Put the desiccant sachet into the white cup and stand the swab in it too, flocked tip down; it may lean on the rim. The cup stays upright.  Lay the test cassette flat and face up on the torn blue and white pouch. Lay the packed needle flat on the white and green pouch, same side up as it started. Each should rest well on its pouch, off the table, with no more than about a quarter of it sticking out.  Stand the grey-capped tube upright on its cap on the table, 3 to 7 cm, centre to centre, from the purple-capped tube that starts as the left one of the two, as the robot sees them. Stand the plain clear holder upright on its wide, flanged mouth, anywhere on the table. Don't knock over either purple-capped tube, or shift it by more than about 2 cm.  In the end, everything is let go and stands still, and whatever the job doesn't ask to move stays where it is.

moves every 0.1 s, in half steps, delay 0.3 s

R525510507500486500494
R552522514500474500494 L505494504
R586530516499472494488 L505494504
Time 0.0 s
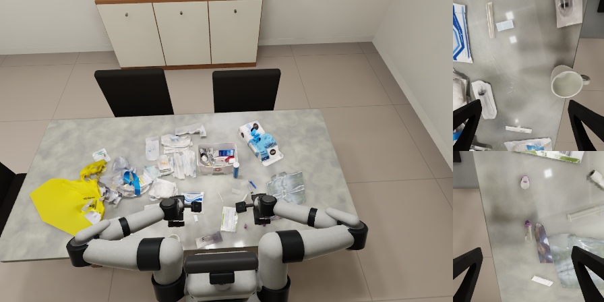C555 R536794362500600501494499600089e594706313 L444792359499600502508502400089e394705301

R589530515499470494492 L503496502
R562524505497478498500
R564524506498480496491
R567526511500474497490e500488490
R569522515500480497495e498490493
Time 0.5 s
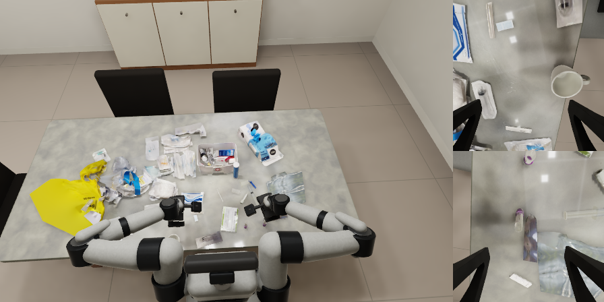C555 R545798365498600501469498595075e596702307 L444792359499600502508502400089e394705301

R568518519501478496488
R566518523502472497487
R571522522502476497493
R571526516501478498490
R572528515500474500490
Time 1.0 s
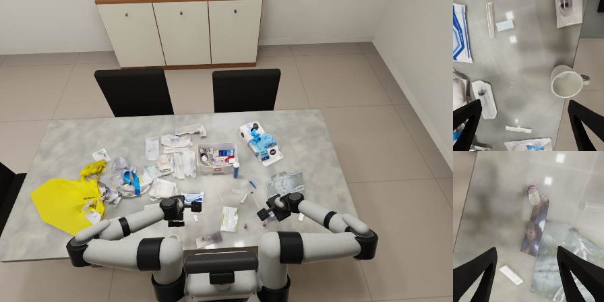C555 R558805367498600499448500586056e596701305 L444792359499600502508502400089e394705301

R568526517501476498495
R566528515500474497496
R558534516500470500500
R553530516500476500500
R546528510498478499500
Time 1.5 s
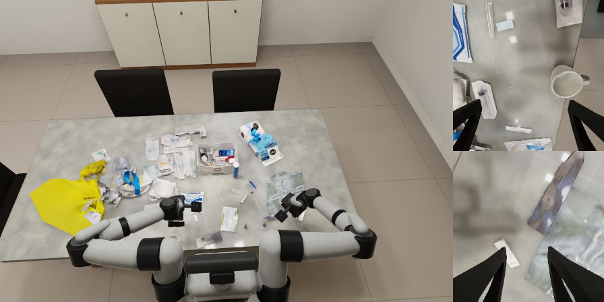C555 R576810371499600500431499572041e597703307 L444792359499600502508502400089e394705301

R537524511500478500500
R537522511500482500500
R531520506500486500500
R519514505500490500500
R515512504500492500500
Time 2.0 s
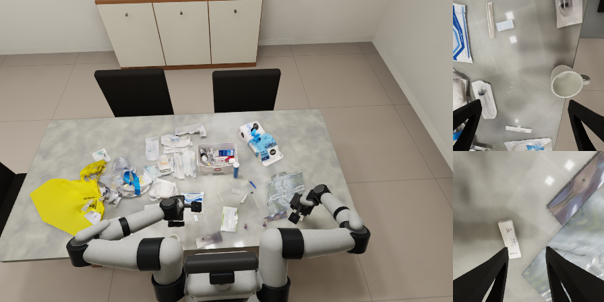C555 R587817375499600500417499555037e596710312 L444792359499600502508502400089e394705301

R518510506500492500500
R519508505500492497500
R513508503
R510508503500496500500
R513506503500494500500
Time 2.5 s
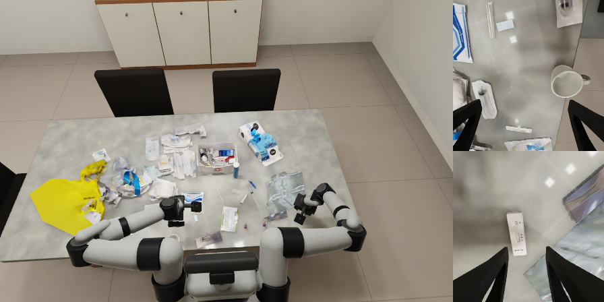C555 R592820376499600500412499548037e596713314 L444792359499600502508502400089e394705301

R516506502
R513506503500496500500
R509504502
R506504499
R504502501
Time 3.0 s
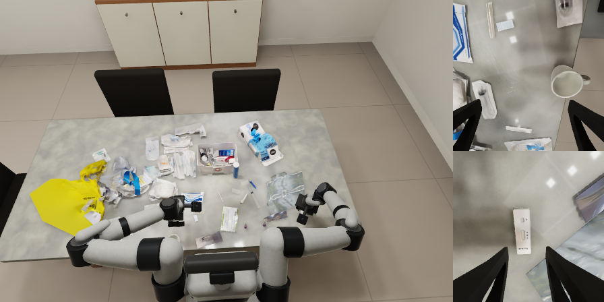C555 R594821377499600500410499544037e595715315 L444792359499600502508502400089e394705301

R504502501
R504500501
R504500501
R504500501
R504500501
R500500500
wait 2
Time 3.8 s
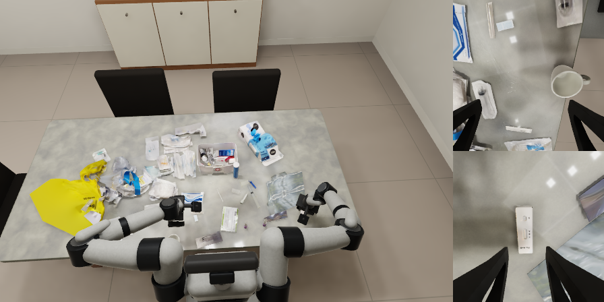C555 R595821377499600500410499543037e595716316 L444792359499600502508502400089e394705301

R502520501
R504540501500498500500
R501548498
R498542496
R499528502
R502520504
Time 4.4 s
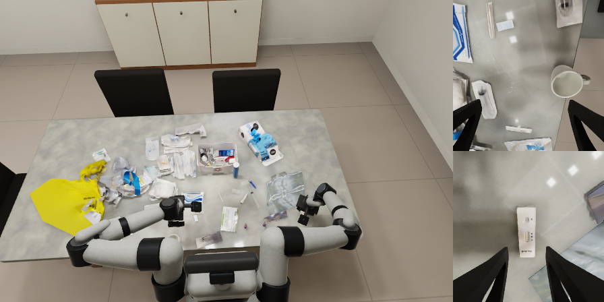C555 R596826377499600500409500542037e595719317 L444792359499600502508502400089e394705301

R500514503
R500510503
R503506502
R505506504
R503504502501500498476
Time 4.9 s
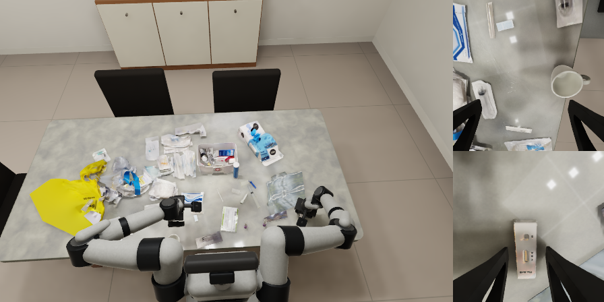C555 R595832377499600499409499542037e593724318 L444792359499600502508502400089e394705301

R503504502501500498477
R496504502502500501488
R498500503502500501495
R499500502502500501495
R497500500502500501495
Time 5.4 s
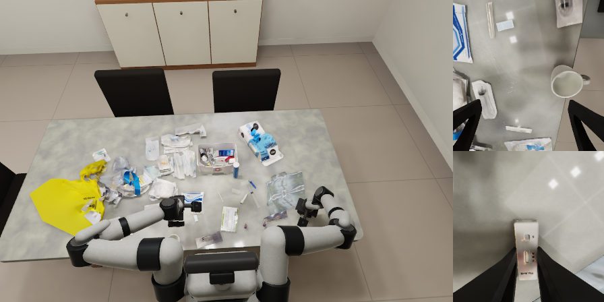C555 R597832377500600499409500542019e593724319 L444792359499600502508502400089e394705301

R499490502500500500505
R499478502
R499462502
R506448502
R511464498
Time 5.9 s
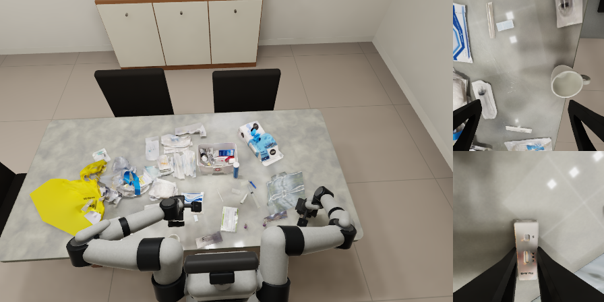C555 R596832377499600499409499542019e593724319 L444792359499600502508502400089e394705301

R508484496
R502496494
R502498494
R504498495
R504496495
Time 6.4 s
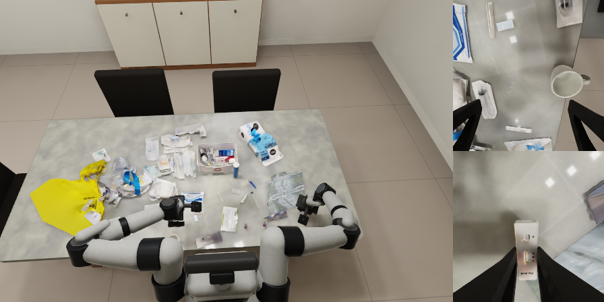C555 R596825378498600501409498541019e594719317 L444792359499600502508502400089e394705301

R504496495
R501496498
hold
hold
hold
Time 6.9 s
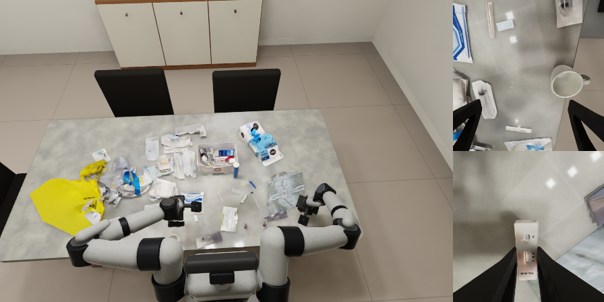C555 R596825377499600500409499542019e594719317 L444792359499600502508502400089e394705301

hold
R500472500
R500444500
R469432511503504500500
R435436519504506501500
R417466517503506502500
R423486519
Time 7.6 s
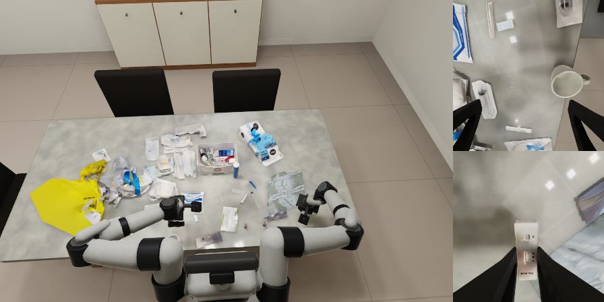C555 R594819377499600499409499542019e595715316 L444792359499600502508502400089e394705301

R429500514502504501500
R446502512
R442500514503502502500
R438500515502506501500
R418500515
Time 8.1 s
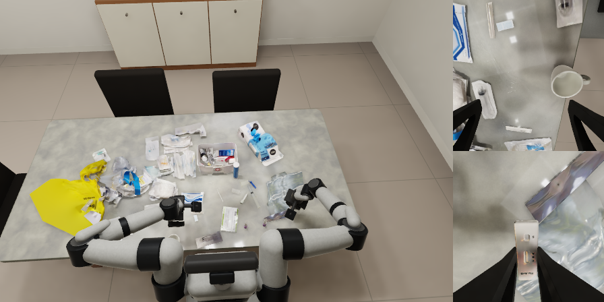C555 R578812379498600500411498546019e595710314 L444792359499600502508502400089e394705301

R442500514503502502500
R443500512503502502500
R436502511502506501500
R421500515
R436500511502500504500
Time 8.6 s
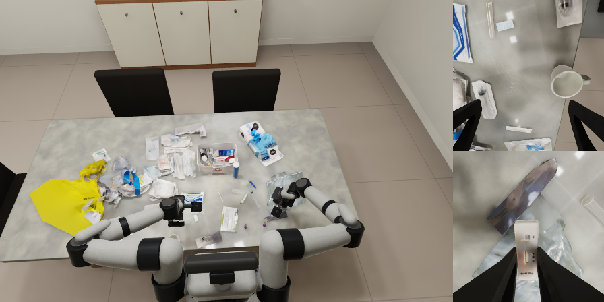C555 R564812382497600502413497549019e594711317 L444792359499600502508502400089e394705301

R443500512502502504500
R435502513500506503500
R422500513
R433500509502500504500
R440500510503502502500
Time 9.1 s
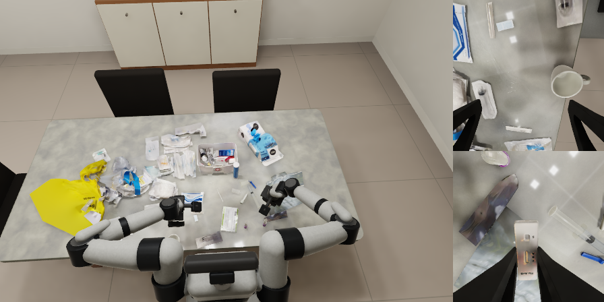C555 R551812384497600502415496553019e592714320 L444792359499600502508502400089e394705301

R435500513502504501500
R419500514500504503500
R431498508
R438500508502502504500
R434502510502506501500
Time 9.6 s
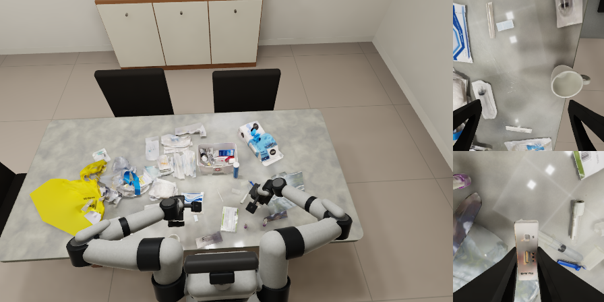C555 R536812387496600503417495556019e588718325 L444792359499600502508502400089e394705301

R419502511500504503500
R435502503
R441504505500502503500
R437506510500506503500
R417506510502506504500
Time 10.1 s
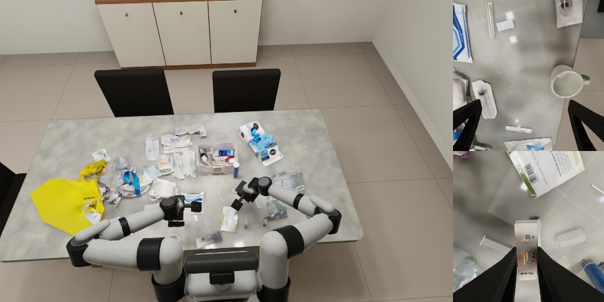C555 R520811389494600505419492558019e583723330 L444792359499600502508502400089e394705301

R438504505
R447504510
R442506514500506500500
R425506516502506501500
R438502508
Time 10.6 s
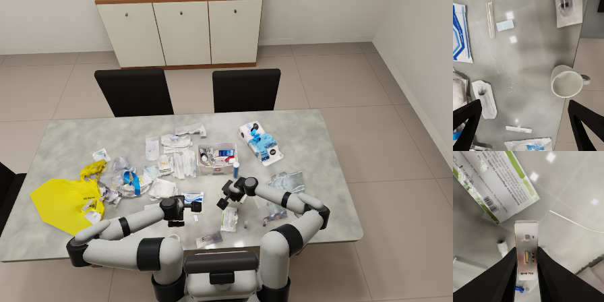C555 R505811390492600505421490560019e576728336 L444792359499600502508502400089e394705301

R444502510503504502500
R441504515503508500500
R425506516502506501500
R434498507
R442500511503504502500
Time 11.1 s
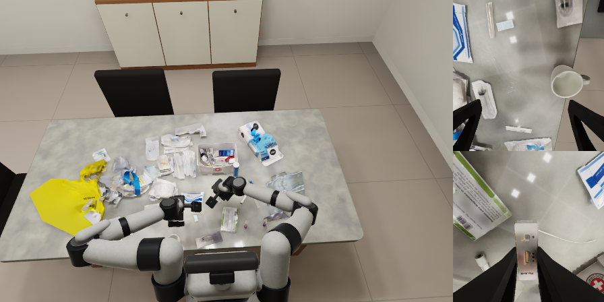C555 R493811392492599506423490563019e569732340 L444792359499600502508502400089e394705301

R440500520504508501500
R425502519503508502500
R436496509
R440496512
R437500517502506501500
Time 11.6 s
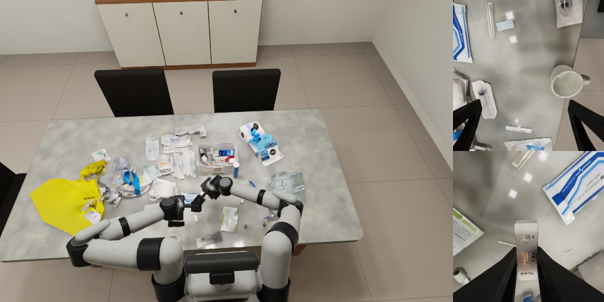C555 R478813395492599507426489566019e556737345 L444792359499600502508502400089e394705301

R425500519503508502500
R435494506502504504500
R441508508502504504500
R439524514502506504500
R429528511502506504500
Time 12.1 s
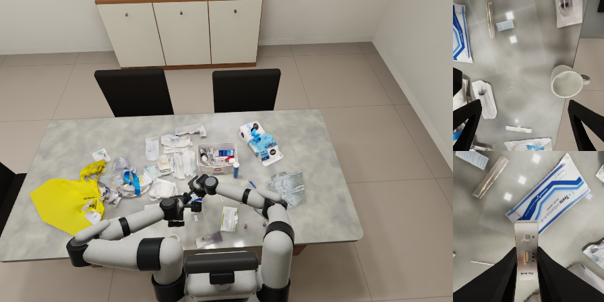C555 R462812397491599509427488568019e542740347 L444792359499600502508502400089e394705301

R444530505504502505500
R472534504
R492538501
R502534504
R496526505
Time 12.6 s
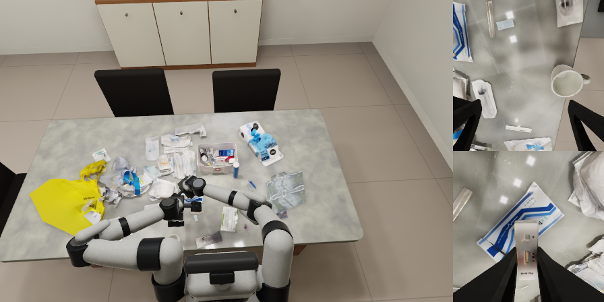C555 R450818399490599510430486570019e529743347 L444792359499600502508502400089e394705301

R488516503
R488512503
R492512504
R494508505
R494506505
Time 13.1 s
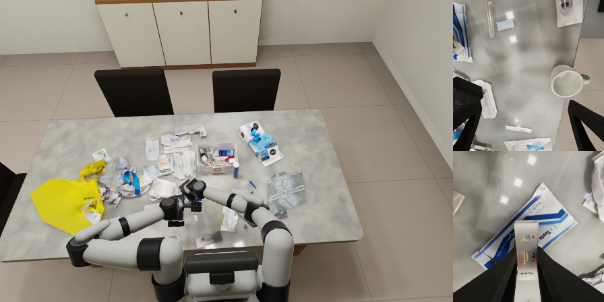C555 R452825399491599510430487570019e527746346 L444792359499600502508502400089e394705301

R492508504
R494510505
R495510504
R492506504
R492504504500500503516
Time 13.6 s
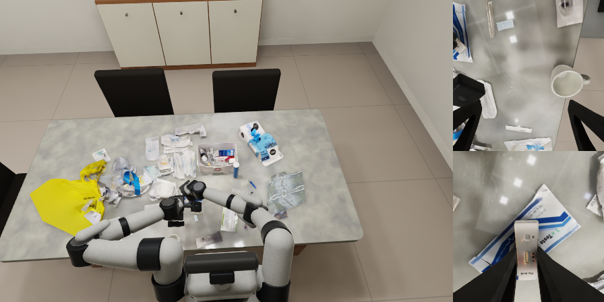C555 R452828399491599510430487570019e526746345 L444792359499600502508502400089e394705301

R492500504500500503516
R494498505502502501511
R494500505
R495500504
R498500503
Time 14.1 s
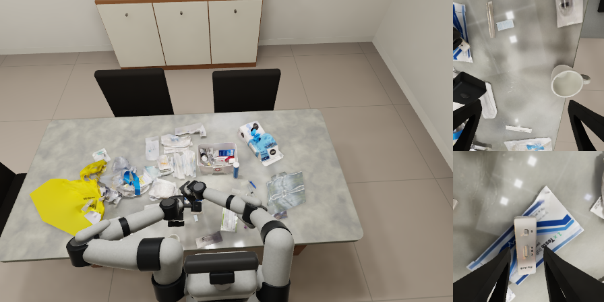C555 R451829399491599509430487570033e525747345 L444792359499600502508502400089e394705301

hold
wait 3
R502472501499500502500
R503446502498502503500
R528440503491512508500
R561456506484526511500
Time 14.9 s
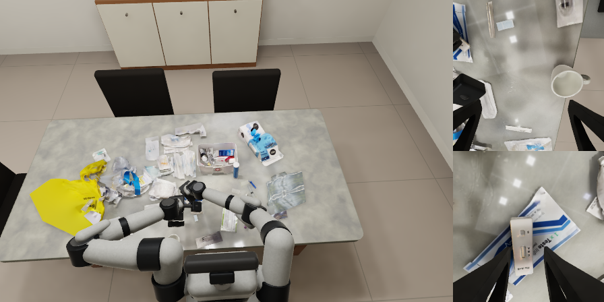C555 R451829399490599510430486570033e526747345 L444792359499600502508502400089e394705301

R587474508480532513500
R586478510480532513500
R579478505481530515500
R574482499481528518500
R580492498484530518500
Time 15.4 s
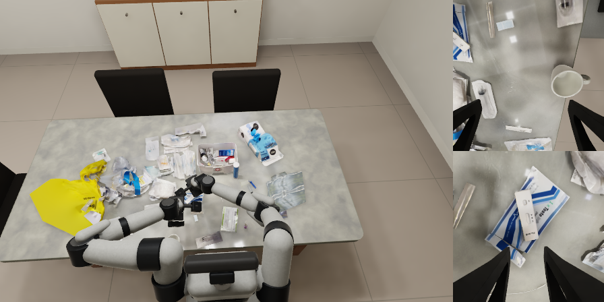C555 R459817401480598504445486582033e539746346 L444792359499600502508502400089e394705301

R583496500485532519500
R552500497492518511500
R551504499492518511500
R556500500491522518500
R550500500492518514500
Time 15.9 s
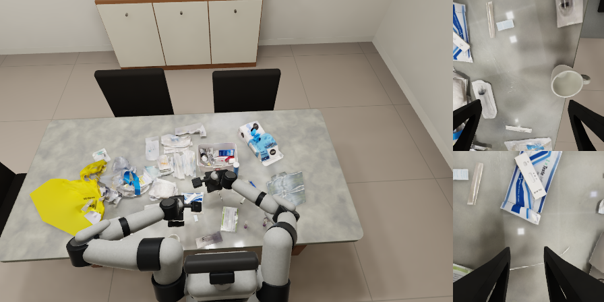C555 R476812403465594499470490595033e556748341 L444792359499600502508502400089e394705301

R566514500492520511500
R562510497490524520500
R545506497495518514500
R552516497496518512500
R551512496496524522500
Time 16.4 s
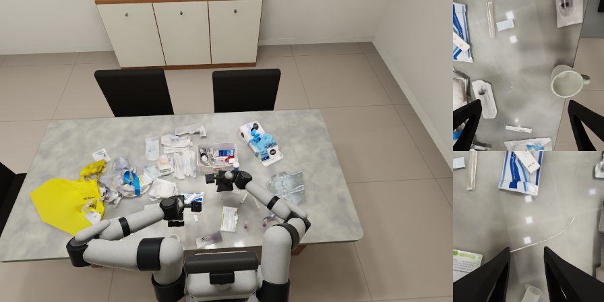C555 R488811404452588501488493599033e566751335 L444792359499600502508502400089e394705301

R563518500496530525505
R571532499494530521505
R536524489496514515500
R522516491499512514500
R523508500501514516500
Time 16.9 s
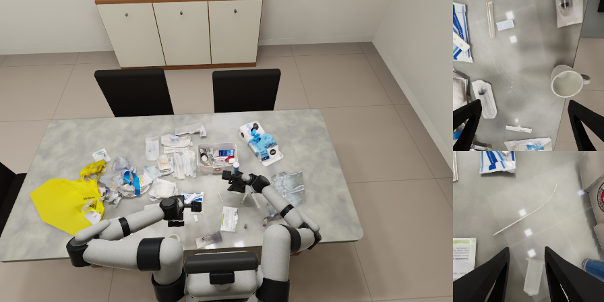C555 R503814407440579511513495599036e575756326 L444792359499600502508502400089e394705301

R531514499500516513500
R525516494498512509500
R516510495500508510500
R511502498501506508500
R511504498501506506500
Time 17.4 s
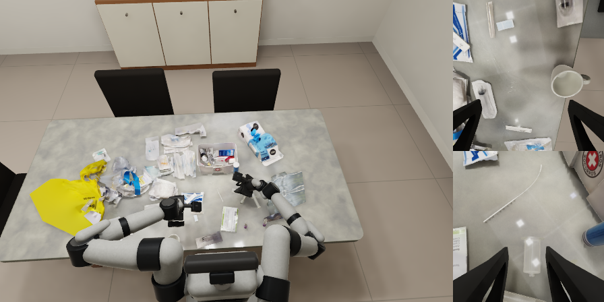C555 R511819407434573520527498596037e579760318 L444792359499600502508502400089e394705301

R508504496500504507500
R507502498500504507500
R511502498501504506500
R510502497501504506500
R510502497
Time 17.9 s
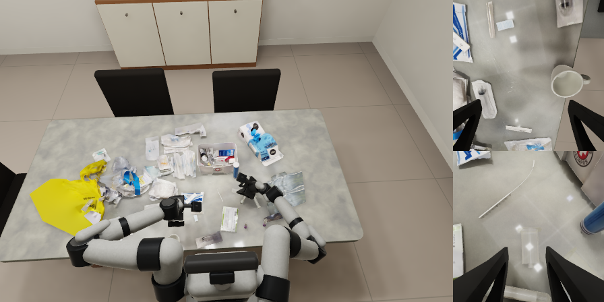C555 R514820407431569524533499594037e580762315 L444792359499600502508502400089e394705301

R504500498
hold
hold
hold
R493518502498496499500
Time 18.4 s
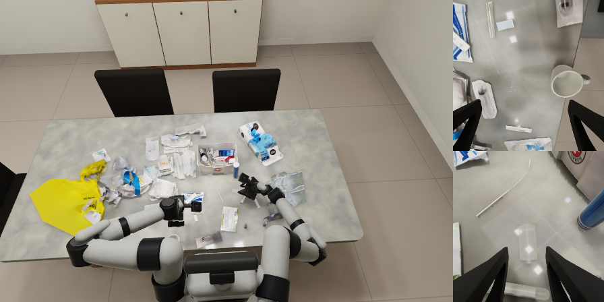C555 R515821407430567526535499594037e580763314 L444792359499600502508502400089e394705301

R485536506498492496500
R478536506498492496500
R463520502500492503500
R478512506
R486512502
R486506499
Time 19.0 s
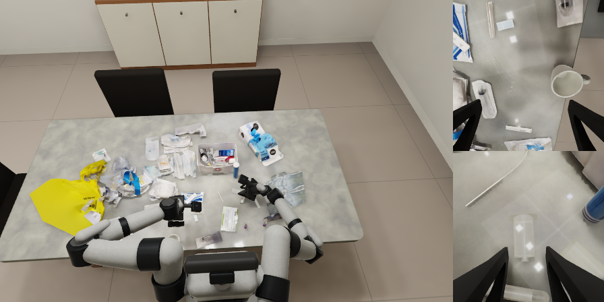C555 R516827408432569525534500594037e578764316 L444792359499600502508502400089e394705301

R484502498
R487500497500496500478
R487498497500496500478
R488498499500496500488
R490498497500496500494
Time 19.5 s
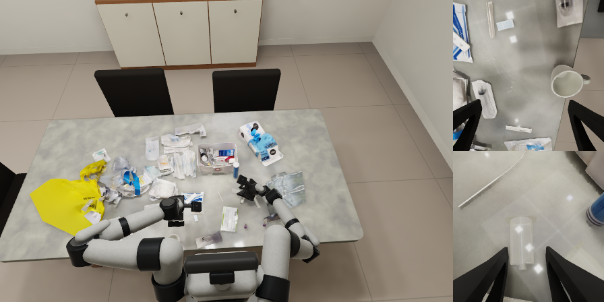C555 R514830409431568525534500594037e575765317 L444792359499600502508502400089e394705301

R493498500500498500494
R496498499500498500494
R501488498500498500504
R508478496
R514466495
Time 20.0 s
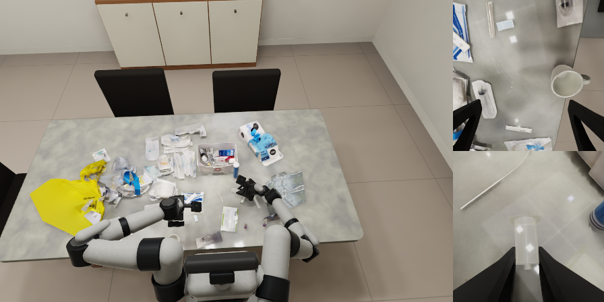C555 R513830409431568524532500595022e575765317 L444792359499600502508502400089e394705301

R522458494
R518474496
R514488501
R509498502
R507498500
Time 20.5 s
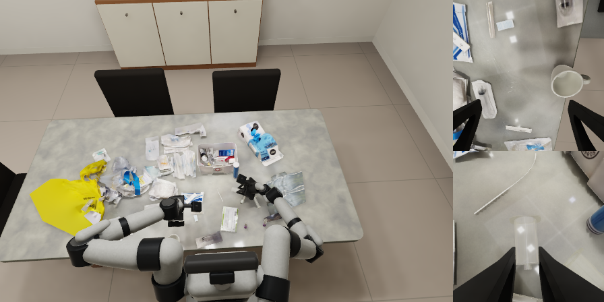C555 R513824408430568522531500595022e578763317 L444792359499600502508502400089e394705301

R506498502
R504498501
R506498502
R504498501
hold
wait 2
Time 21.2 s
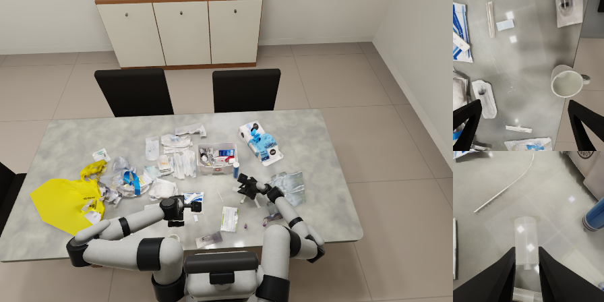C555 R515824408430568523531500595022e579762316 L444792359499600502508502400089e394705301

R498500499497494485500
R498500499492490471500
R495492504492484464500
R497488508495484464500
R494490508495484464500
R496496505494486465500
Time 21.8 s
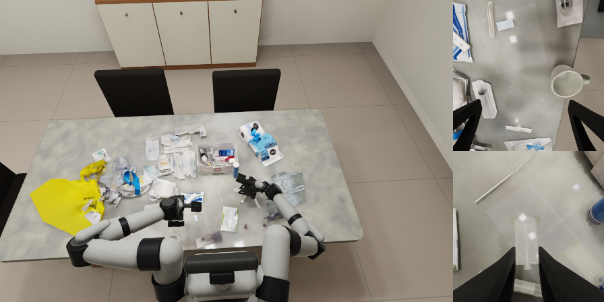C555 R516824407439578517528501596022e578759320 L444792359499600502508502400089e394705301

R498496506495486464500
R497492508498486463500
R494492508498486463500
R494492508498484463500
R494492508498484463500
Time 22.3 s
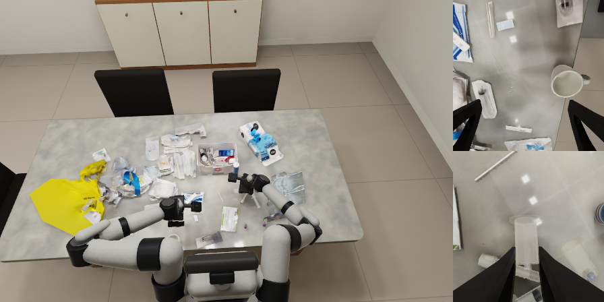C555 R516824407462592506517501599022e575751330 L444792359499600502508502400089e394705301

R494490508501484463500
R493488510502484464500
R492490507502484464500
R492488507504486462500
R491488508504486462500
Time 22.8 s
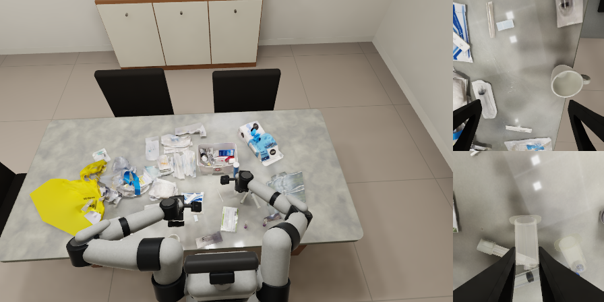C555 R517823407497600500503501600022e565742340 L444792359499600502508502400089e394705301

R488484509504484462500
R490482510506484462500
R487482510508484463500
R487484510508484463500
R487488510508484463500
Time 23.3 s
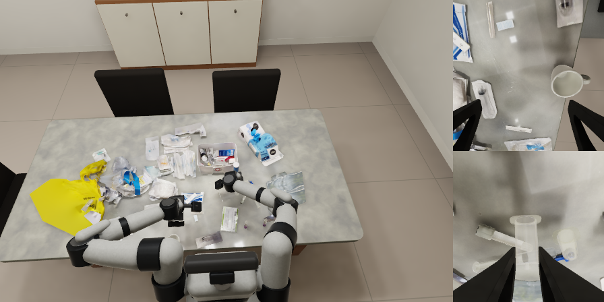C555 R517821407529596501492501600022e551736346 L444792359499600502508502400089e394705301

R486490509508482463500e421484505
R484498508509482464500e417492500
R480502510511484466500
R480510510507490480500
R484518501502496494500
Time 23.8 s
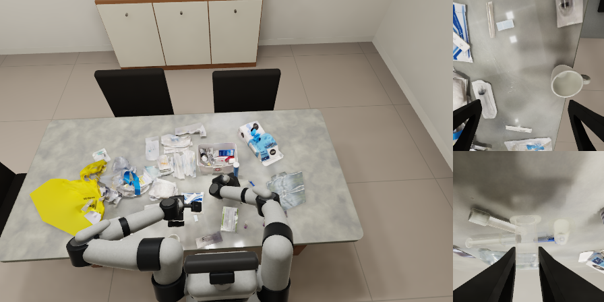C555 R516820407558581511480501598022e536733348 L444792359499600502508502400089e394705301

R496518499
R499514504
R498508506e482498497
R491508506e480496497
R491506506
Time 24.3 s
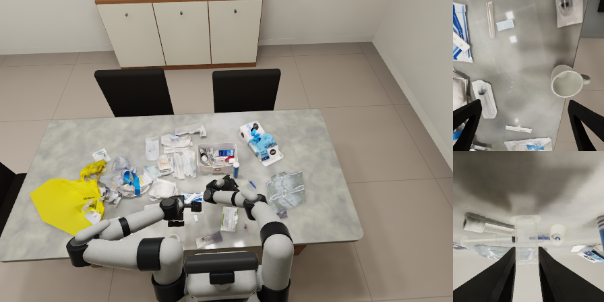C555 R515823408566573516476501597022e526736347 L444792359499600502508502400089e394705301

R494508505
R496512502
R496512502
R494512498500496500521
R495512496499496502521
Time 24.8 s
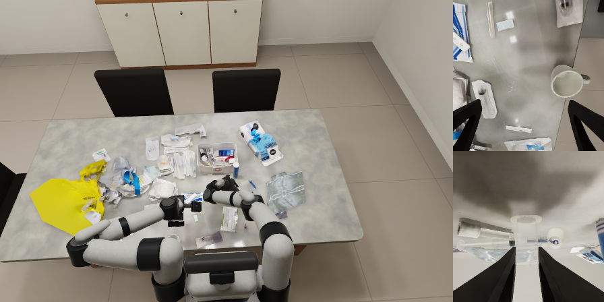C555 R515824409566573517476500597022e524736346 L444792359499600502508502400089e394705301

R494510498500496500514
R496502505
R495502504
R496500502
R498498503
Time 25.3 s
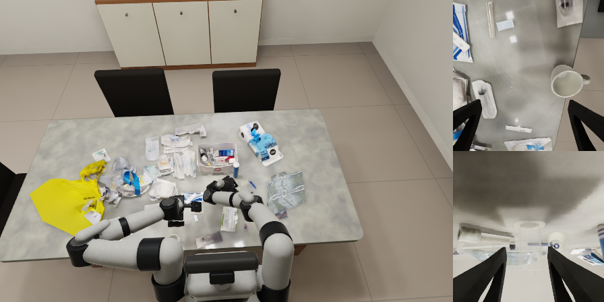C555 R515826408566573517476500597041e523737346 L444792359499600502508502400089e394705301

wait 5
R481480495
R462458491498500499500
R468444486498486503500
R484440485497472510500
R527454485496468509496
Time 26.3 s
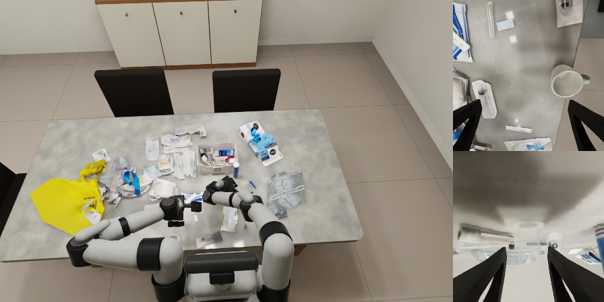C555 R513824408567572518475500597041e524735346 L444792359499600502508502400089e394705301

R565462497499470504500e591428506
R556474490495468506493e585436497
R542482484492466507500
R544494486494464508494
R551504486495466506500
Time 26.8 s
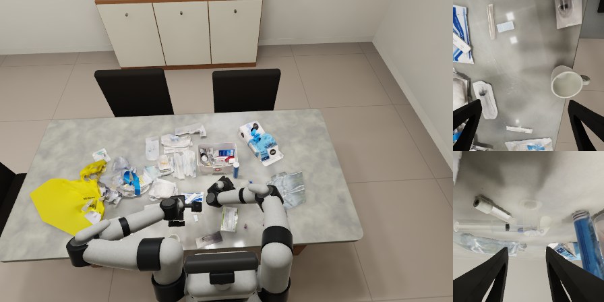C555 R510814404553578532449499586037e538722349 L445792359499600503507503400089e394705301

R548518486494470505500
R536520489495474504500
R526518492495478504500
R518512493496488502500
R517508498497492500500
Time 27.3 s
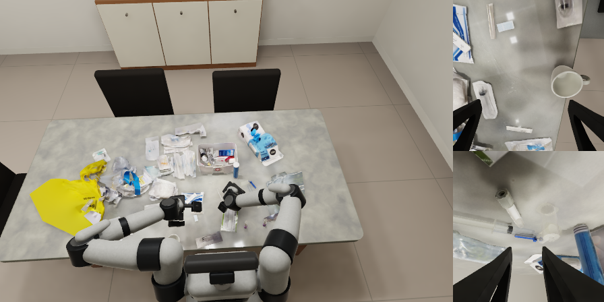C555 R516815400536584541426499567030e554714346 L445792359499600503507503400089e394705301

R512512494497490500500
R518512493498492499500
R518510496498494499500
R515510497497494500500
R515512497497494500500
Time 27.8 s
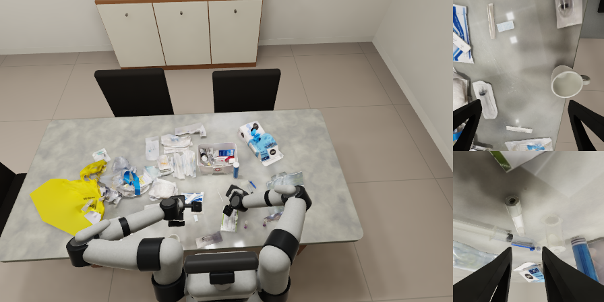C555 R519819398528586543417499556030e558713344 L445792359499600503507503400089e394705301

R518514493498494499500
R518512493498496499500
R515508497
R514504501
R513504500
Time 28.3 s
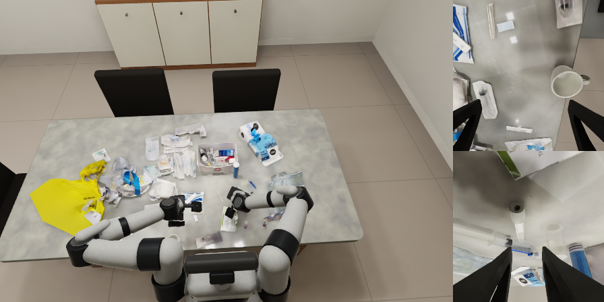C555 R519821398524587544414499550030e559713343 L445792359499600503507503400089e394705301

R511502498
R511502498
R508502499
R506502499
hold
hold
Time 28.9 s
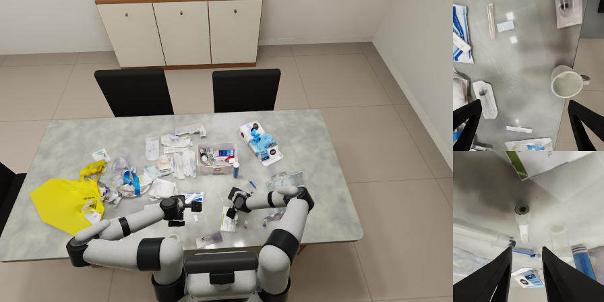C555 R520821397524587543413499550030e560714343 L445792359499600503507503400089e394705301

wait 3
R505520504
R510540507
R505544504
R492534501
R483520502
R489516502
R489510502
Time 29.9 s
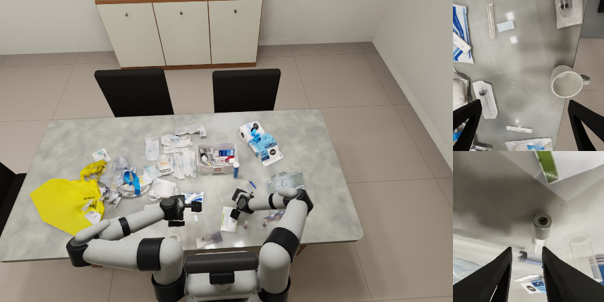C555 R525828398526586543414500551030e560718343 L445792359499600503507503400089e394705301

R486504505
R486500505500500503478
R486498505500500503478
R489498502499500502490
R489498502
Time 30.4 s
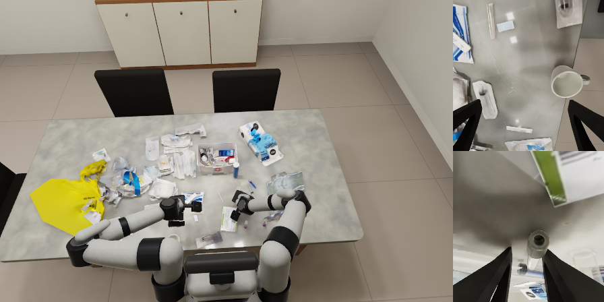C555 R526832398526587542414501551024e559721343 L445792359499600503507503400089e394705301

R489498502
R490498500
R490496497
R490496493
R492494491
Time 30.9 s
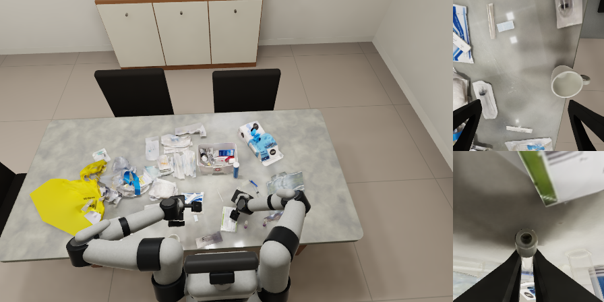C555 R525832399525587543414500550011e559721344 L445792359499600503507503400089e394705301

R488494489
R490484490
R495472494
R500460493
R503454490
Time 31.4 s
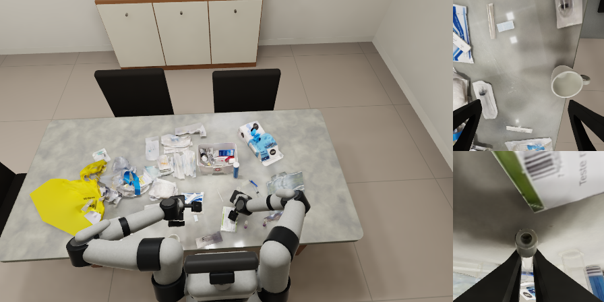C555 R522831398524587543414500551011e559721344 L445792359499600503507503400089e394705301

R512470494
R513488500
R514498498
R512500497
R512500497
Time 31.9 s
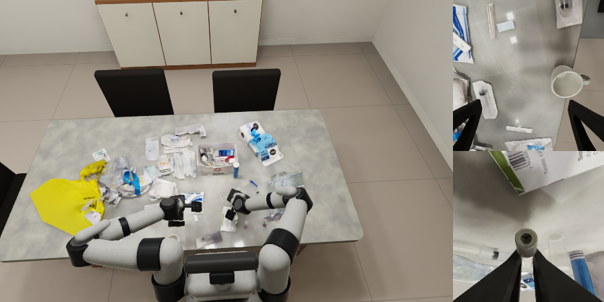C555 R519823396523587543413499549011e559715343 L445792359499600503507503400089e394705301

R514500498
R511498498
R506498499
hold
hold
hold
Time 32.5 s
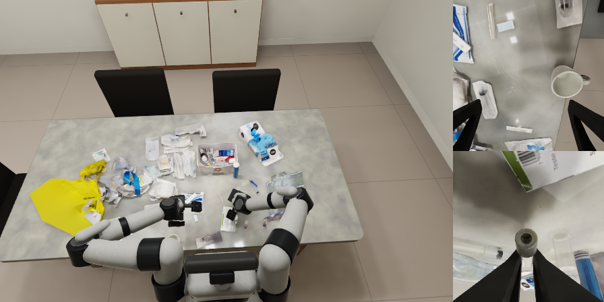C555 R520824396524587543413500550011e560715343 L445792359499600503507503400089e394705301

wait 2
R517478488500508500500
R531456476500516500500
R557430465501524498500
R573416460501530498500
R572432462501528498500
R565454467503522500500
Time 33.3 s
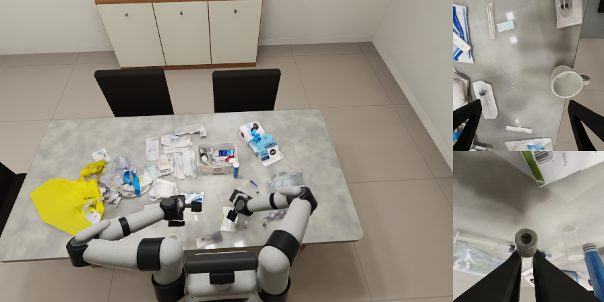C555 R524818391527587540417500556011e563711341 L445792359499600503507503400089e394705301

R559468462501520498500
R542478472500514500500
R543482477502514501500
R553486467502516501500
R563488457501520498500
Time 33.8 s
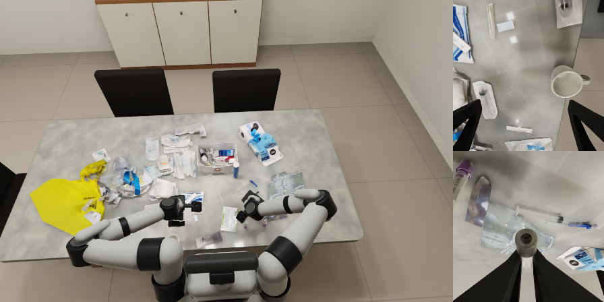C555 R538806382535587534430501571011e572699333 L445792359499600503507503400089e394705301

R545490474503514500500
R538494476503510502500
R550498468503514502500
R564502456500518500500
R543500473502512501500e529504465
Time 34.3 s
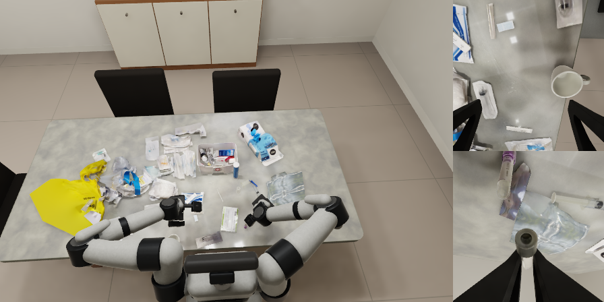C555 R551802373541587529441501580011e579695325 L445792359499600503507503400089e394705301

R538506476503512502500e529512469
R548516466502518501500
R559522459500520500500
R537516475502512501500
R525540477500514500500
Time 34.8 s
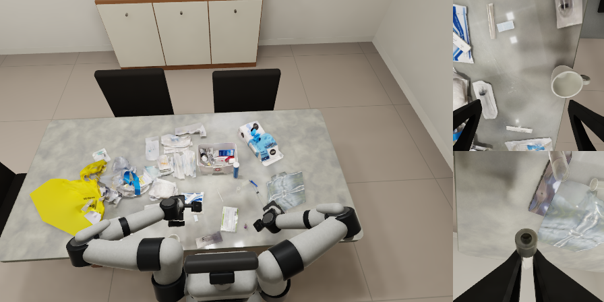C555 R563803363544587523452501588011e585695318 L445792359499600503507503400089e394705301

R519560485502516501500
R522576481499518502500e509570522
R509548494502510501500e507550513
R502552497500508500500
R500564507503508500500
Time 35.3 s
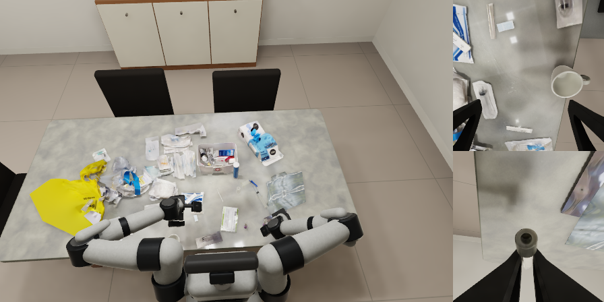C555 R573812356547587516466501594011e588701316 L445792359499600503507503400089e394705301

R494556508503506500500
R490546497
R495538506502502501500
R497530510
R495526504
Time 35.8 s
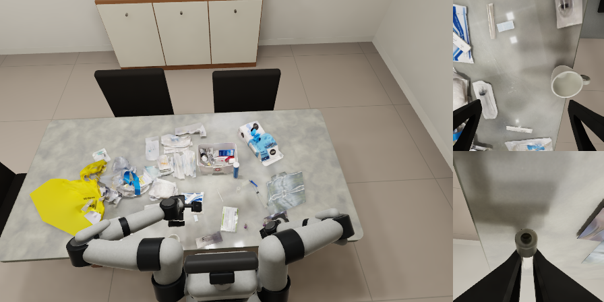C555 R574825355549587512474502596011e588713321 L445792359499600503507503400089e394705301

R496518505
R497512510
R497508510503498502510
R496506509503498502510
R497504508502500501508
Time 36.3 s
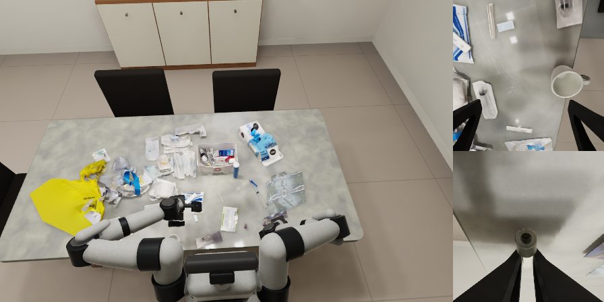C555 R574830355549587511475502597011e587718322 L445792359499600503507503400089e394705301

R498502506
R498502506
R498504506
R499502504498500516500
R498500503493498532500
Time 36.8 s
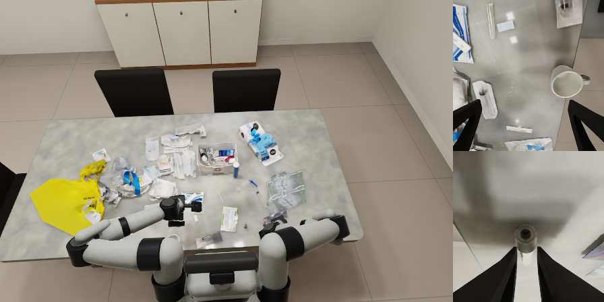C555 R573831355548587512475501597020e587719322 L445792359499600503507503400089e394705301

R500500500500500500500
R500500500500500500500
R467512490495492506500
R488502499498498506500
R496500499
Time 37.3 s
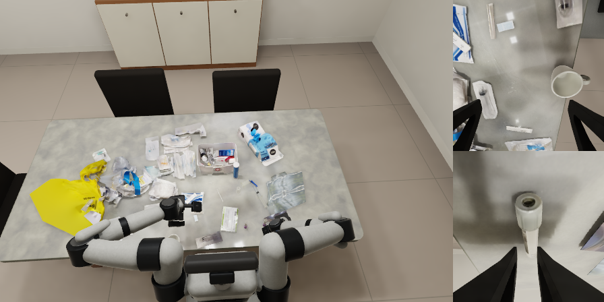C555 R575831357543589511476500597020e589716319 L445792359499600503507503400089e394705301

R494500501
R496500499
R496494499499500504507
R496490499498500509507
R497488500496500515505
R504486505497500518500
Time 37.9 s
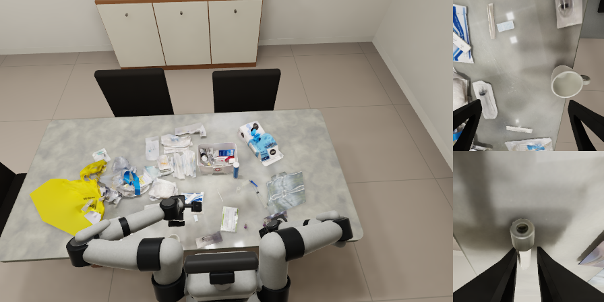C555 R572832356541591510474501597021e589717320 L445792359499600503507503400089e394705301

R507488508496502525500
R505494504494502531500
R512498501495502534500
R514502495492502534500
R518502493490504533500
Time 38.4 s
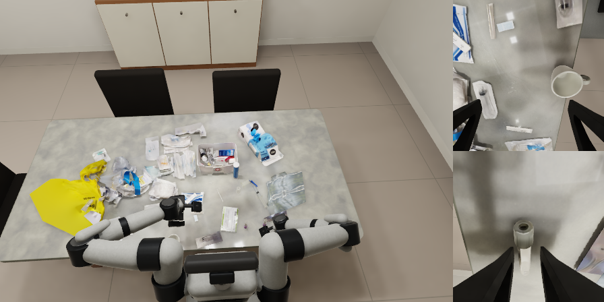C555 R569830356523597505473501596026e592713315 L445792359499600503507503400089e394705301

R512500497490502533500
R512500497492502534500
R512500494490502533500
R512502494490504533500
R509502494490502533500
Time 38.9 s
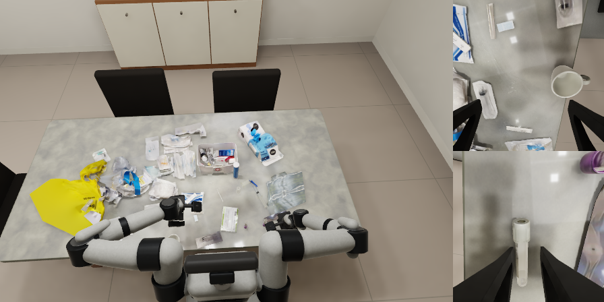C555 R568830356490599497472500596026e595709310 L445792359499600503507503400089e394705301

R510502490487502533500
R506504489487500533500
R504504491489500534500
R494506491488500536500
R496512489490500530500
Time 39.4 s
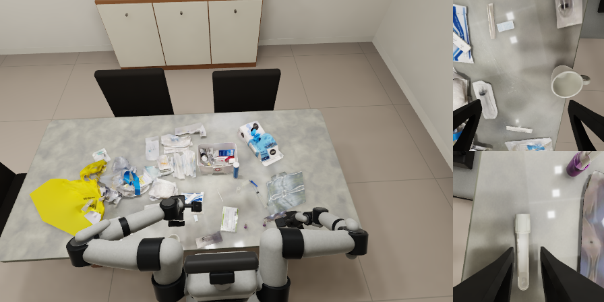C555 R570829356463592491474499597026e596712310 L445792359499600503507503400089e394705301

R497514490491498526500
R494514491493498520500
R496514495495500514500
R496512492495498506500
R499510494
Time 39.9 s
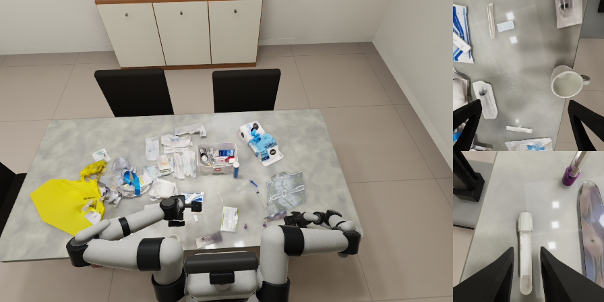C555 R571829356437576485475499597026e595724313 L445792359499600503507503400089e394705301

R498504499500498500482
R500502500500500500482
R501502498500500500490
R502504497
R501504498
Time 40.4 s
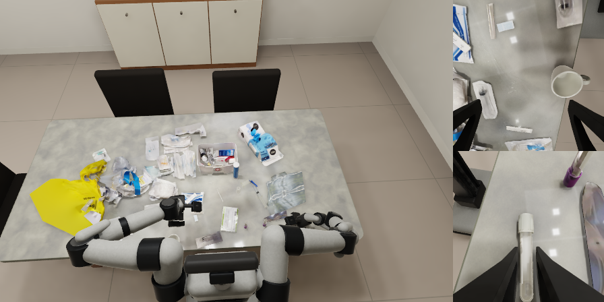C555 R570831356434573484475499597014e594728314 L445792359499600503507503400089e394705301

hold
R500490500
R500480497
R502462501
R505450504
R509462504
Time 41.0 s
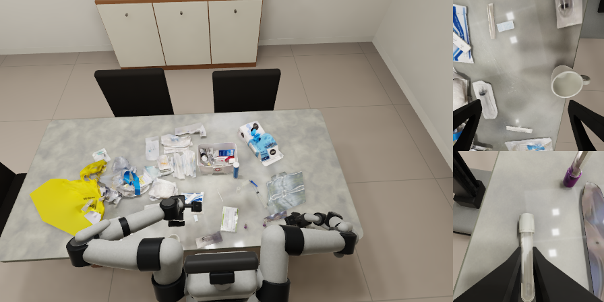C555 R569830356434573484475499597011e595728314 L445792359499600503507503400089e394705301

R507482500
R501496496
hold
hold
hold
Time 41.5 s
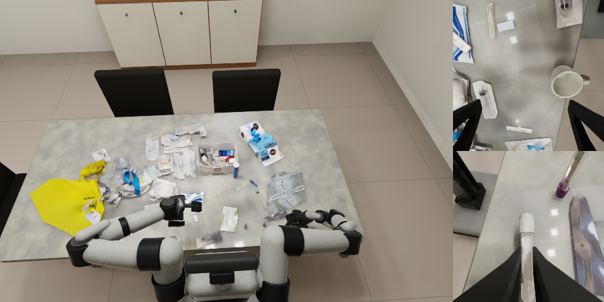C555 R570824356434573484475498597011e596722312 L445792359499600503507503400089e394705301

hold
hold
hold
hold
R502498501504490485500
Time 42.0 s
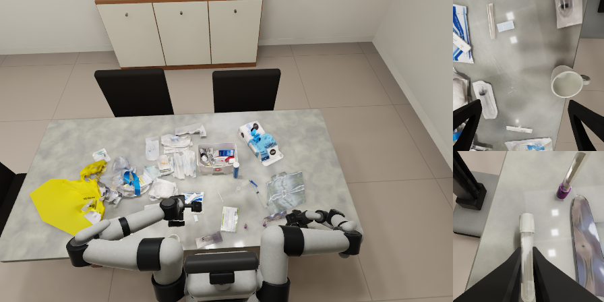C555 R570824356434573484475499597011e596721312 L445792359499600503507503400089e394705301

R503496500508482473500
R501490508513478470500
R504488511516478469500
R501490506516478469500
R495490504517478471500
R482488501519478472500
R470486497519478472500
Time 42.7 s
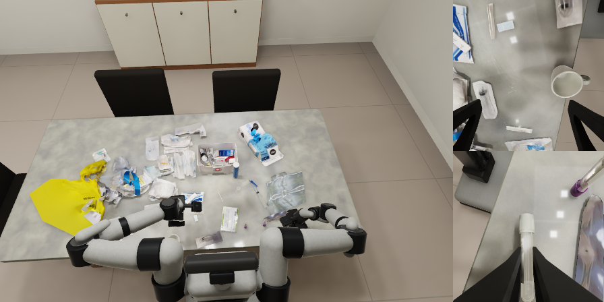C555 R569823355455587480460500592011e596713311 L445792359499600503507503400089e394705301

R461486495521476473500
R461486498523476473500
R461486498525478474500
R461484498524478475500
R463484499524476475500
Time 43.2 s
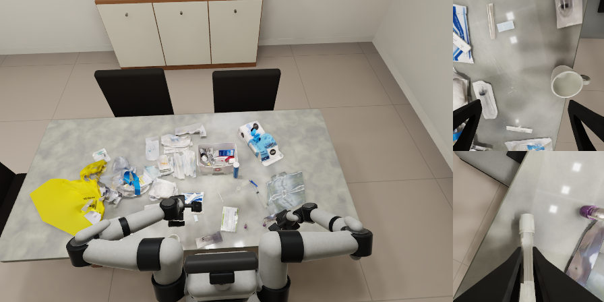C555 R564821352480597485444501583011e596705307 L445792359499600503507503400089e394705301

R464486498524476475500
R460488500524476478500
R455490503526474479500
R455490506527474481500
R455490506527474481500
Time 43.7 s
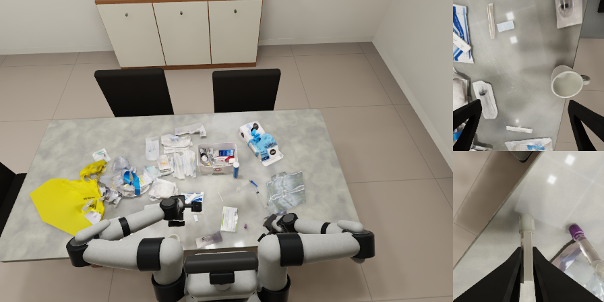C555 R555818349507600506429501570011e595702305 L445792359499600503507503400089e394705301

R457490510529474482500
R455490513529474485500
R457492517529474485500
R457494520531474486500
R459496524531474489500e486548532
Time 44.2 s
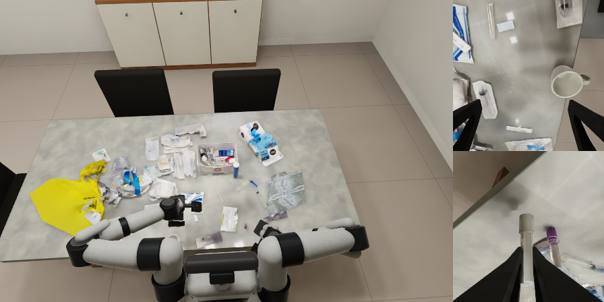C555 R547816349522593531417501555011e593706310 L445792359499600503507503400089e394705301

R466502522530476487500e490552523
R469512514530478487500
R465512516530476490500
R474514505516482495500e496542505
R482516504508490499500e507536490
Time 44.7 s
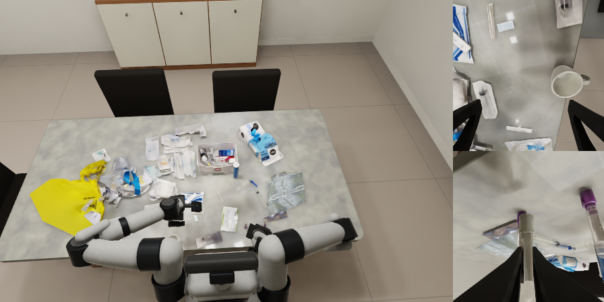C555 R539814354524577559407500538011e589715317 L445792359499600503507503400089e394705301

R495520504504496498500
R496522499504496498500
R495516506504496498500
R488510506e503522492
R490510507e504522491
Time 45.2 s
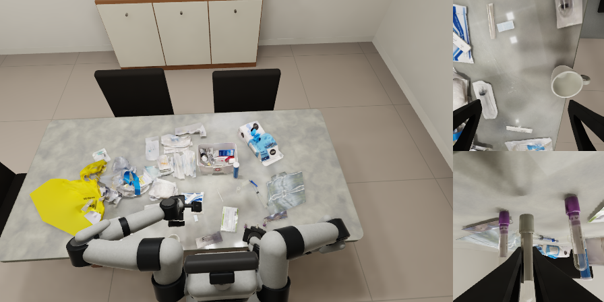C555 R536817355521569569404500528011e588724320 L445792359499600503507503400089e394705301

R496514499
R498514496
R497510500
R495506504503496500522
R494504505503496500522
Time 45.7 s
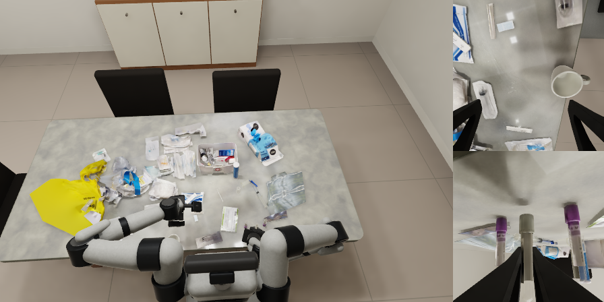C555 R534820356520568570404499528011e588727319 L445792359499600503507503400089e394705301

R494502505503498500515
R495502504
R494502505
R492500507
R494500505
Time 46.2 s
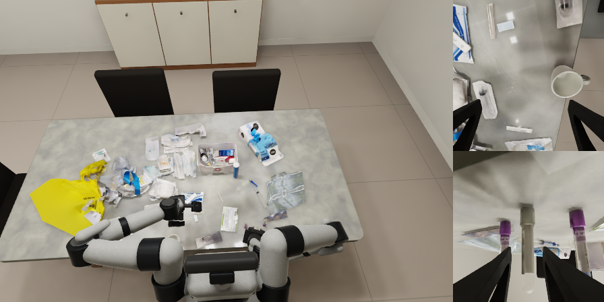C555 R536821355521568570404501528031e588728319 L445792359499600503507503400089e394705301

R496500502
hold
hold
hold
R493482480
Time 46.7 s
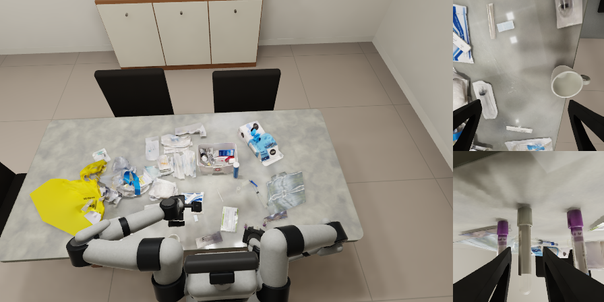C555 R535821356520568571404500527031e588728319 L445792359499600503507503400089e394705301

R489462459499498502500
R488434456489490504500
R499414474482484504500
R510420520478478503500
R512438547476476502500e523386427
R513460573480482500500e511430456
R509478574482486501500
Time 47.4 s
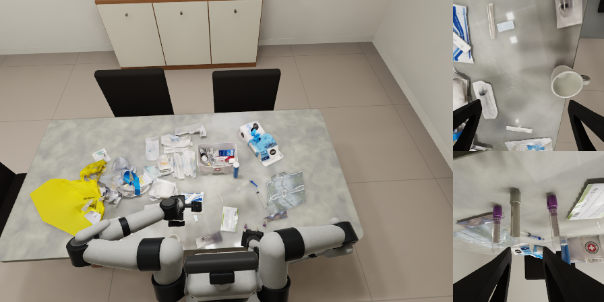C555 R530809349510575566401499516031e591716314 L445792359499600503507503400089e394705301

R500494566480484503500
R504494544490490500500
R497496543490490500500
R494506551483486502500
R497498580486484502500
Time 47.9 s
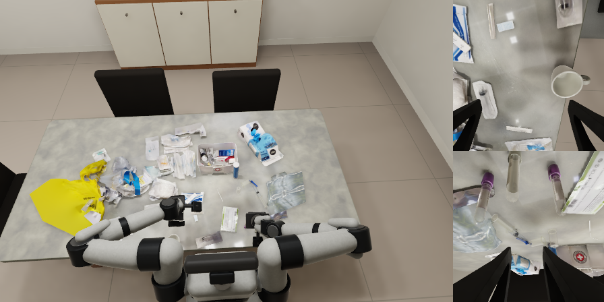C555 R533802365500585553400500500031e593701308 L445792359499600503507503400089e394705301

R498496549490490500500
R497506540487488500500
R500514550480484500500
R505512576481482498500
R494508538489488502500
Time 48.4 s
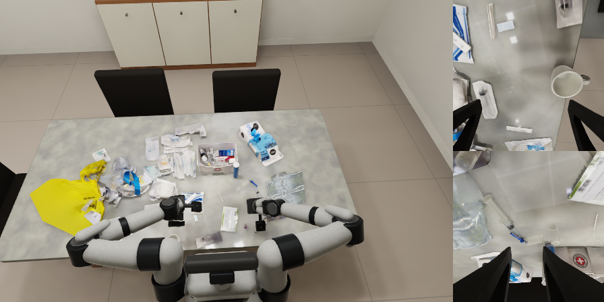C555 R533803378495590543401500489031e590702316 L445792359499600503507503400089e394705301

R496522525486488502505
R505536534480484500505
R515538557481484495500
R509538544484482498500
R505542526484484498500
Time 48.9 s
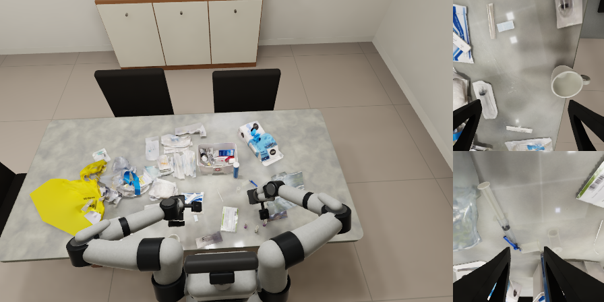C555 R534806389492595532403499477033e585705325 L445792359499600503507503400089e394705301

R509540514487488497500
R503530515491490498500
R502522514493492500500
R503518510493494500500
R501516506493494500500
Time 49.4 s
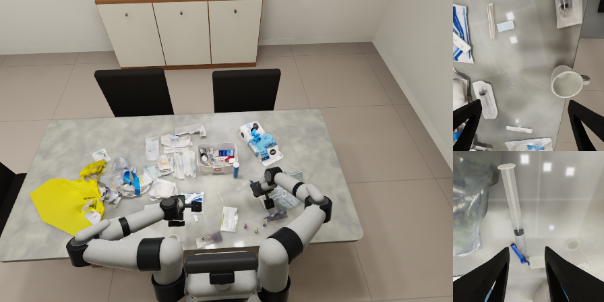C555 R540816401493598518406500465035e575715337 L445792359499600503507503400089e394705301

R499512504494496501500
R499510504496496499500
R500508503
R500508503497496500500
R500508503496496502500
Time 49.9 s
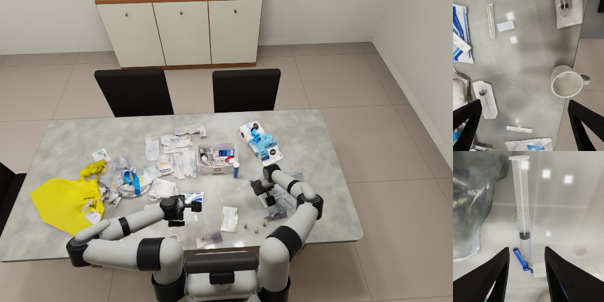C555 R541820404494599513408500461035e570719340 L445792359499600503507503400089e394705301

R503508502
R498504499
R497502498e491496506
Re492496504
R496496499
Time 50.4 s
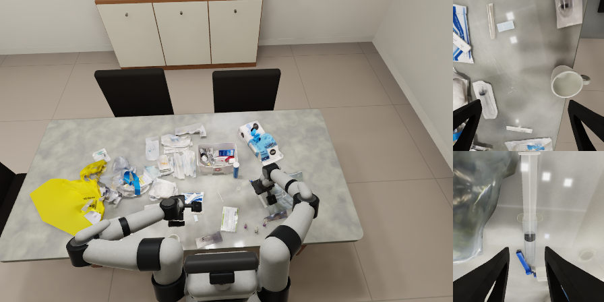C555 R542822406494599512409500458035e567721342 L445792359499600503507503400089e394705301

R494494501
R494494501
hold
hold
hold
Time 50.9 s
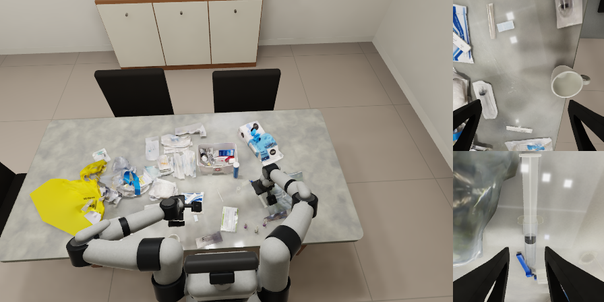C555 R543822406494599511409500458035e566720342 L445792359499600503507503400089e394705301

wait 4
R498522499498500499500
R496542499
R492550497
R494544495
R498526503
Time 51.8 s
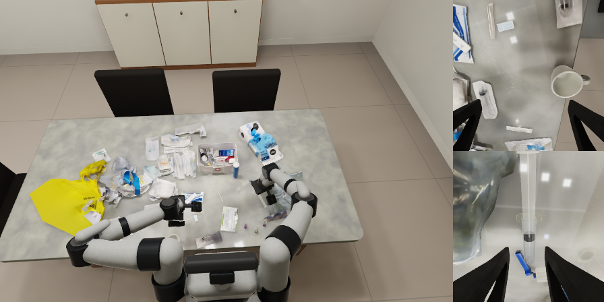C555 R542823406494599511409499459035e566721343 L445792359499600503507503400089e394705301

R499518504
R496514502
R497512500
R499508502500500500475
R500506503501500498475
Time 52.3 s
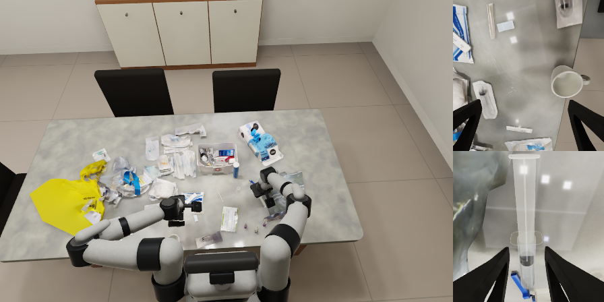C555 R541831405494599510409499458035e563726344 L445792359499600503507503400089e394705301

R502504501501500498485
R499504502500500500495
R502504501501500498495
R500504500501500498495
R498490499500500500505
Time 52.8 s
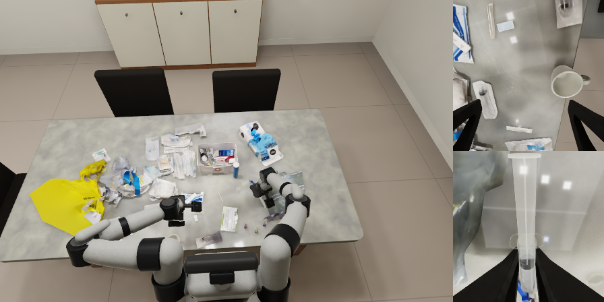C555 R541831405494599510409499458016e562727344 L445792359499600503507503400089e394705301

R498478499
R481476495500504500500
R483480499500508497500
R484488498
R485498496500504500500
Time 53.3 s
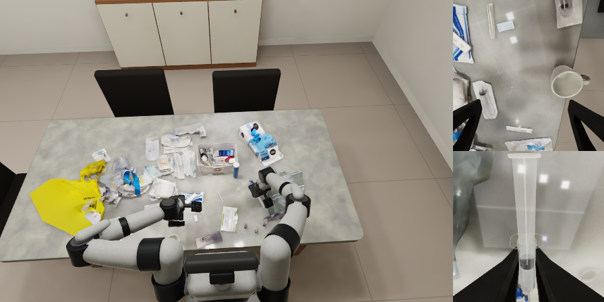C555 R539830405493599510409498458016e562726344 L445792359499600503507503400089e394705301

R482500497
R482502497500504500500
R488504499
R491506498
R490510500
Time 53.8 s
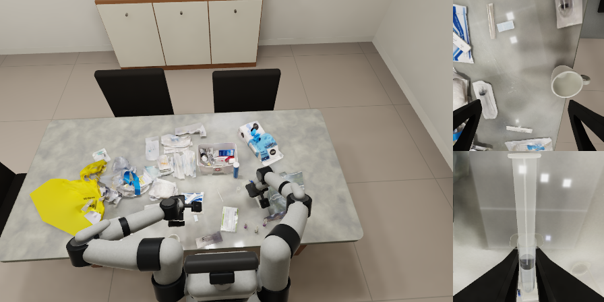C555 R536829404495599510407499462016e563725344 L445792359499600503507503400089e394705301

R492510501
R496506502
R502506501
R500506503
R499504502500500500517
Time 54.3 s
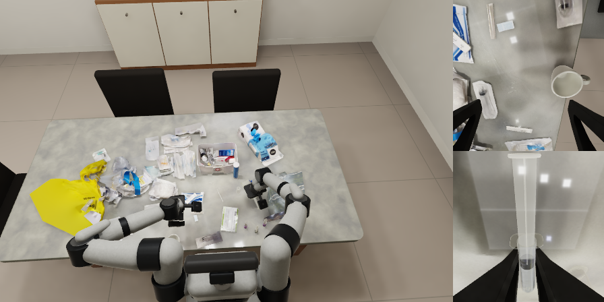C555 R534831404495599510407499463016e562726344 L445792359499600503507503400089e394705301

R499502502500500500517
R500500500500500500512
hold
hold
hold
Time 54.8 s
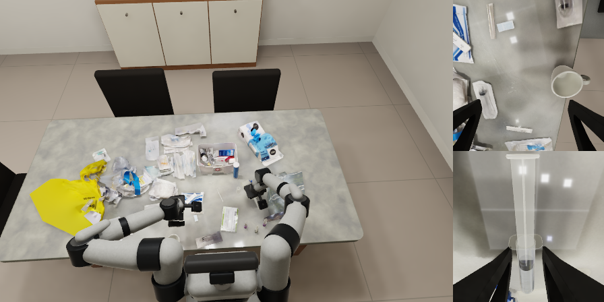C555 R534832404496599510407499464031e562727344 L445792359499600503507503400089e394706301

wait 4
R499472502 L511522508500514500495
R499446502 L519542517500528500495
R520432497500508500500 L523548515497532500485
R550434490498516496500 L524542511496528499488
R564450479494518495500 L521538509497524500494e513510525
R563454477494518495500 L520536507497524500483e513506525
R558454476495518496500 L517530511498526499482
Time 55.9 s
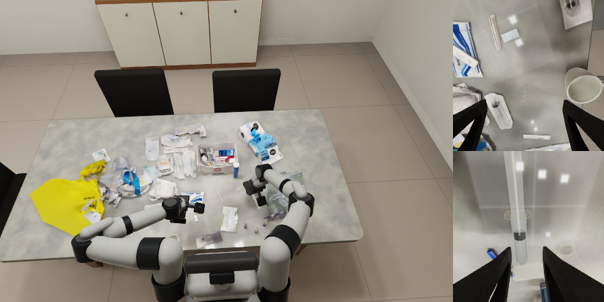C555 R533822405494599511406498466031e565721343 L448798364499600504490504401074e395709305

R563454473495520496500 L518520526503526500491
R546472482495514496500 L507514513502514501500
R546472482495512496500 L510516507500516500489
R551466476494514498500 L510518507498522499489
R562454475494518498500 L511524508497526500494
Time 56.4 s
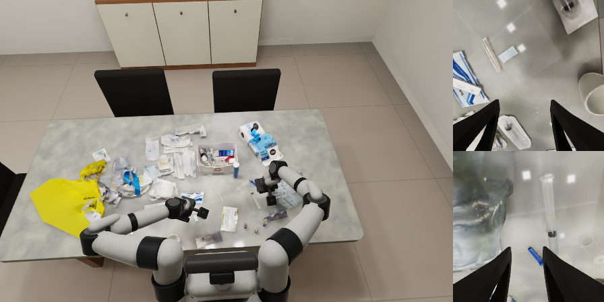C555 R545812400497600508402498481031e573712338 L452806365500600502471502404052e398712310

R552470484497514498500 L506516505499516502500
R543474480496514499500 L508516503500518500495
R549472472493518500500 L507520500497524500495
R551468473493518500500 L506524499497524500500
R556472480495518496500 L508524499497528500500
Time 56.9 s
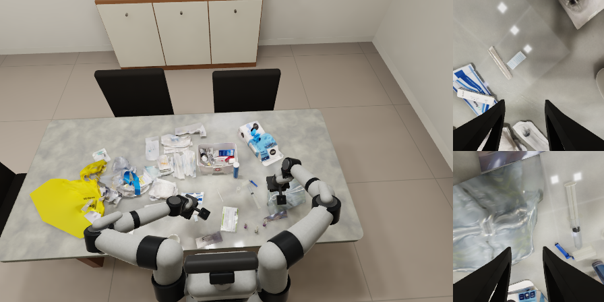C555 R558803397499600505400499493031e578705332 L454809369500600503456503410041e399713312

R544480478494516498500 L510524500497534500500
R532488484496510499500 L506518499499522502500
R520494490 L506518499499522502500
R508498493 L507522500497532500500
R502500494 L509524502497538500500
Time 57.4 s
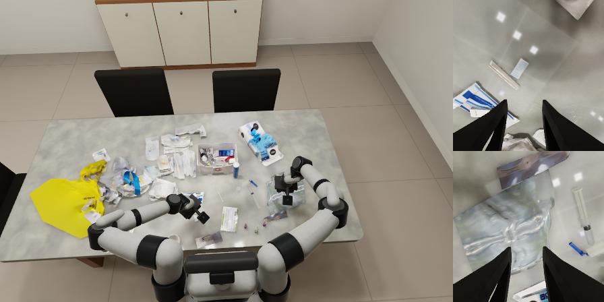C555 R567797392498600501400498507031e582701328 L456813371501600502435502424036e401716315

R505500494 L509522504499538502500
R504500495 L509520504499536502500
R502500494 L506516505500530500500
R504500495 L508512506501522498500
L505506506500512500500
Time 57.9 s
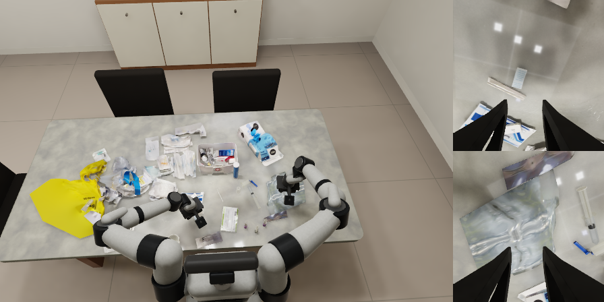C555 R568797392499600501400499508031e582701327 L457818371499600500416499446036e403718318

L506506505500512500500
L505508506500518500500
L505510506500520500500
L505508506501518498500
L506506505500510497500
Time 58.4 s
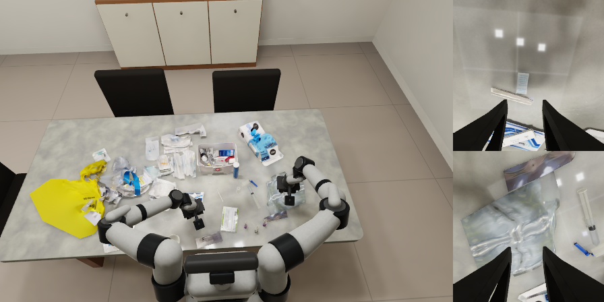C555 R569797391499600500400499508031e582700327 L458821371498600500408498462036e405720321

L503502502
hold
hold
hold
L501518498
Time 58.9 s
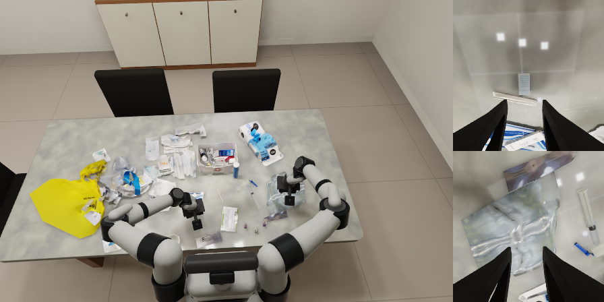C555 R569797391499600500400499508031e582700327 L459822372499600500404499471036e406721323

L500532497500498500500
L499534494
L500528497
L500524500
L498522499
L500514497
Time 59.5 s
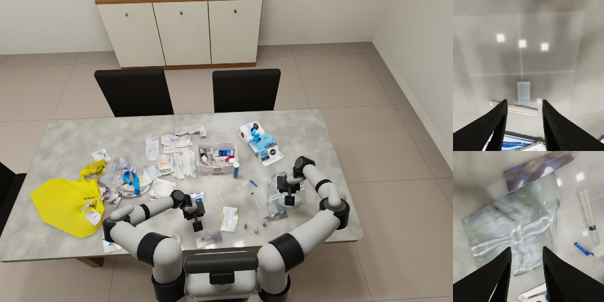C555 R569797391499600500400499508031e582700327 L459827372499600499404499471036e407724323

L500512500
L497514500
L498514499
L498512499
L500512500
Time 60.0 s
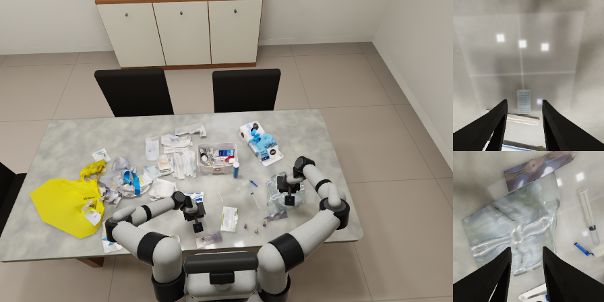C555 R569797391499600500400499508031e582700327 L459830372499600499404499471036e408726324

L499510502
L499508502
L499506502
L499504502
L499504502
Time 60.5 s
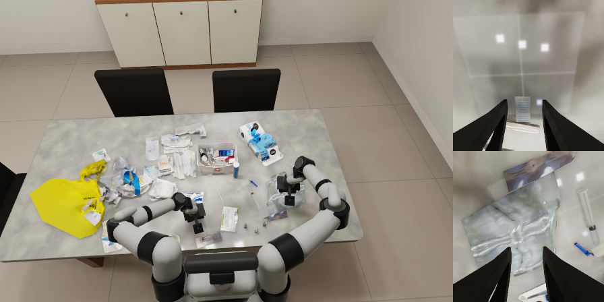C555 R569797391499600500400499508031e582700327 L459833371499600499404499471036e408728324

L499504502
L499504502
L499504502
L499504502
L499504502
L499504502503498500474
L499504502503498500474
L496492499500498500486
L498480499
L496464499
L497454498
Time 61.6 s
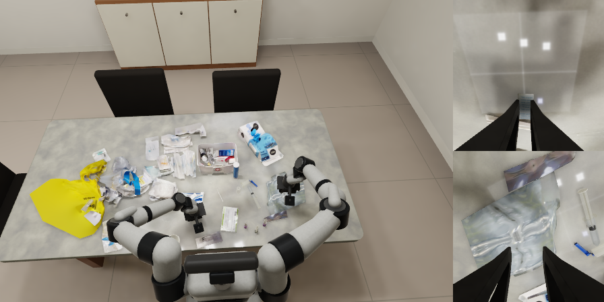C555 R569797391499600500400499508031e582700327 L460833372500600500405500470011e408727324

L495464506
L494484505
L496496499
L496496499
L497498500
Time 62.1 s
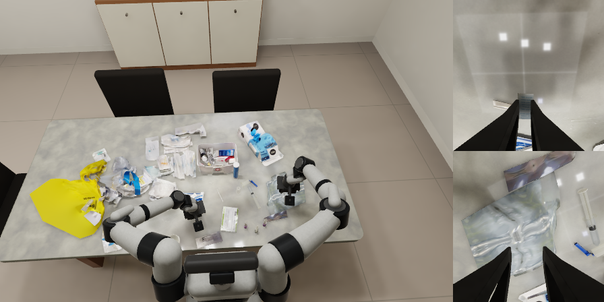C555 R569797391499600500400499508031e582700327 L460827372501600500405501469012e406723323

L498498499
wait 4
L488478483500512500500
L476458469499522502500
L458440456502532501500
L450436450504536501500
L446452442502532501500
L447470447502526501500
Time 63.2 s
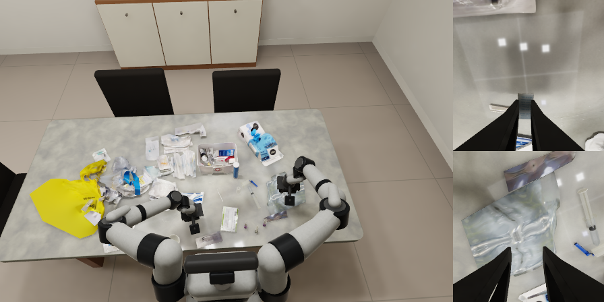C555 R569797391499600500400499508031e582700327 L457821367500600498402499479012e404719320

L454478448502526501500
L455484443500526500500
L456486446500524500500
L452488444500524500500
L471492463500516500500
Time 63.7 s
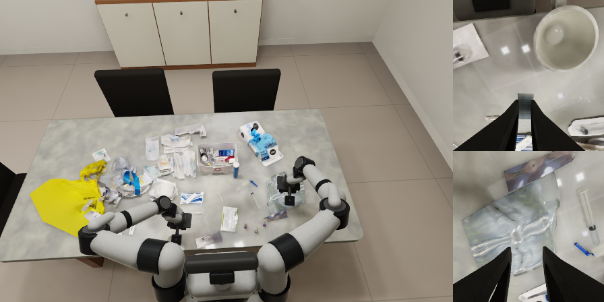C555 R569797391499600500400499508031e582700327 L446812354499600499400499504012e399707309

L478500473500520500500
L481504475503532500500
L487524477500528500500
L493536492500514500500
L504538501498510499500
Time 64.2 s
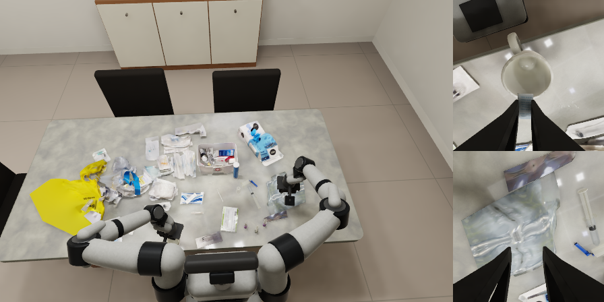C555 R569797391499600500400499508031e582700327 L437811342499600500404499527012e396701300

L504528495497506498500
L502522497
L501522498
L501524498
L504520498
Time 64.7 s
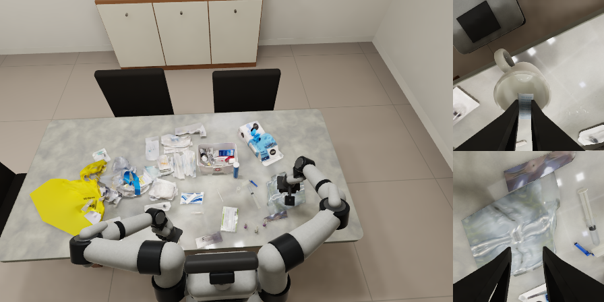C555 R569797391499600500400499508031e582700327 L436816341499600501408498539012e396704301

L501514498
L501514498
L501516498
L502516497
L504514498
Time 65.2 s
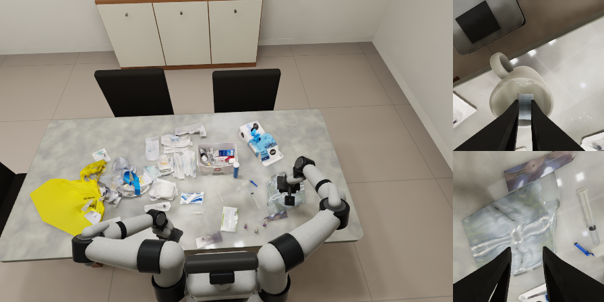C555 R569797391499600500400499508031e582700327 L436819341499600501408499539012e396706303

L501514498
L501510498500500500509
L501506498500500500509
L501506498500500500506
L501504498
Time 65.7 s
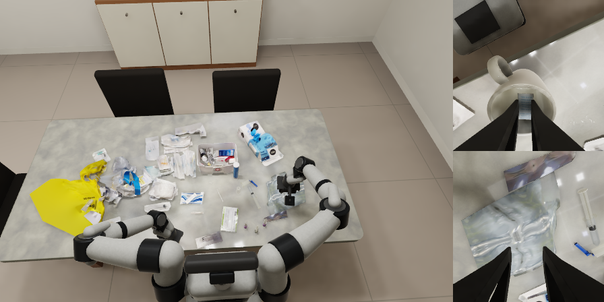C555 R569797391499600500400499508031e582700327 L436821341499600501408499539012e396707304

L502504497
L501504498
hold
hold
hold
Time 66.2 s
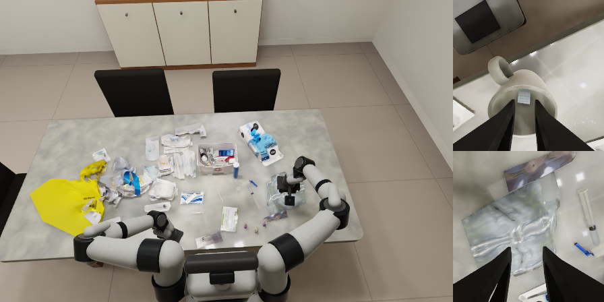C555 R569797391499600500400499508031e582700327 L436822340499600501408499538020e396707304

hold
L499472502
L500444500
L473444512500490500505
L445458533503480500505
L444476528502482501500
L445488529502484501506
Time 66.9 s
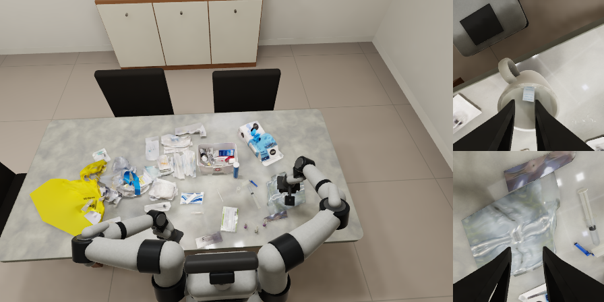C555 R569797391499600500400499508031e582700327 L437817339500600499407500538021e396705302

L442498534500484500506
L429504537500482500500
L457502523500488500500
L459506517500492500500
L448506526501492498500
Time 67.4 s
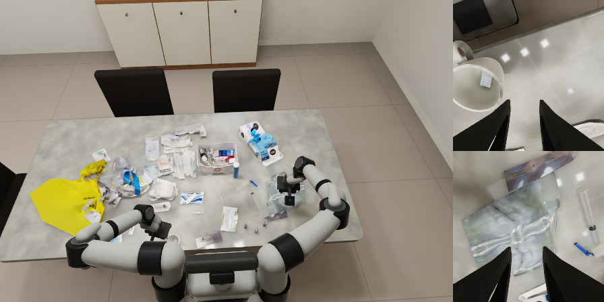C555 R569797391499600500400499508031e582700327 L423814345499600500403499525030e396701299

L429506537502490501500
L456502522500494500500
L463506522498496499506
L453508529500496497506
L432510536502492501500
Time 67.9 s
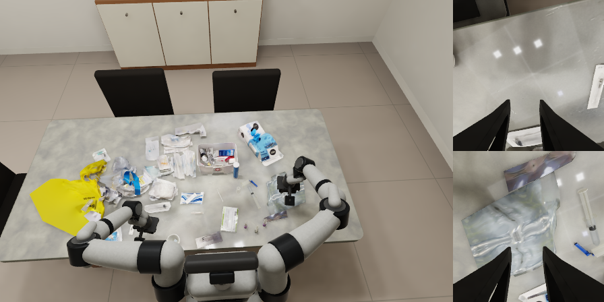C555 R569797391499600500400499508031e582700327 L407816352498600500401498515030e395703301

L461506521
L471510518
L471510521500498497500
L462510524
L469508517500496500500
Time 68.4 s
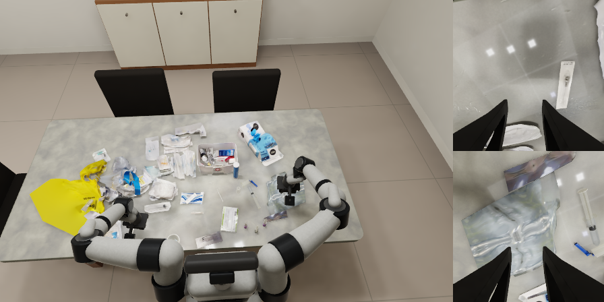C555 R569797391499600500400499508031e582700327 L395819357498600500401498511035e396707304

L481506515
L489504514
L487502513501498498500
L489500512
L492500511
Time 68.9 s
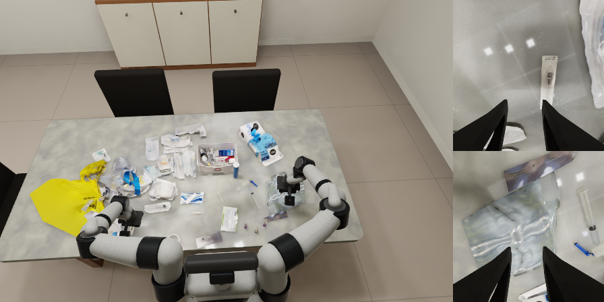C555 R569797391499600500400499508031e582700327 L388821360498600500400498509035e396711307

L493500512
L493500512
L492500511501498498500
L496498509
L500498507
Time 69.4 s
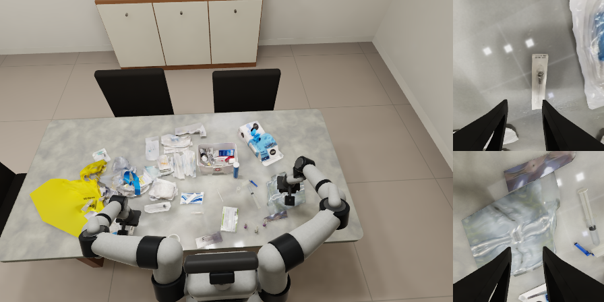C555 R569797391499600500400499508031e582700327 L385823361498600500400498508035e397713309

L502496507e494508495
L502496507e494506495
hold
L498496499
L499496502
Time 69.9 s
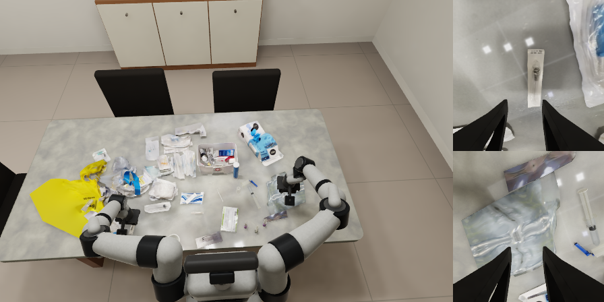C555 R569797391499600500400499508031e582700327 L384823363498600500400498508035e397714310

hold
L499496502
hold
hold
hold
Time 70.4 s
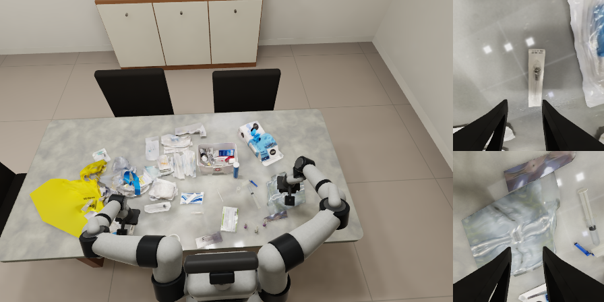C555 R569797391499600500400499508031e582700327 L384823363499600500400499507035e397715309

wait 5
L492516497
L486530495
L486532492
L495530494
L499524502
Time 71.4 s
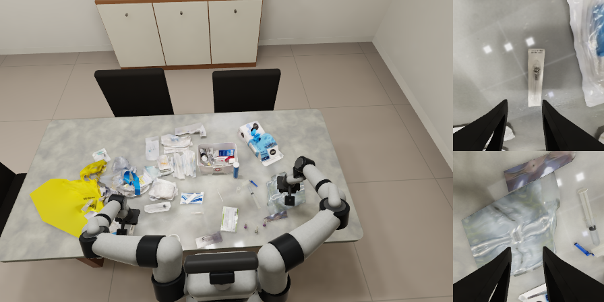C555 R569797391499600500400499508031e582700327 L383824363499600500400499507035e396715309

L499524502
L501518498
L503514500
L500514503
L499516502
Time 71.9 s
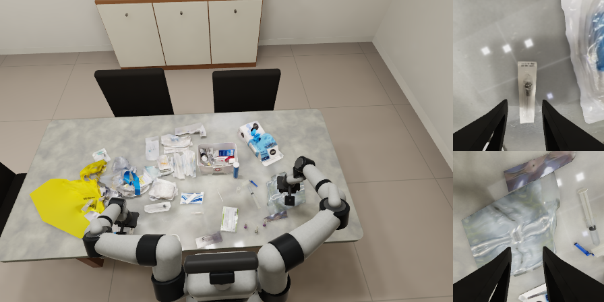C555 R569797391499600500400499508031e582700327 L381829361499600500400499507035e397719310

L503516500
L503514500
L500510503e495516496
L500510503e496516495
L502510491
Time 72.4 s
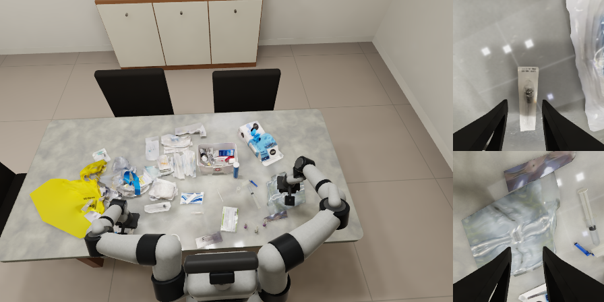C555 R569797391499600500400499508031e582700327 L381832361499600500400499507035e397721311

L498508489
L499504492
L498504493
L499504494
L498504496
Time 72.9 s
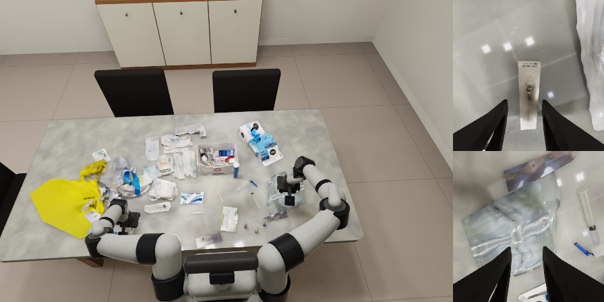C555 R569797391499600500400499508031e582700327 L382833363499600501400499507035e397723311

L498502496
L500502497
hold
hold
L501504498
L501504498
L501504498
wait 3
L498502499500498500480
L500502497498498499480
L498502499500498500489
hold
hold
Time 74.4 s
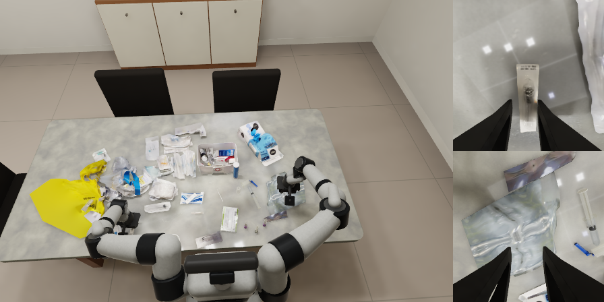C555 R569797391499600500400499508031e582700327 L382833363500600501400500507022e397723311

hold
L500490500
L500478500
L499462502
L499450502
L496456515
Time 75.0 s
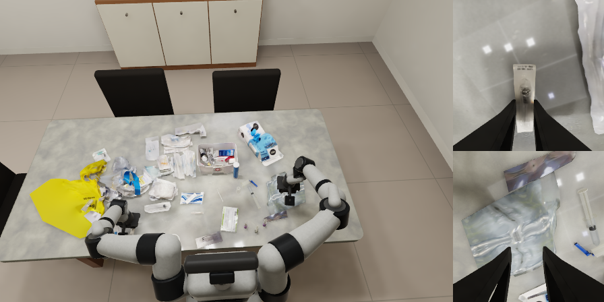C555 R569797391499600500400499508031e582700327 L382833362500600500400500507018e397723310

L496476512
L501492506
L502494504
L502494504
L502494504
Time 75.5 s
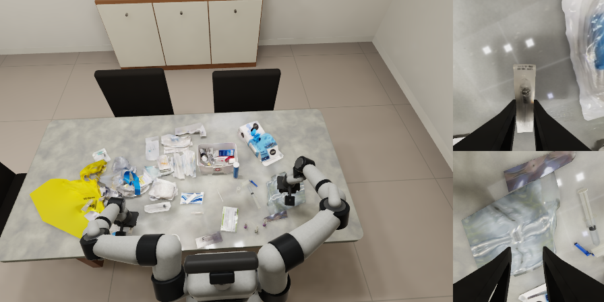C555 R569797391499600500400499508031e582700327 L381827361499600500400499506018e396719309

L500496503
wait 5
L529492505
L558486506
L576482510
L571482509500504500500
L568482507
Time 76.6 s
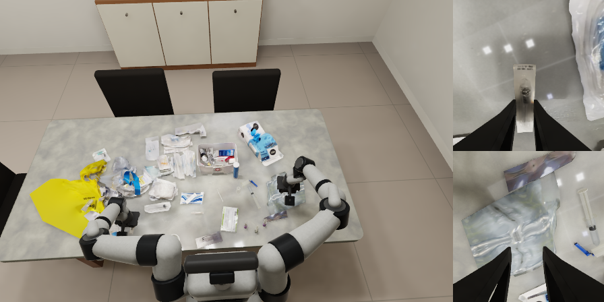C555 R569797391499600500400499508031e582700327 L385826361500600500400500505018e396718308

L544488506
L546490505
L559490505
L579488505
L557490508
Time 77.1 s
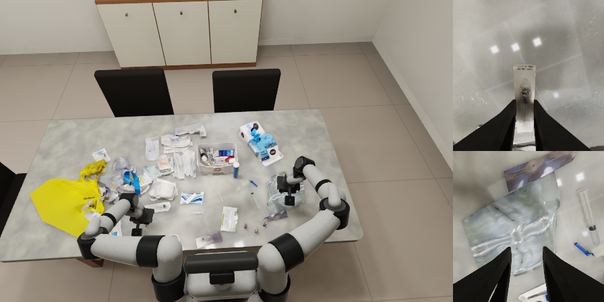C555 R569797391499600500400499508031e582700327 L401823363501600500400501507018e396714308

L556492510
L562494507
L581492509
L560494510
L556496510
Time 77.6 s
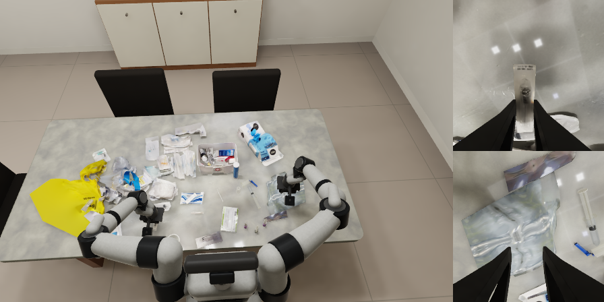C555 R569797391499600500400499508031e582700327 L414820363499600499400499506018e397713309

L564498509
L584498509
L563496510
L557498508501504498500
L562500507
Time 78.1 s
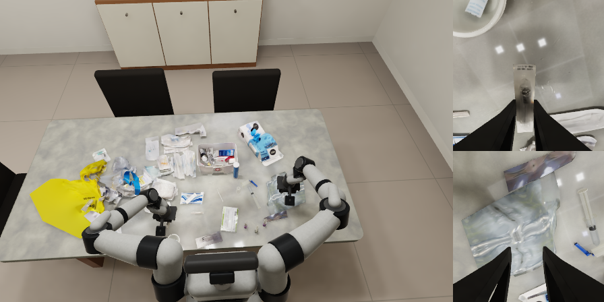C555 R569797391499600500400499508031e582700327 L430819365499600499400499506018e398714312

L582500507
L565500507
L557500508
L565502507
L584502506
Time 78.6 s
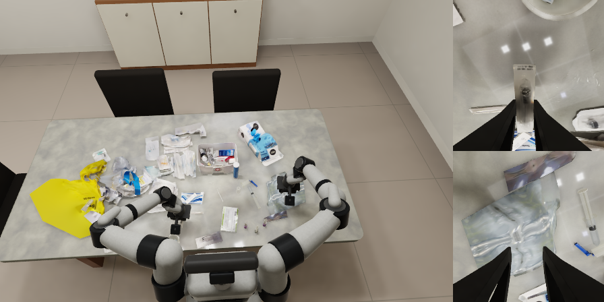C555 R569797391499600500400499508031e582700327 L446819367500600499400500508018e402716317

L565500504
L559504502500504500500
L566508503
L585508504
L559506505
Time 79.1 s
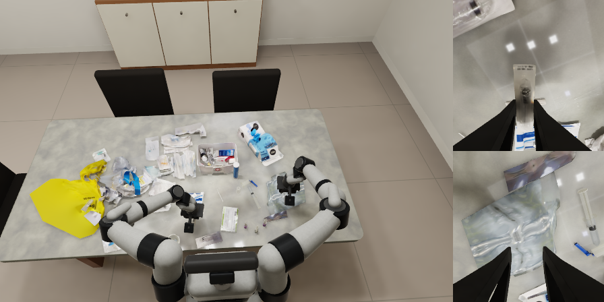C555 R569797391499600500400499508031e582700327 L459819368500600499400500509018e406720322

L553510503
L560514503500500500500
L580514503
L563508500
L559510502498502499500
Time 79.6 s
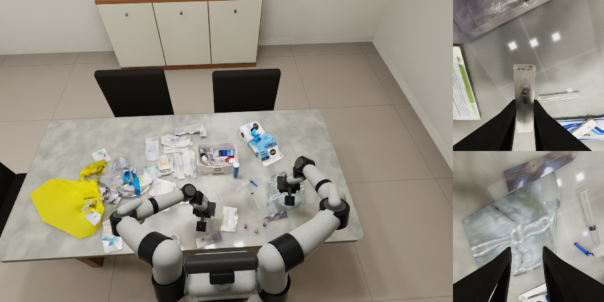C555 R569797391499600500400499508031e582700327 L473819370499600500401499510018e412724328

L562514507
L580516503
L564506501
L551508506500500497500
L543514510
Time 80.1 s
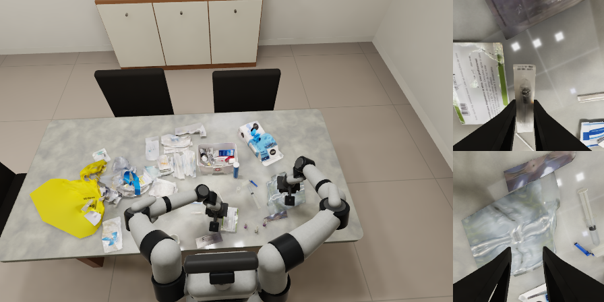C555 R569797391499600500400499508031e582700327 L487822371498600500401498512018e420730334

L544516506
L542510502501502498500
L524514505
L512518507
L508518503
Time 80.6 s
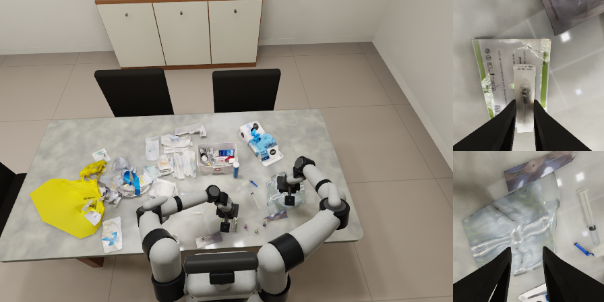C555 R569797391499600500400499508031e582700327 L500825371499600499401499513018e429735337

L509514502
L509508502
L508508503
L506512502
L506512502
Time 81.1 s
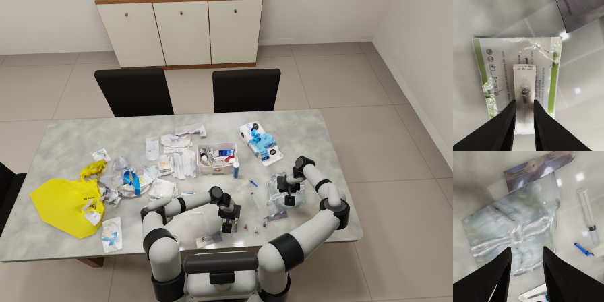C555 R569797391499600500400499508031e582700327 L502828371498600500401498514018e432738338

L507510500
L506508502
L506506502501498498516
L506504502501498498516
L507502500500500497511
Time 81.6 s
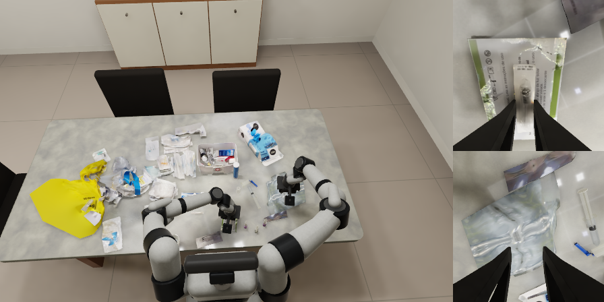C555 R569797391499600500400499508031e582700327 L502831372498600500401498514018e432739338

L506502499
L506502499
L504502501
hold
hold
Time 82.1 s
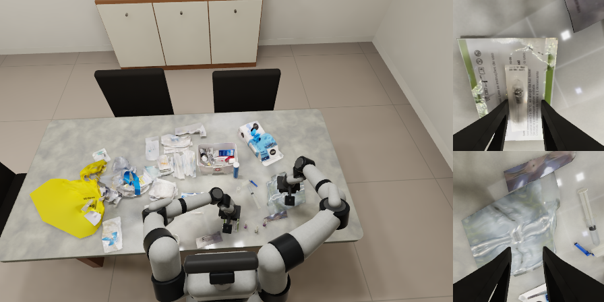C555 R569797391499600500400499508031e582700327 L502831372499600500401499514033e433739338

hold
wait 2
L496474502500496500500
L495448506
L486452535502480501496
L477466570504464501500
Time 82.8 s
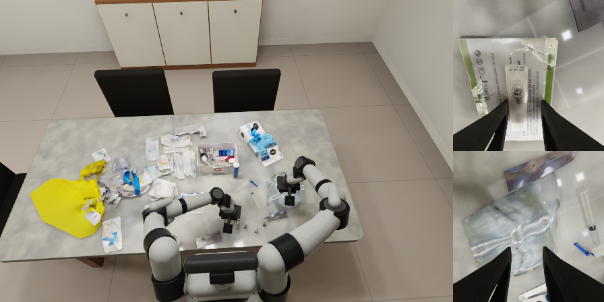C555 R569797391499600500400499508031e582700327 L503831372499600500401499513033e433740338

L469482577503460502490
L464488571500464503493
L478488551499474502500
L484490543500478500500
L491494538500480500500
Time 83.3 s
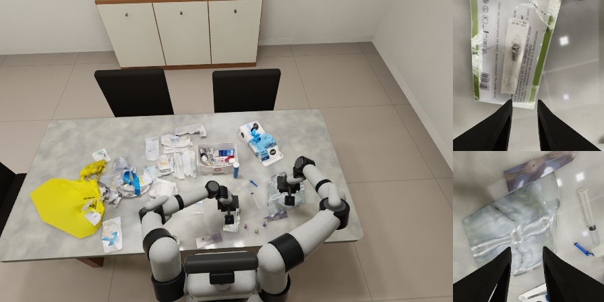C555 R569797391499600500400499508031e582700327 L499824382501600499400500490023e431737338

L491492541502480501500
L491494531502484501500
L498494516500490500500
L499496514498490499500
L499498514498490499500
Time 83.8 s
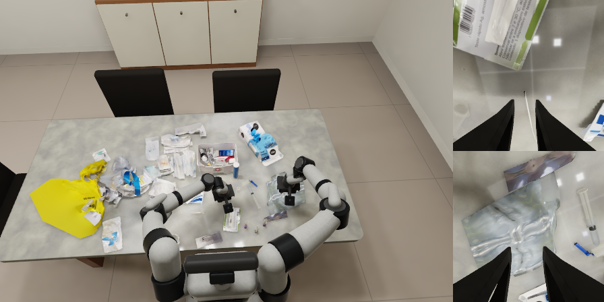C555 R569797391499600500400499508031e582700327 L494823393499600500404499471021e432737339

L498498516500490500500
L500498513500492500500
L500498513500494500500
L499498512500494500500
L499496512500492500500
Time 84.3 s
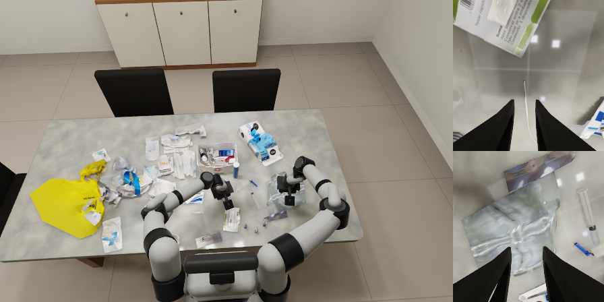C555 R569797391499600500400499508031e582700327 L493824397500600500407500463021e433738339

L500496510500494500500
L502496507
L503496502
L504494501
L503494502
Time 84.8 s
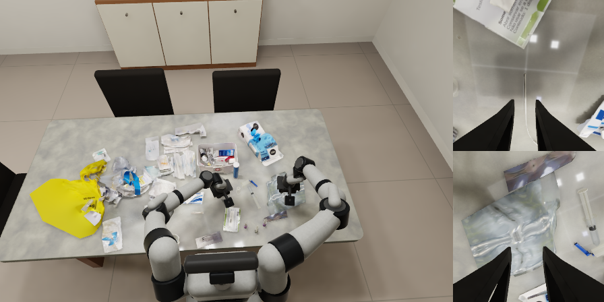C555 R569797391499600500400499508031e582700327 L492824399500600500409500459021e434738340

L503494502
L503494502
L502496501
hold
L500512500
L498526499
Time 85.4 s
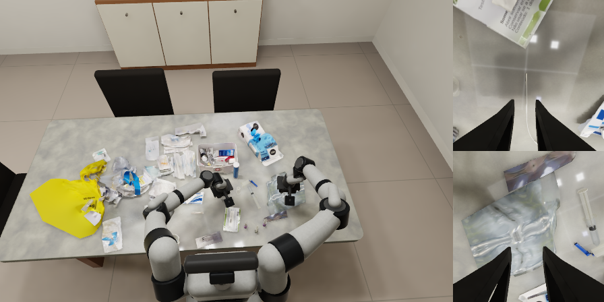C555 R569797391499600500400499508031e582700327 L492824399500600500409500458021e434738340

L497532500
L500524497
L503516500
L504514501
L501518498
L500516497
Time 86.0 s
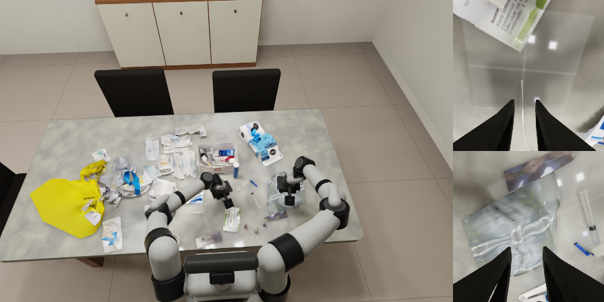C555 R569797391499600500400499508031e582700327 L491829399498600499409498458021e436740340

L501514498
L503514500
L503512500
L501510498
L500508500
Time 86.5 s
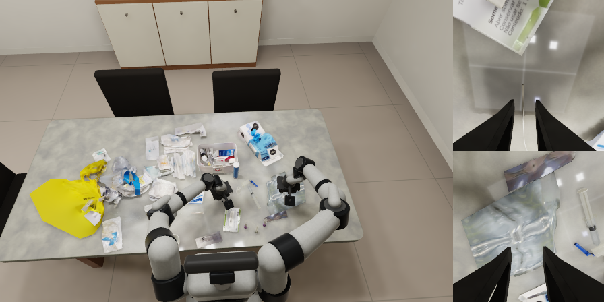C555 R569797391499600500400499508031e582700327 L491831399499600500409498458021e437741340

L500506500
L500504500
hold
hold
hold
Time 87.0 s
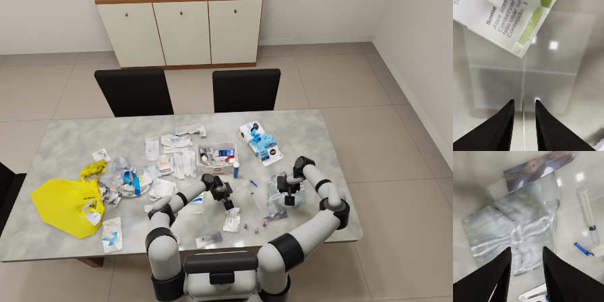C555 R569797391499600500400499508031e582700327 L492833399499600499409498458021e438742340

L498504499
L498506499
L498506499
L498506499
L500504497
L500504497
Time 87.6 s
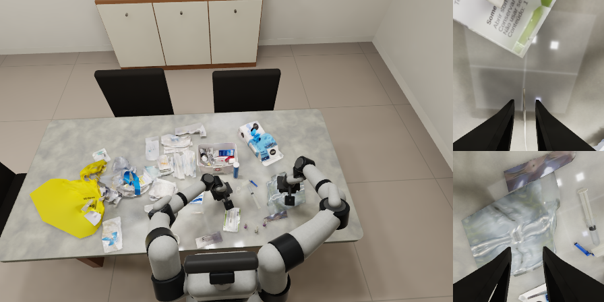C555 R569797391499600500400499508031e582700327 L492833400499600500409499459021e438742340

L500504497
L500506497
L500504497
L500504497
L500504497500498500479
L500504497500498500479
L498492496499500502491
L498480499
L496464499
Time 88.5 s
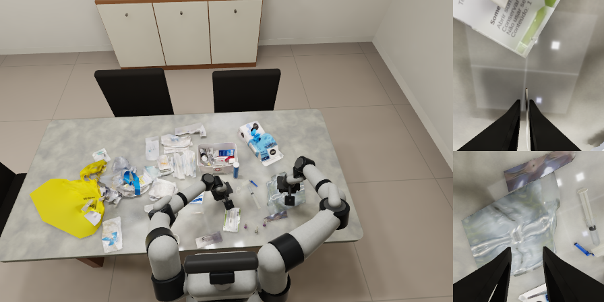C555 R569797391499600500400499508031e582700327 L492833400500600500409500458005e438742340

L496452502
L494464505
L492484507
L493498500
L494498498
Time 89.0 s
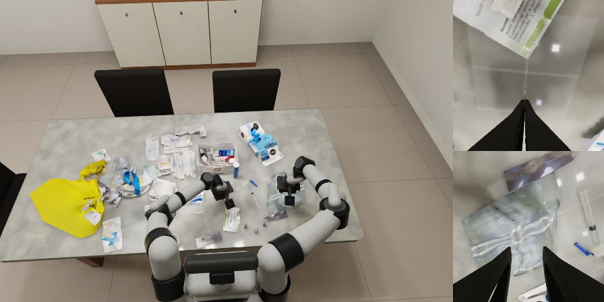C555 R569797391499600500400499508031e582700327 L493828399501600499409501458001e436741340

L494498498
L496498499
hold
hold
hold
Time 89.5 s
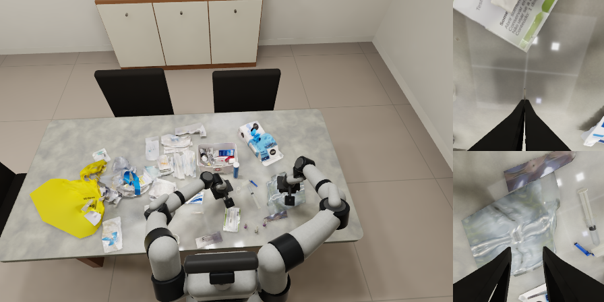C555 R569797391499600500400499508031e582700327 L492827399500600499409500458001e435740340

L489478484493490492500
L479462469485480486500
L461452462482476484500
L454450462482474481500
L454448458481474478500
L454444462484472478500
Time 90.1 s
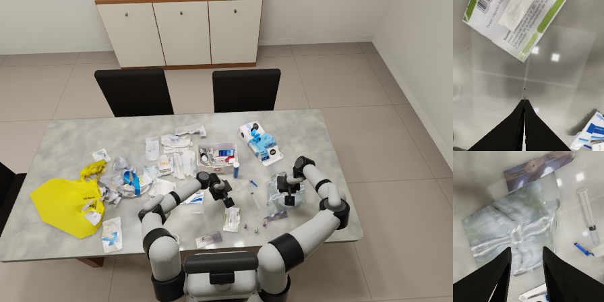C555 R569797391499600500400499508031e582700327 L491822394508599492413503451001e429738337

L450446460485472476500
L450450454487472475500
L450456457488474476500
L451462455490476477500
L461472468495482484500
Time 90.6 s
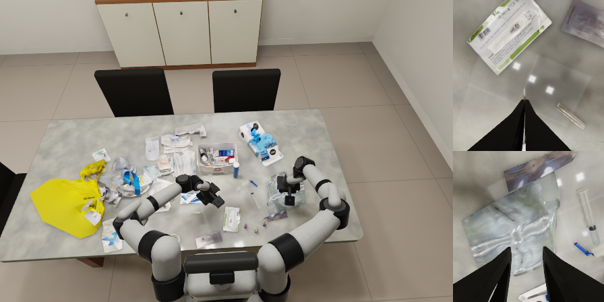C555 R569797391499600500400499508031e582700327 L483810382528594479425508434001e412732328

L462476464496484482500
L464474452494482478500
L462476454493482480500
L457482454493482482500
L461480445494484478500
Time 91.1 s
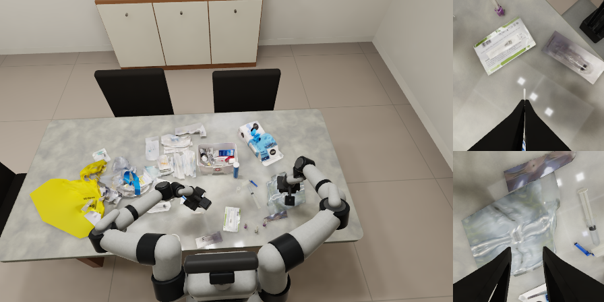C555 R569797391499600500400499508031e582700327 L473799371550584480442516420001e399721314

L460480444496484479500
L454482448495484481500
L457478444496484479500
L457478444497484478500
L456480442499484479500
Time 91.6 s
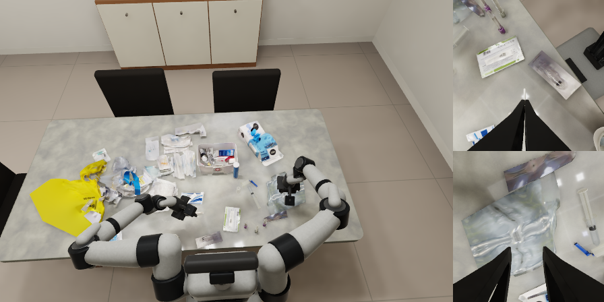C555 R569797391499600500400499508031e582700327 L464792358567573485457521412001e392711299

L457480444499482479500
L456478442499482479500
L455478443501482476500
L454480445502480474500
L462490458499484482500
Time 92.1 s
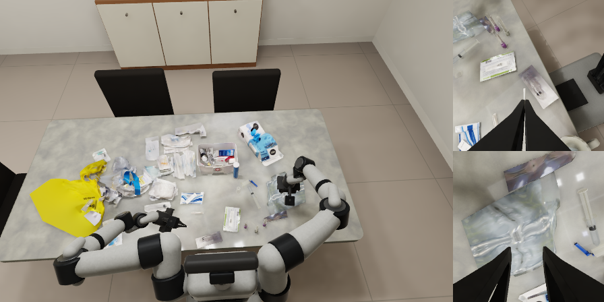C555 R569797391499600500400499508031e582700327 L454786344581558494473527408001e391702288

L479502479501484478500
L492504497507482470500
L500522493507480468500
L505530494510482467500
L504546495505490481500
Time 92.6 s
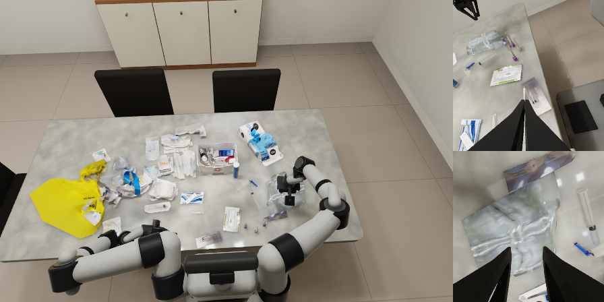C555 R569797391499600500400499508031e582700327 L447781336591542507492533406001e392698283

L504552495500498493500
L502544501
L500534503
L502528501
L500522503
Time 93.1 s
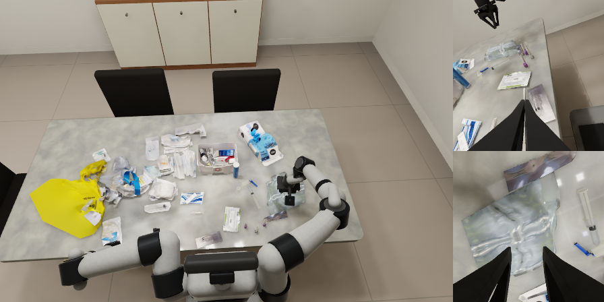C555 R569797391499600500400499508031e582700327 L447789334595523519509537408001e390711288

L498520503
L499516502
L499510502
L500508503
L498510503
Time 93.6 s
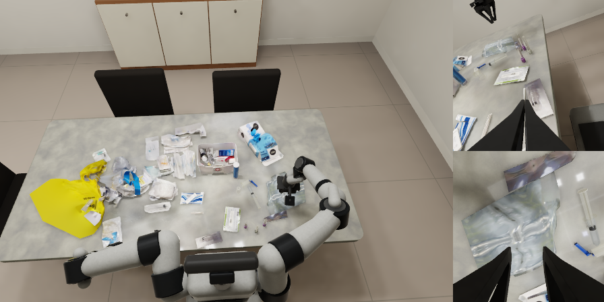C555 R569797391499600500400499508031e582700327 L447796334595523519509538408001e390717290

L499512502
L499512502
L500510503
L498506503500500500536
L498504503500500500536
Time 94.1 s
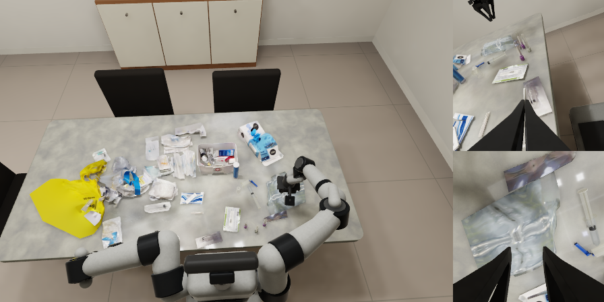C555 R569797391499600500400499508031e582700327 L447798334595523519509538408001e390719291

L498502503501500498527
L498502503501500498507
hold
hold
hold
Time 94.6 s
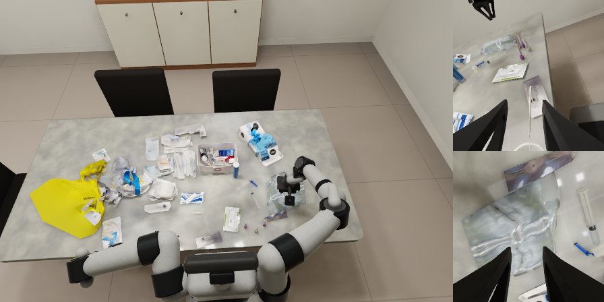C555 R569797391499600500400499508031e582700327 L447799334595523519510538408035e390720291

hold
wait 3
L476494495
L450488490
L453484512495494514500
L472480534491490526500
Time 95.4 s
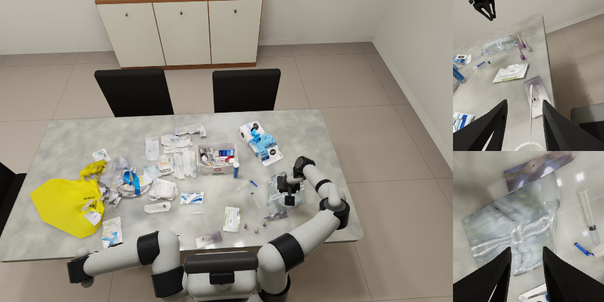C555 R569797391499600500400499508031e582700327 L447799334596522519510538408036e390720291

L500470556491492528500
L513468568493492530500
L516476548493494522500
L514478541493494520500
L512486540490494520500
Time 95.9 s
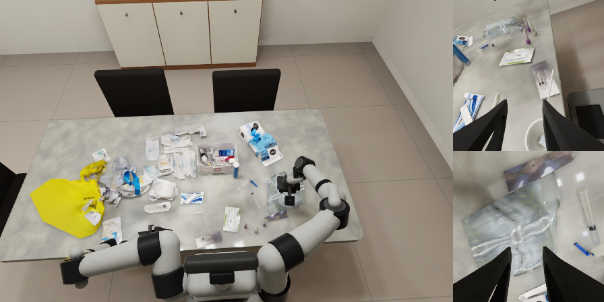C555 R569797391499600500400499508031e582700327 L440796340591535523510534406036e390712289

L515482539494496518500
L511484531496496515500
L507492523496496512500
L508494519496496512500
L508496516496498509500
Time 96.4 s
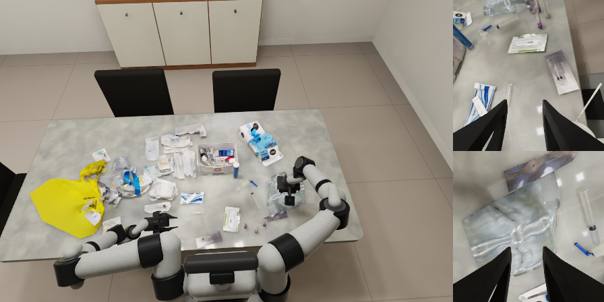C555 R569797391499600500400499508031e582700327 L444792353581554524510529405036e391703287

L509494514498500506500
L504498511498498506500
L510496510498500506500
L509494512498500506500
L509496512498500506500
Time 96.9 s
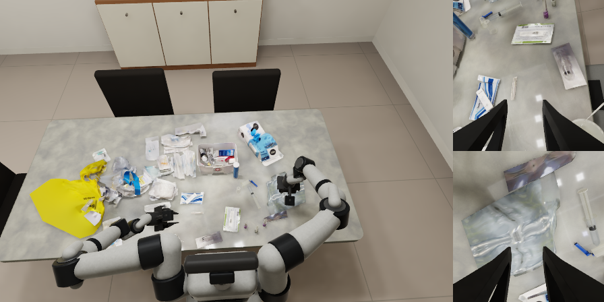C555 R569797391499600500400499508031e582700327 L444792357575561525510527404036e392701287

L508496509
L506494505
L504494501
L503494502
L503496502
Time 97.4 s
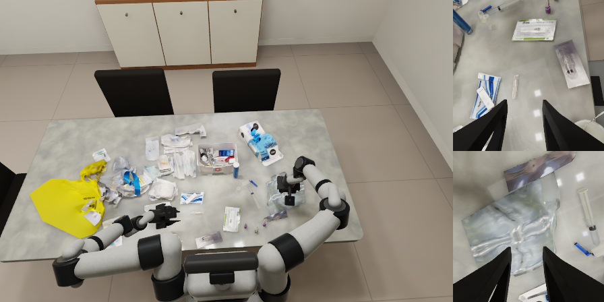C555 R569797391499600500400499508031e582700327 L446792359573564524510525404036e392700287

L502496501
L502496501
hold
hold
hold
hold
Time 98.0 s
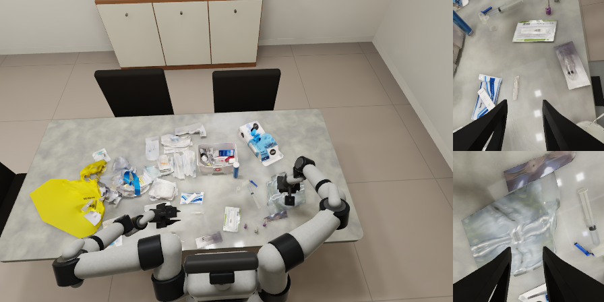C555 R569797391499600500400499508031e582700327 L446791359573564524509526404036e392700287

hold
hold
hold
hold
hold
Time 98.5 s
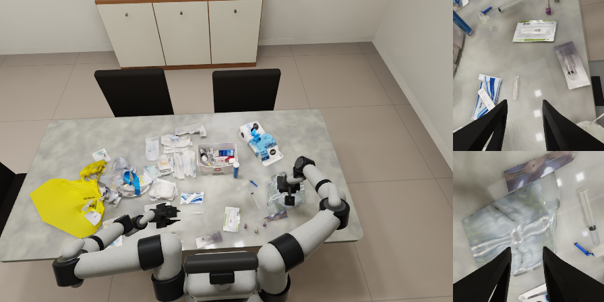C555 R569797391499600500400499508031e582700327 L446791360573564524509526404036e392700287

hold
hold
hold
hold
hold
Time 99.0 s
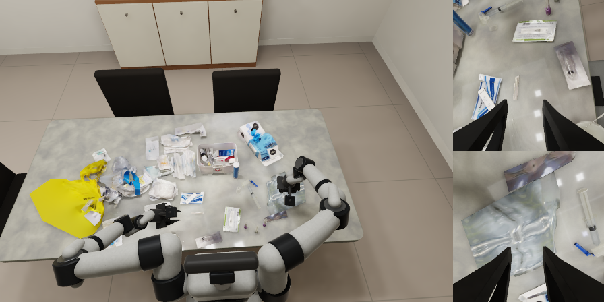C555 R569797391499600500400499508031e582700327 L446791360573565524509526404036e392700287

done
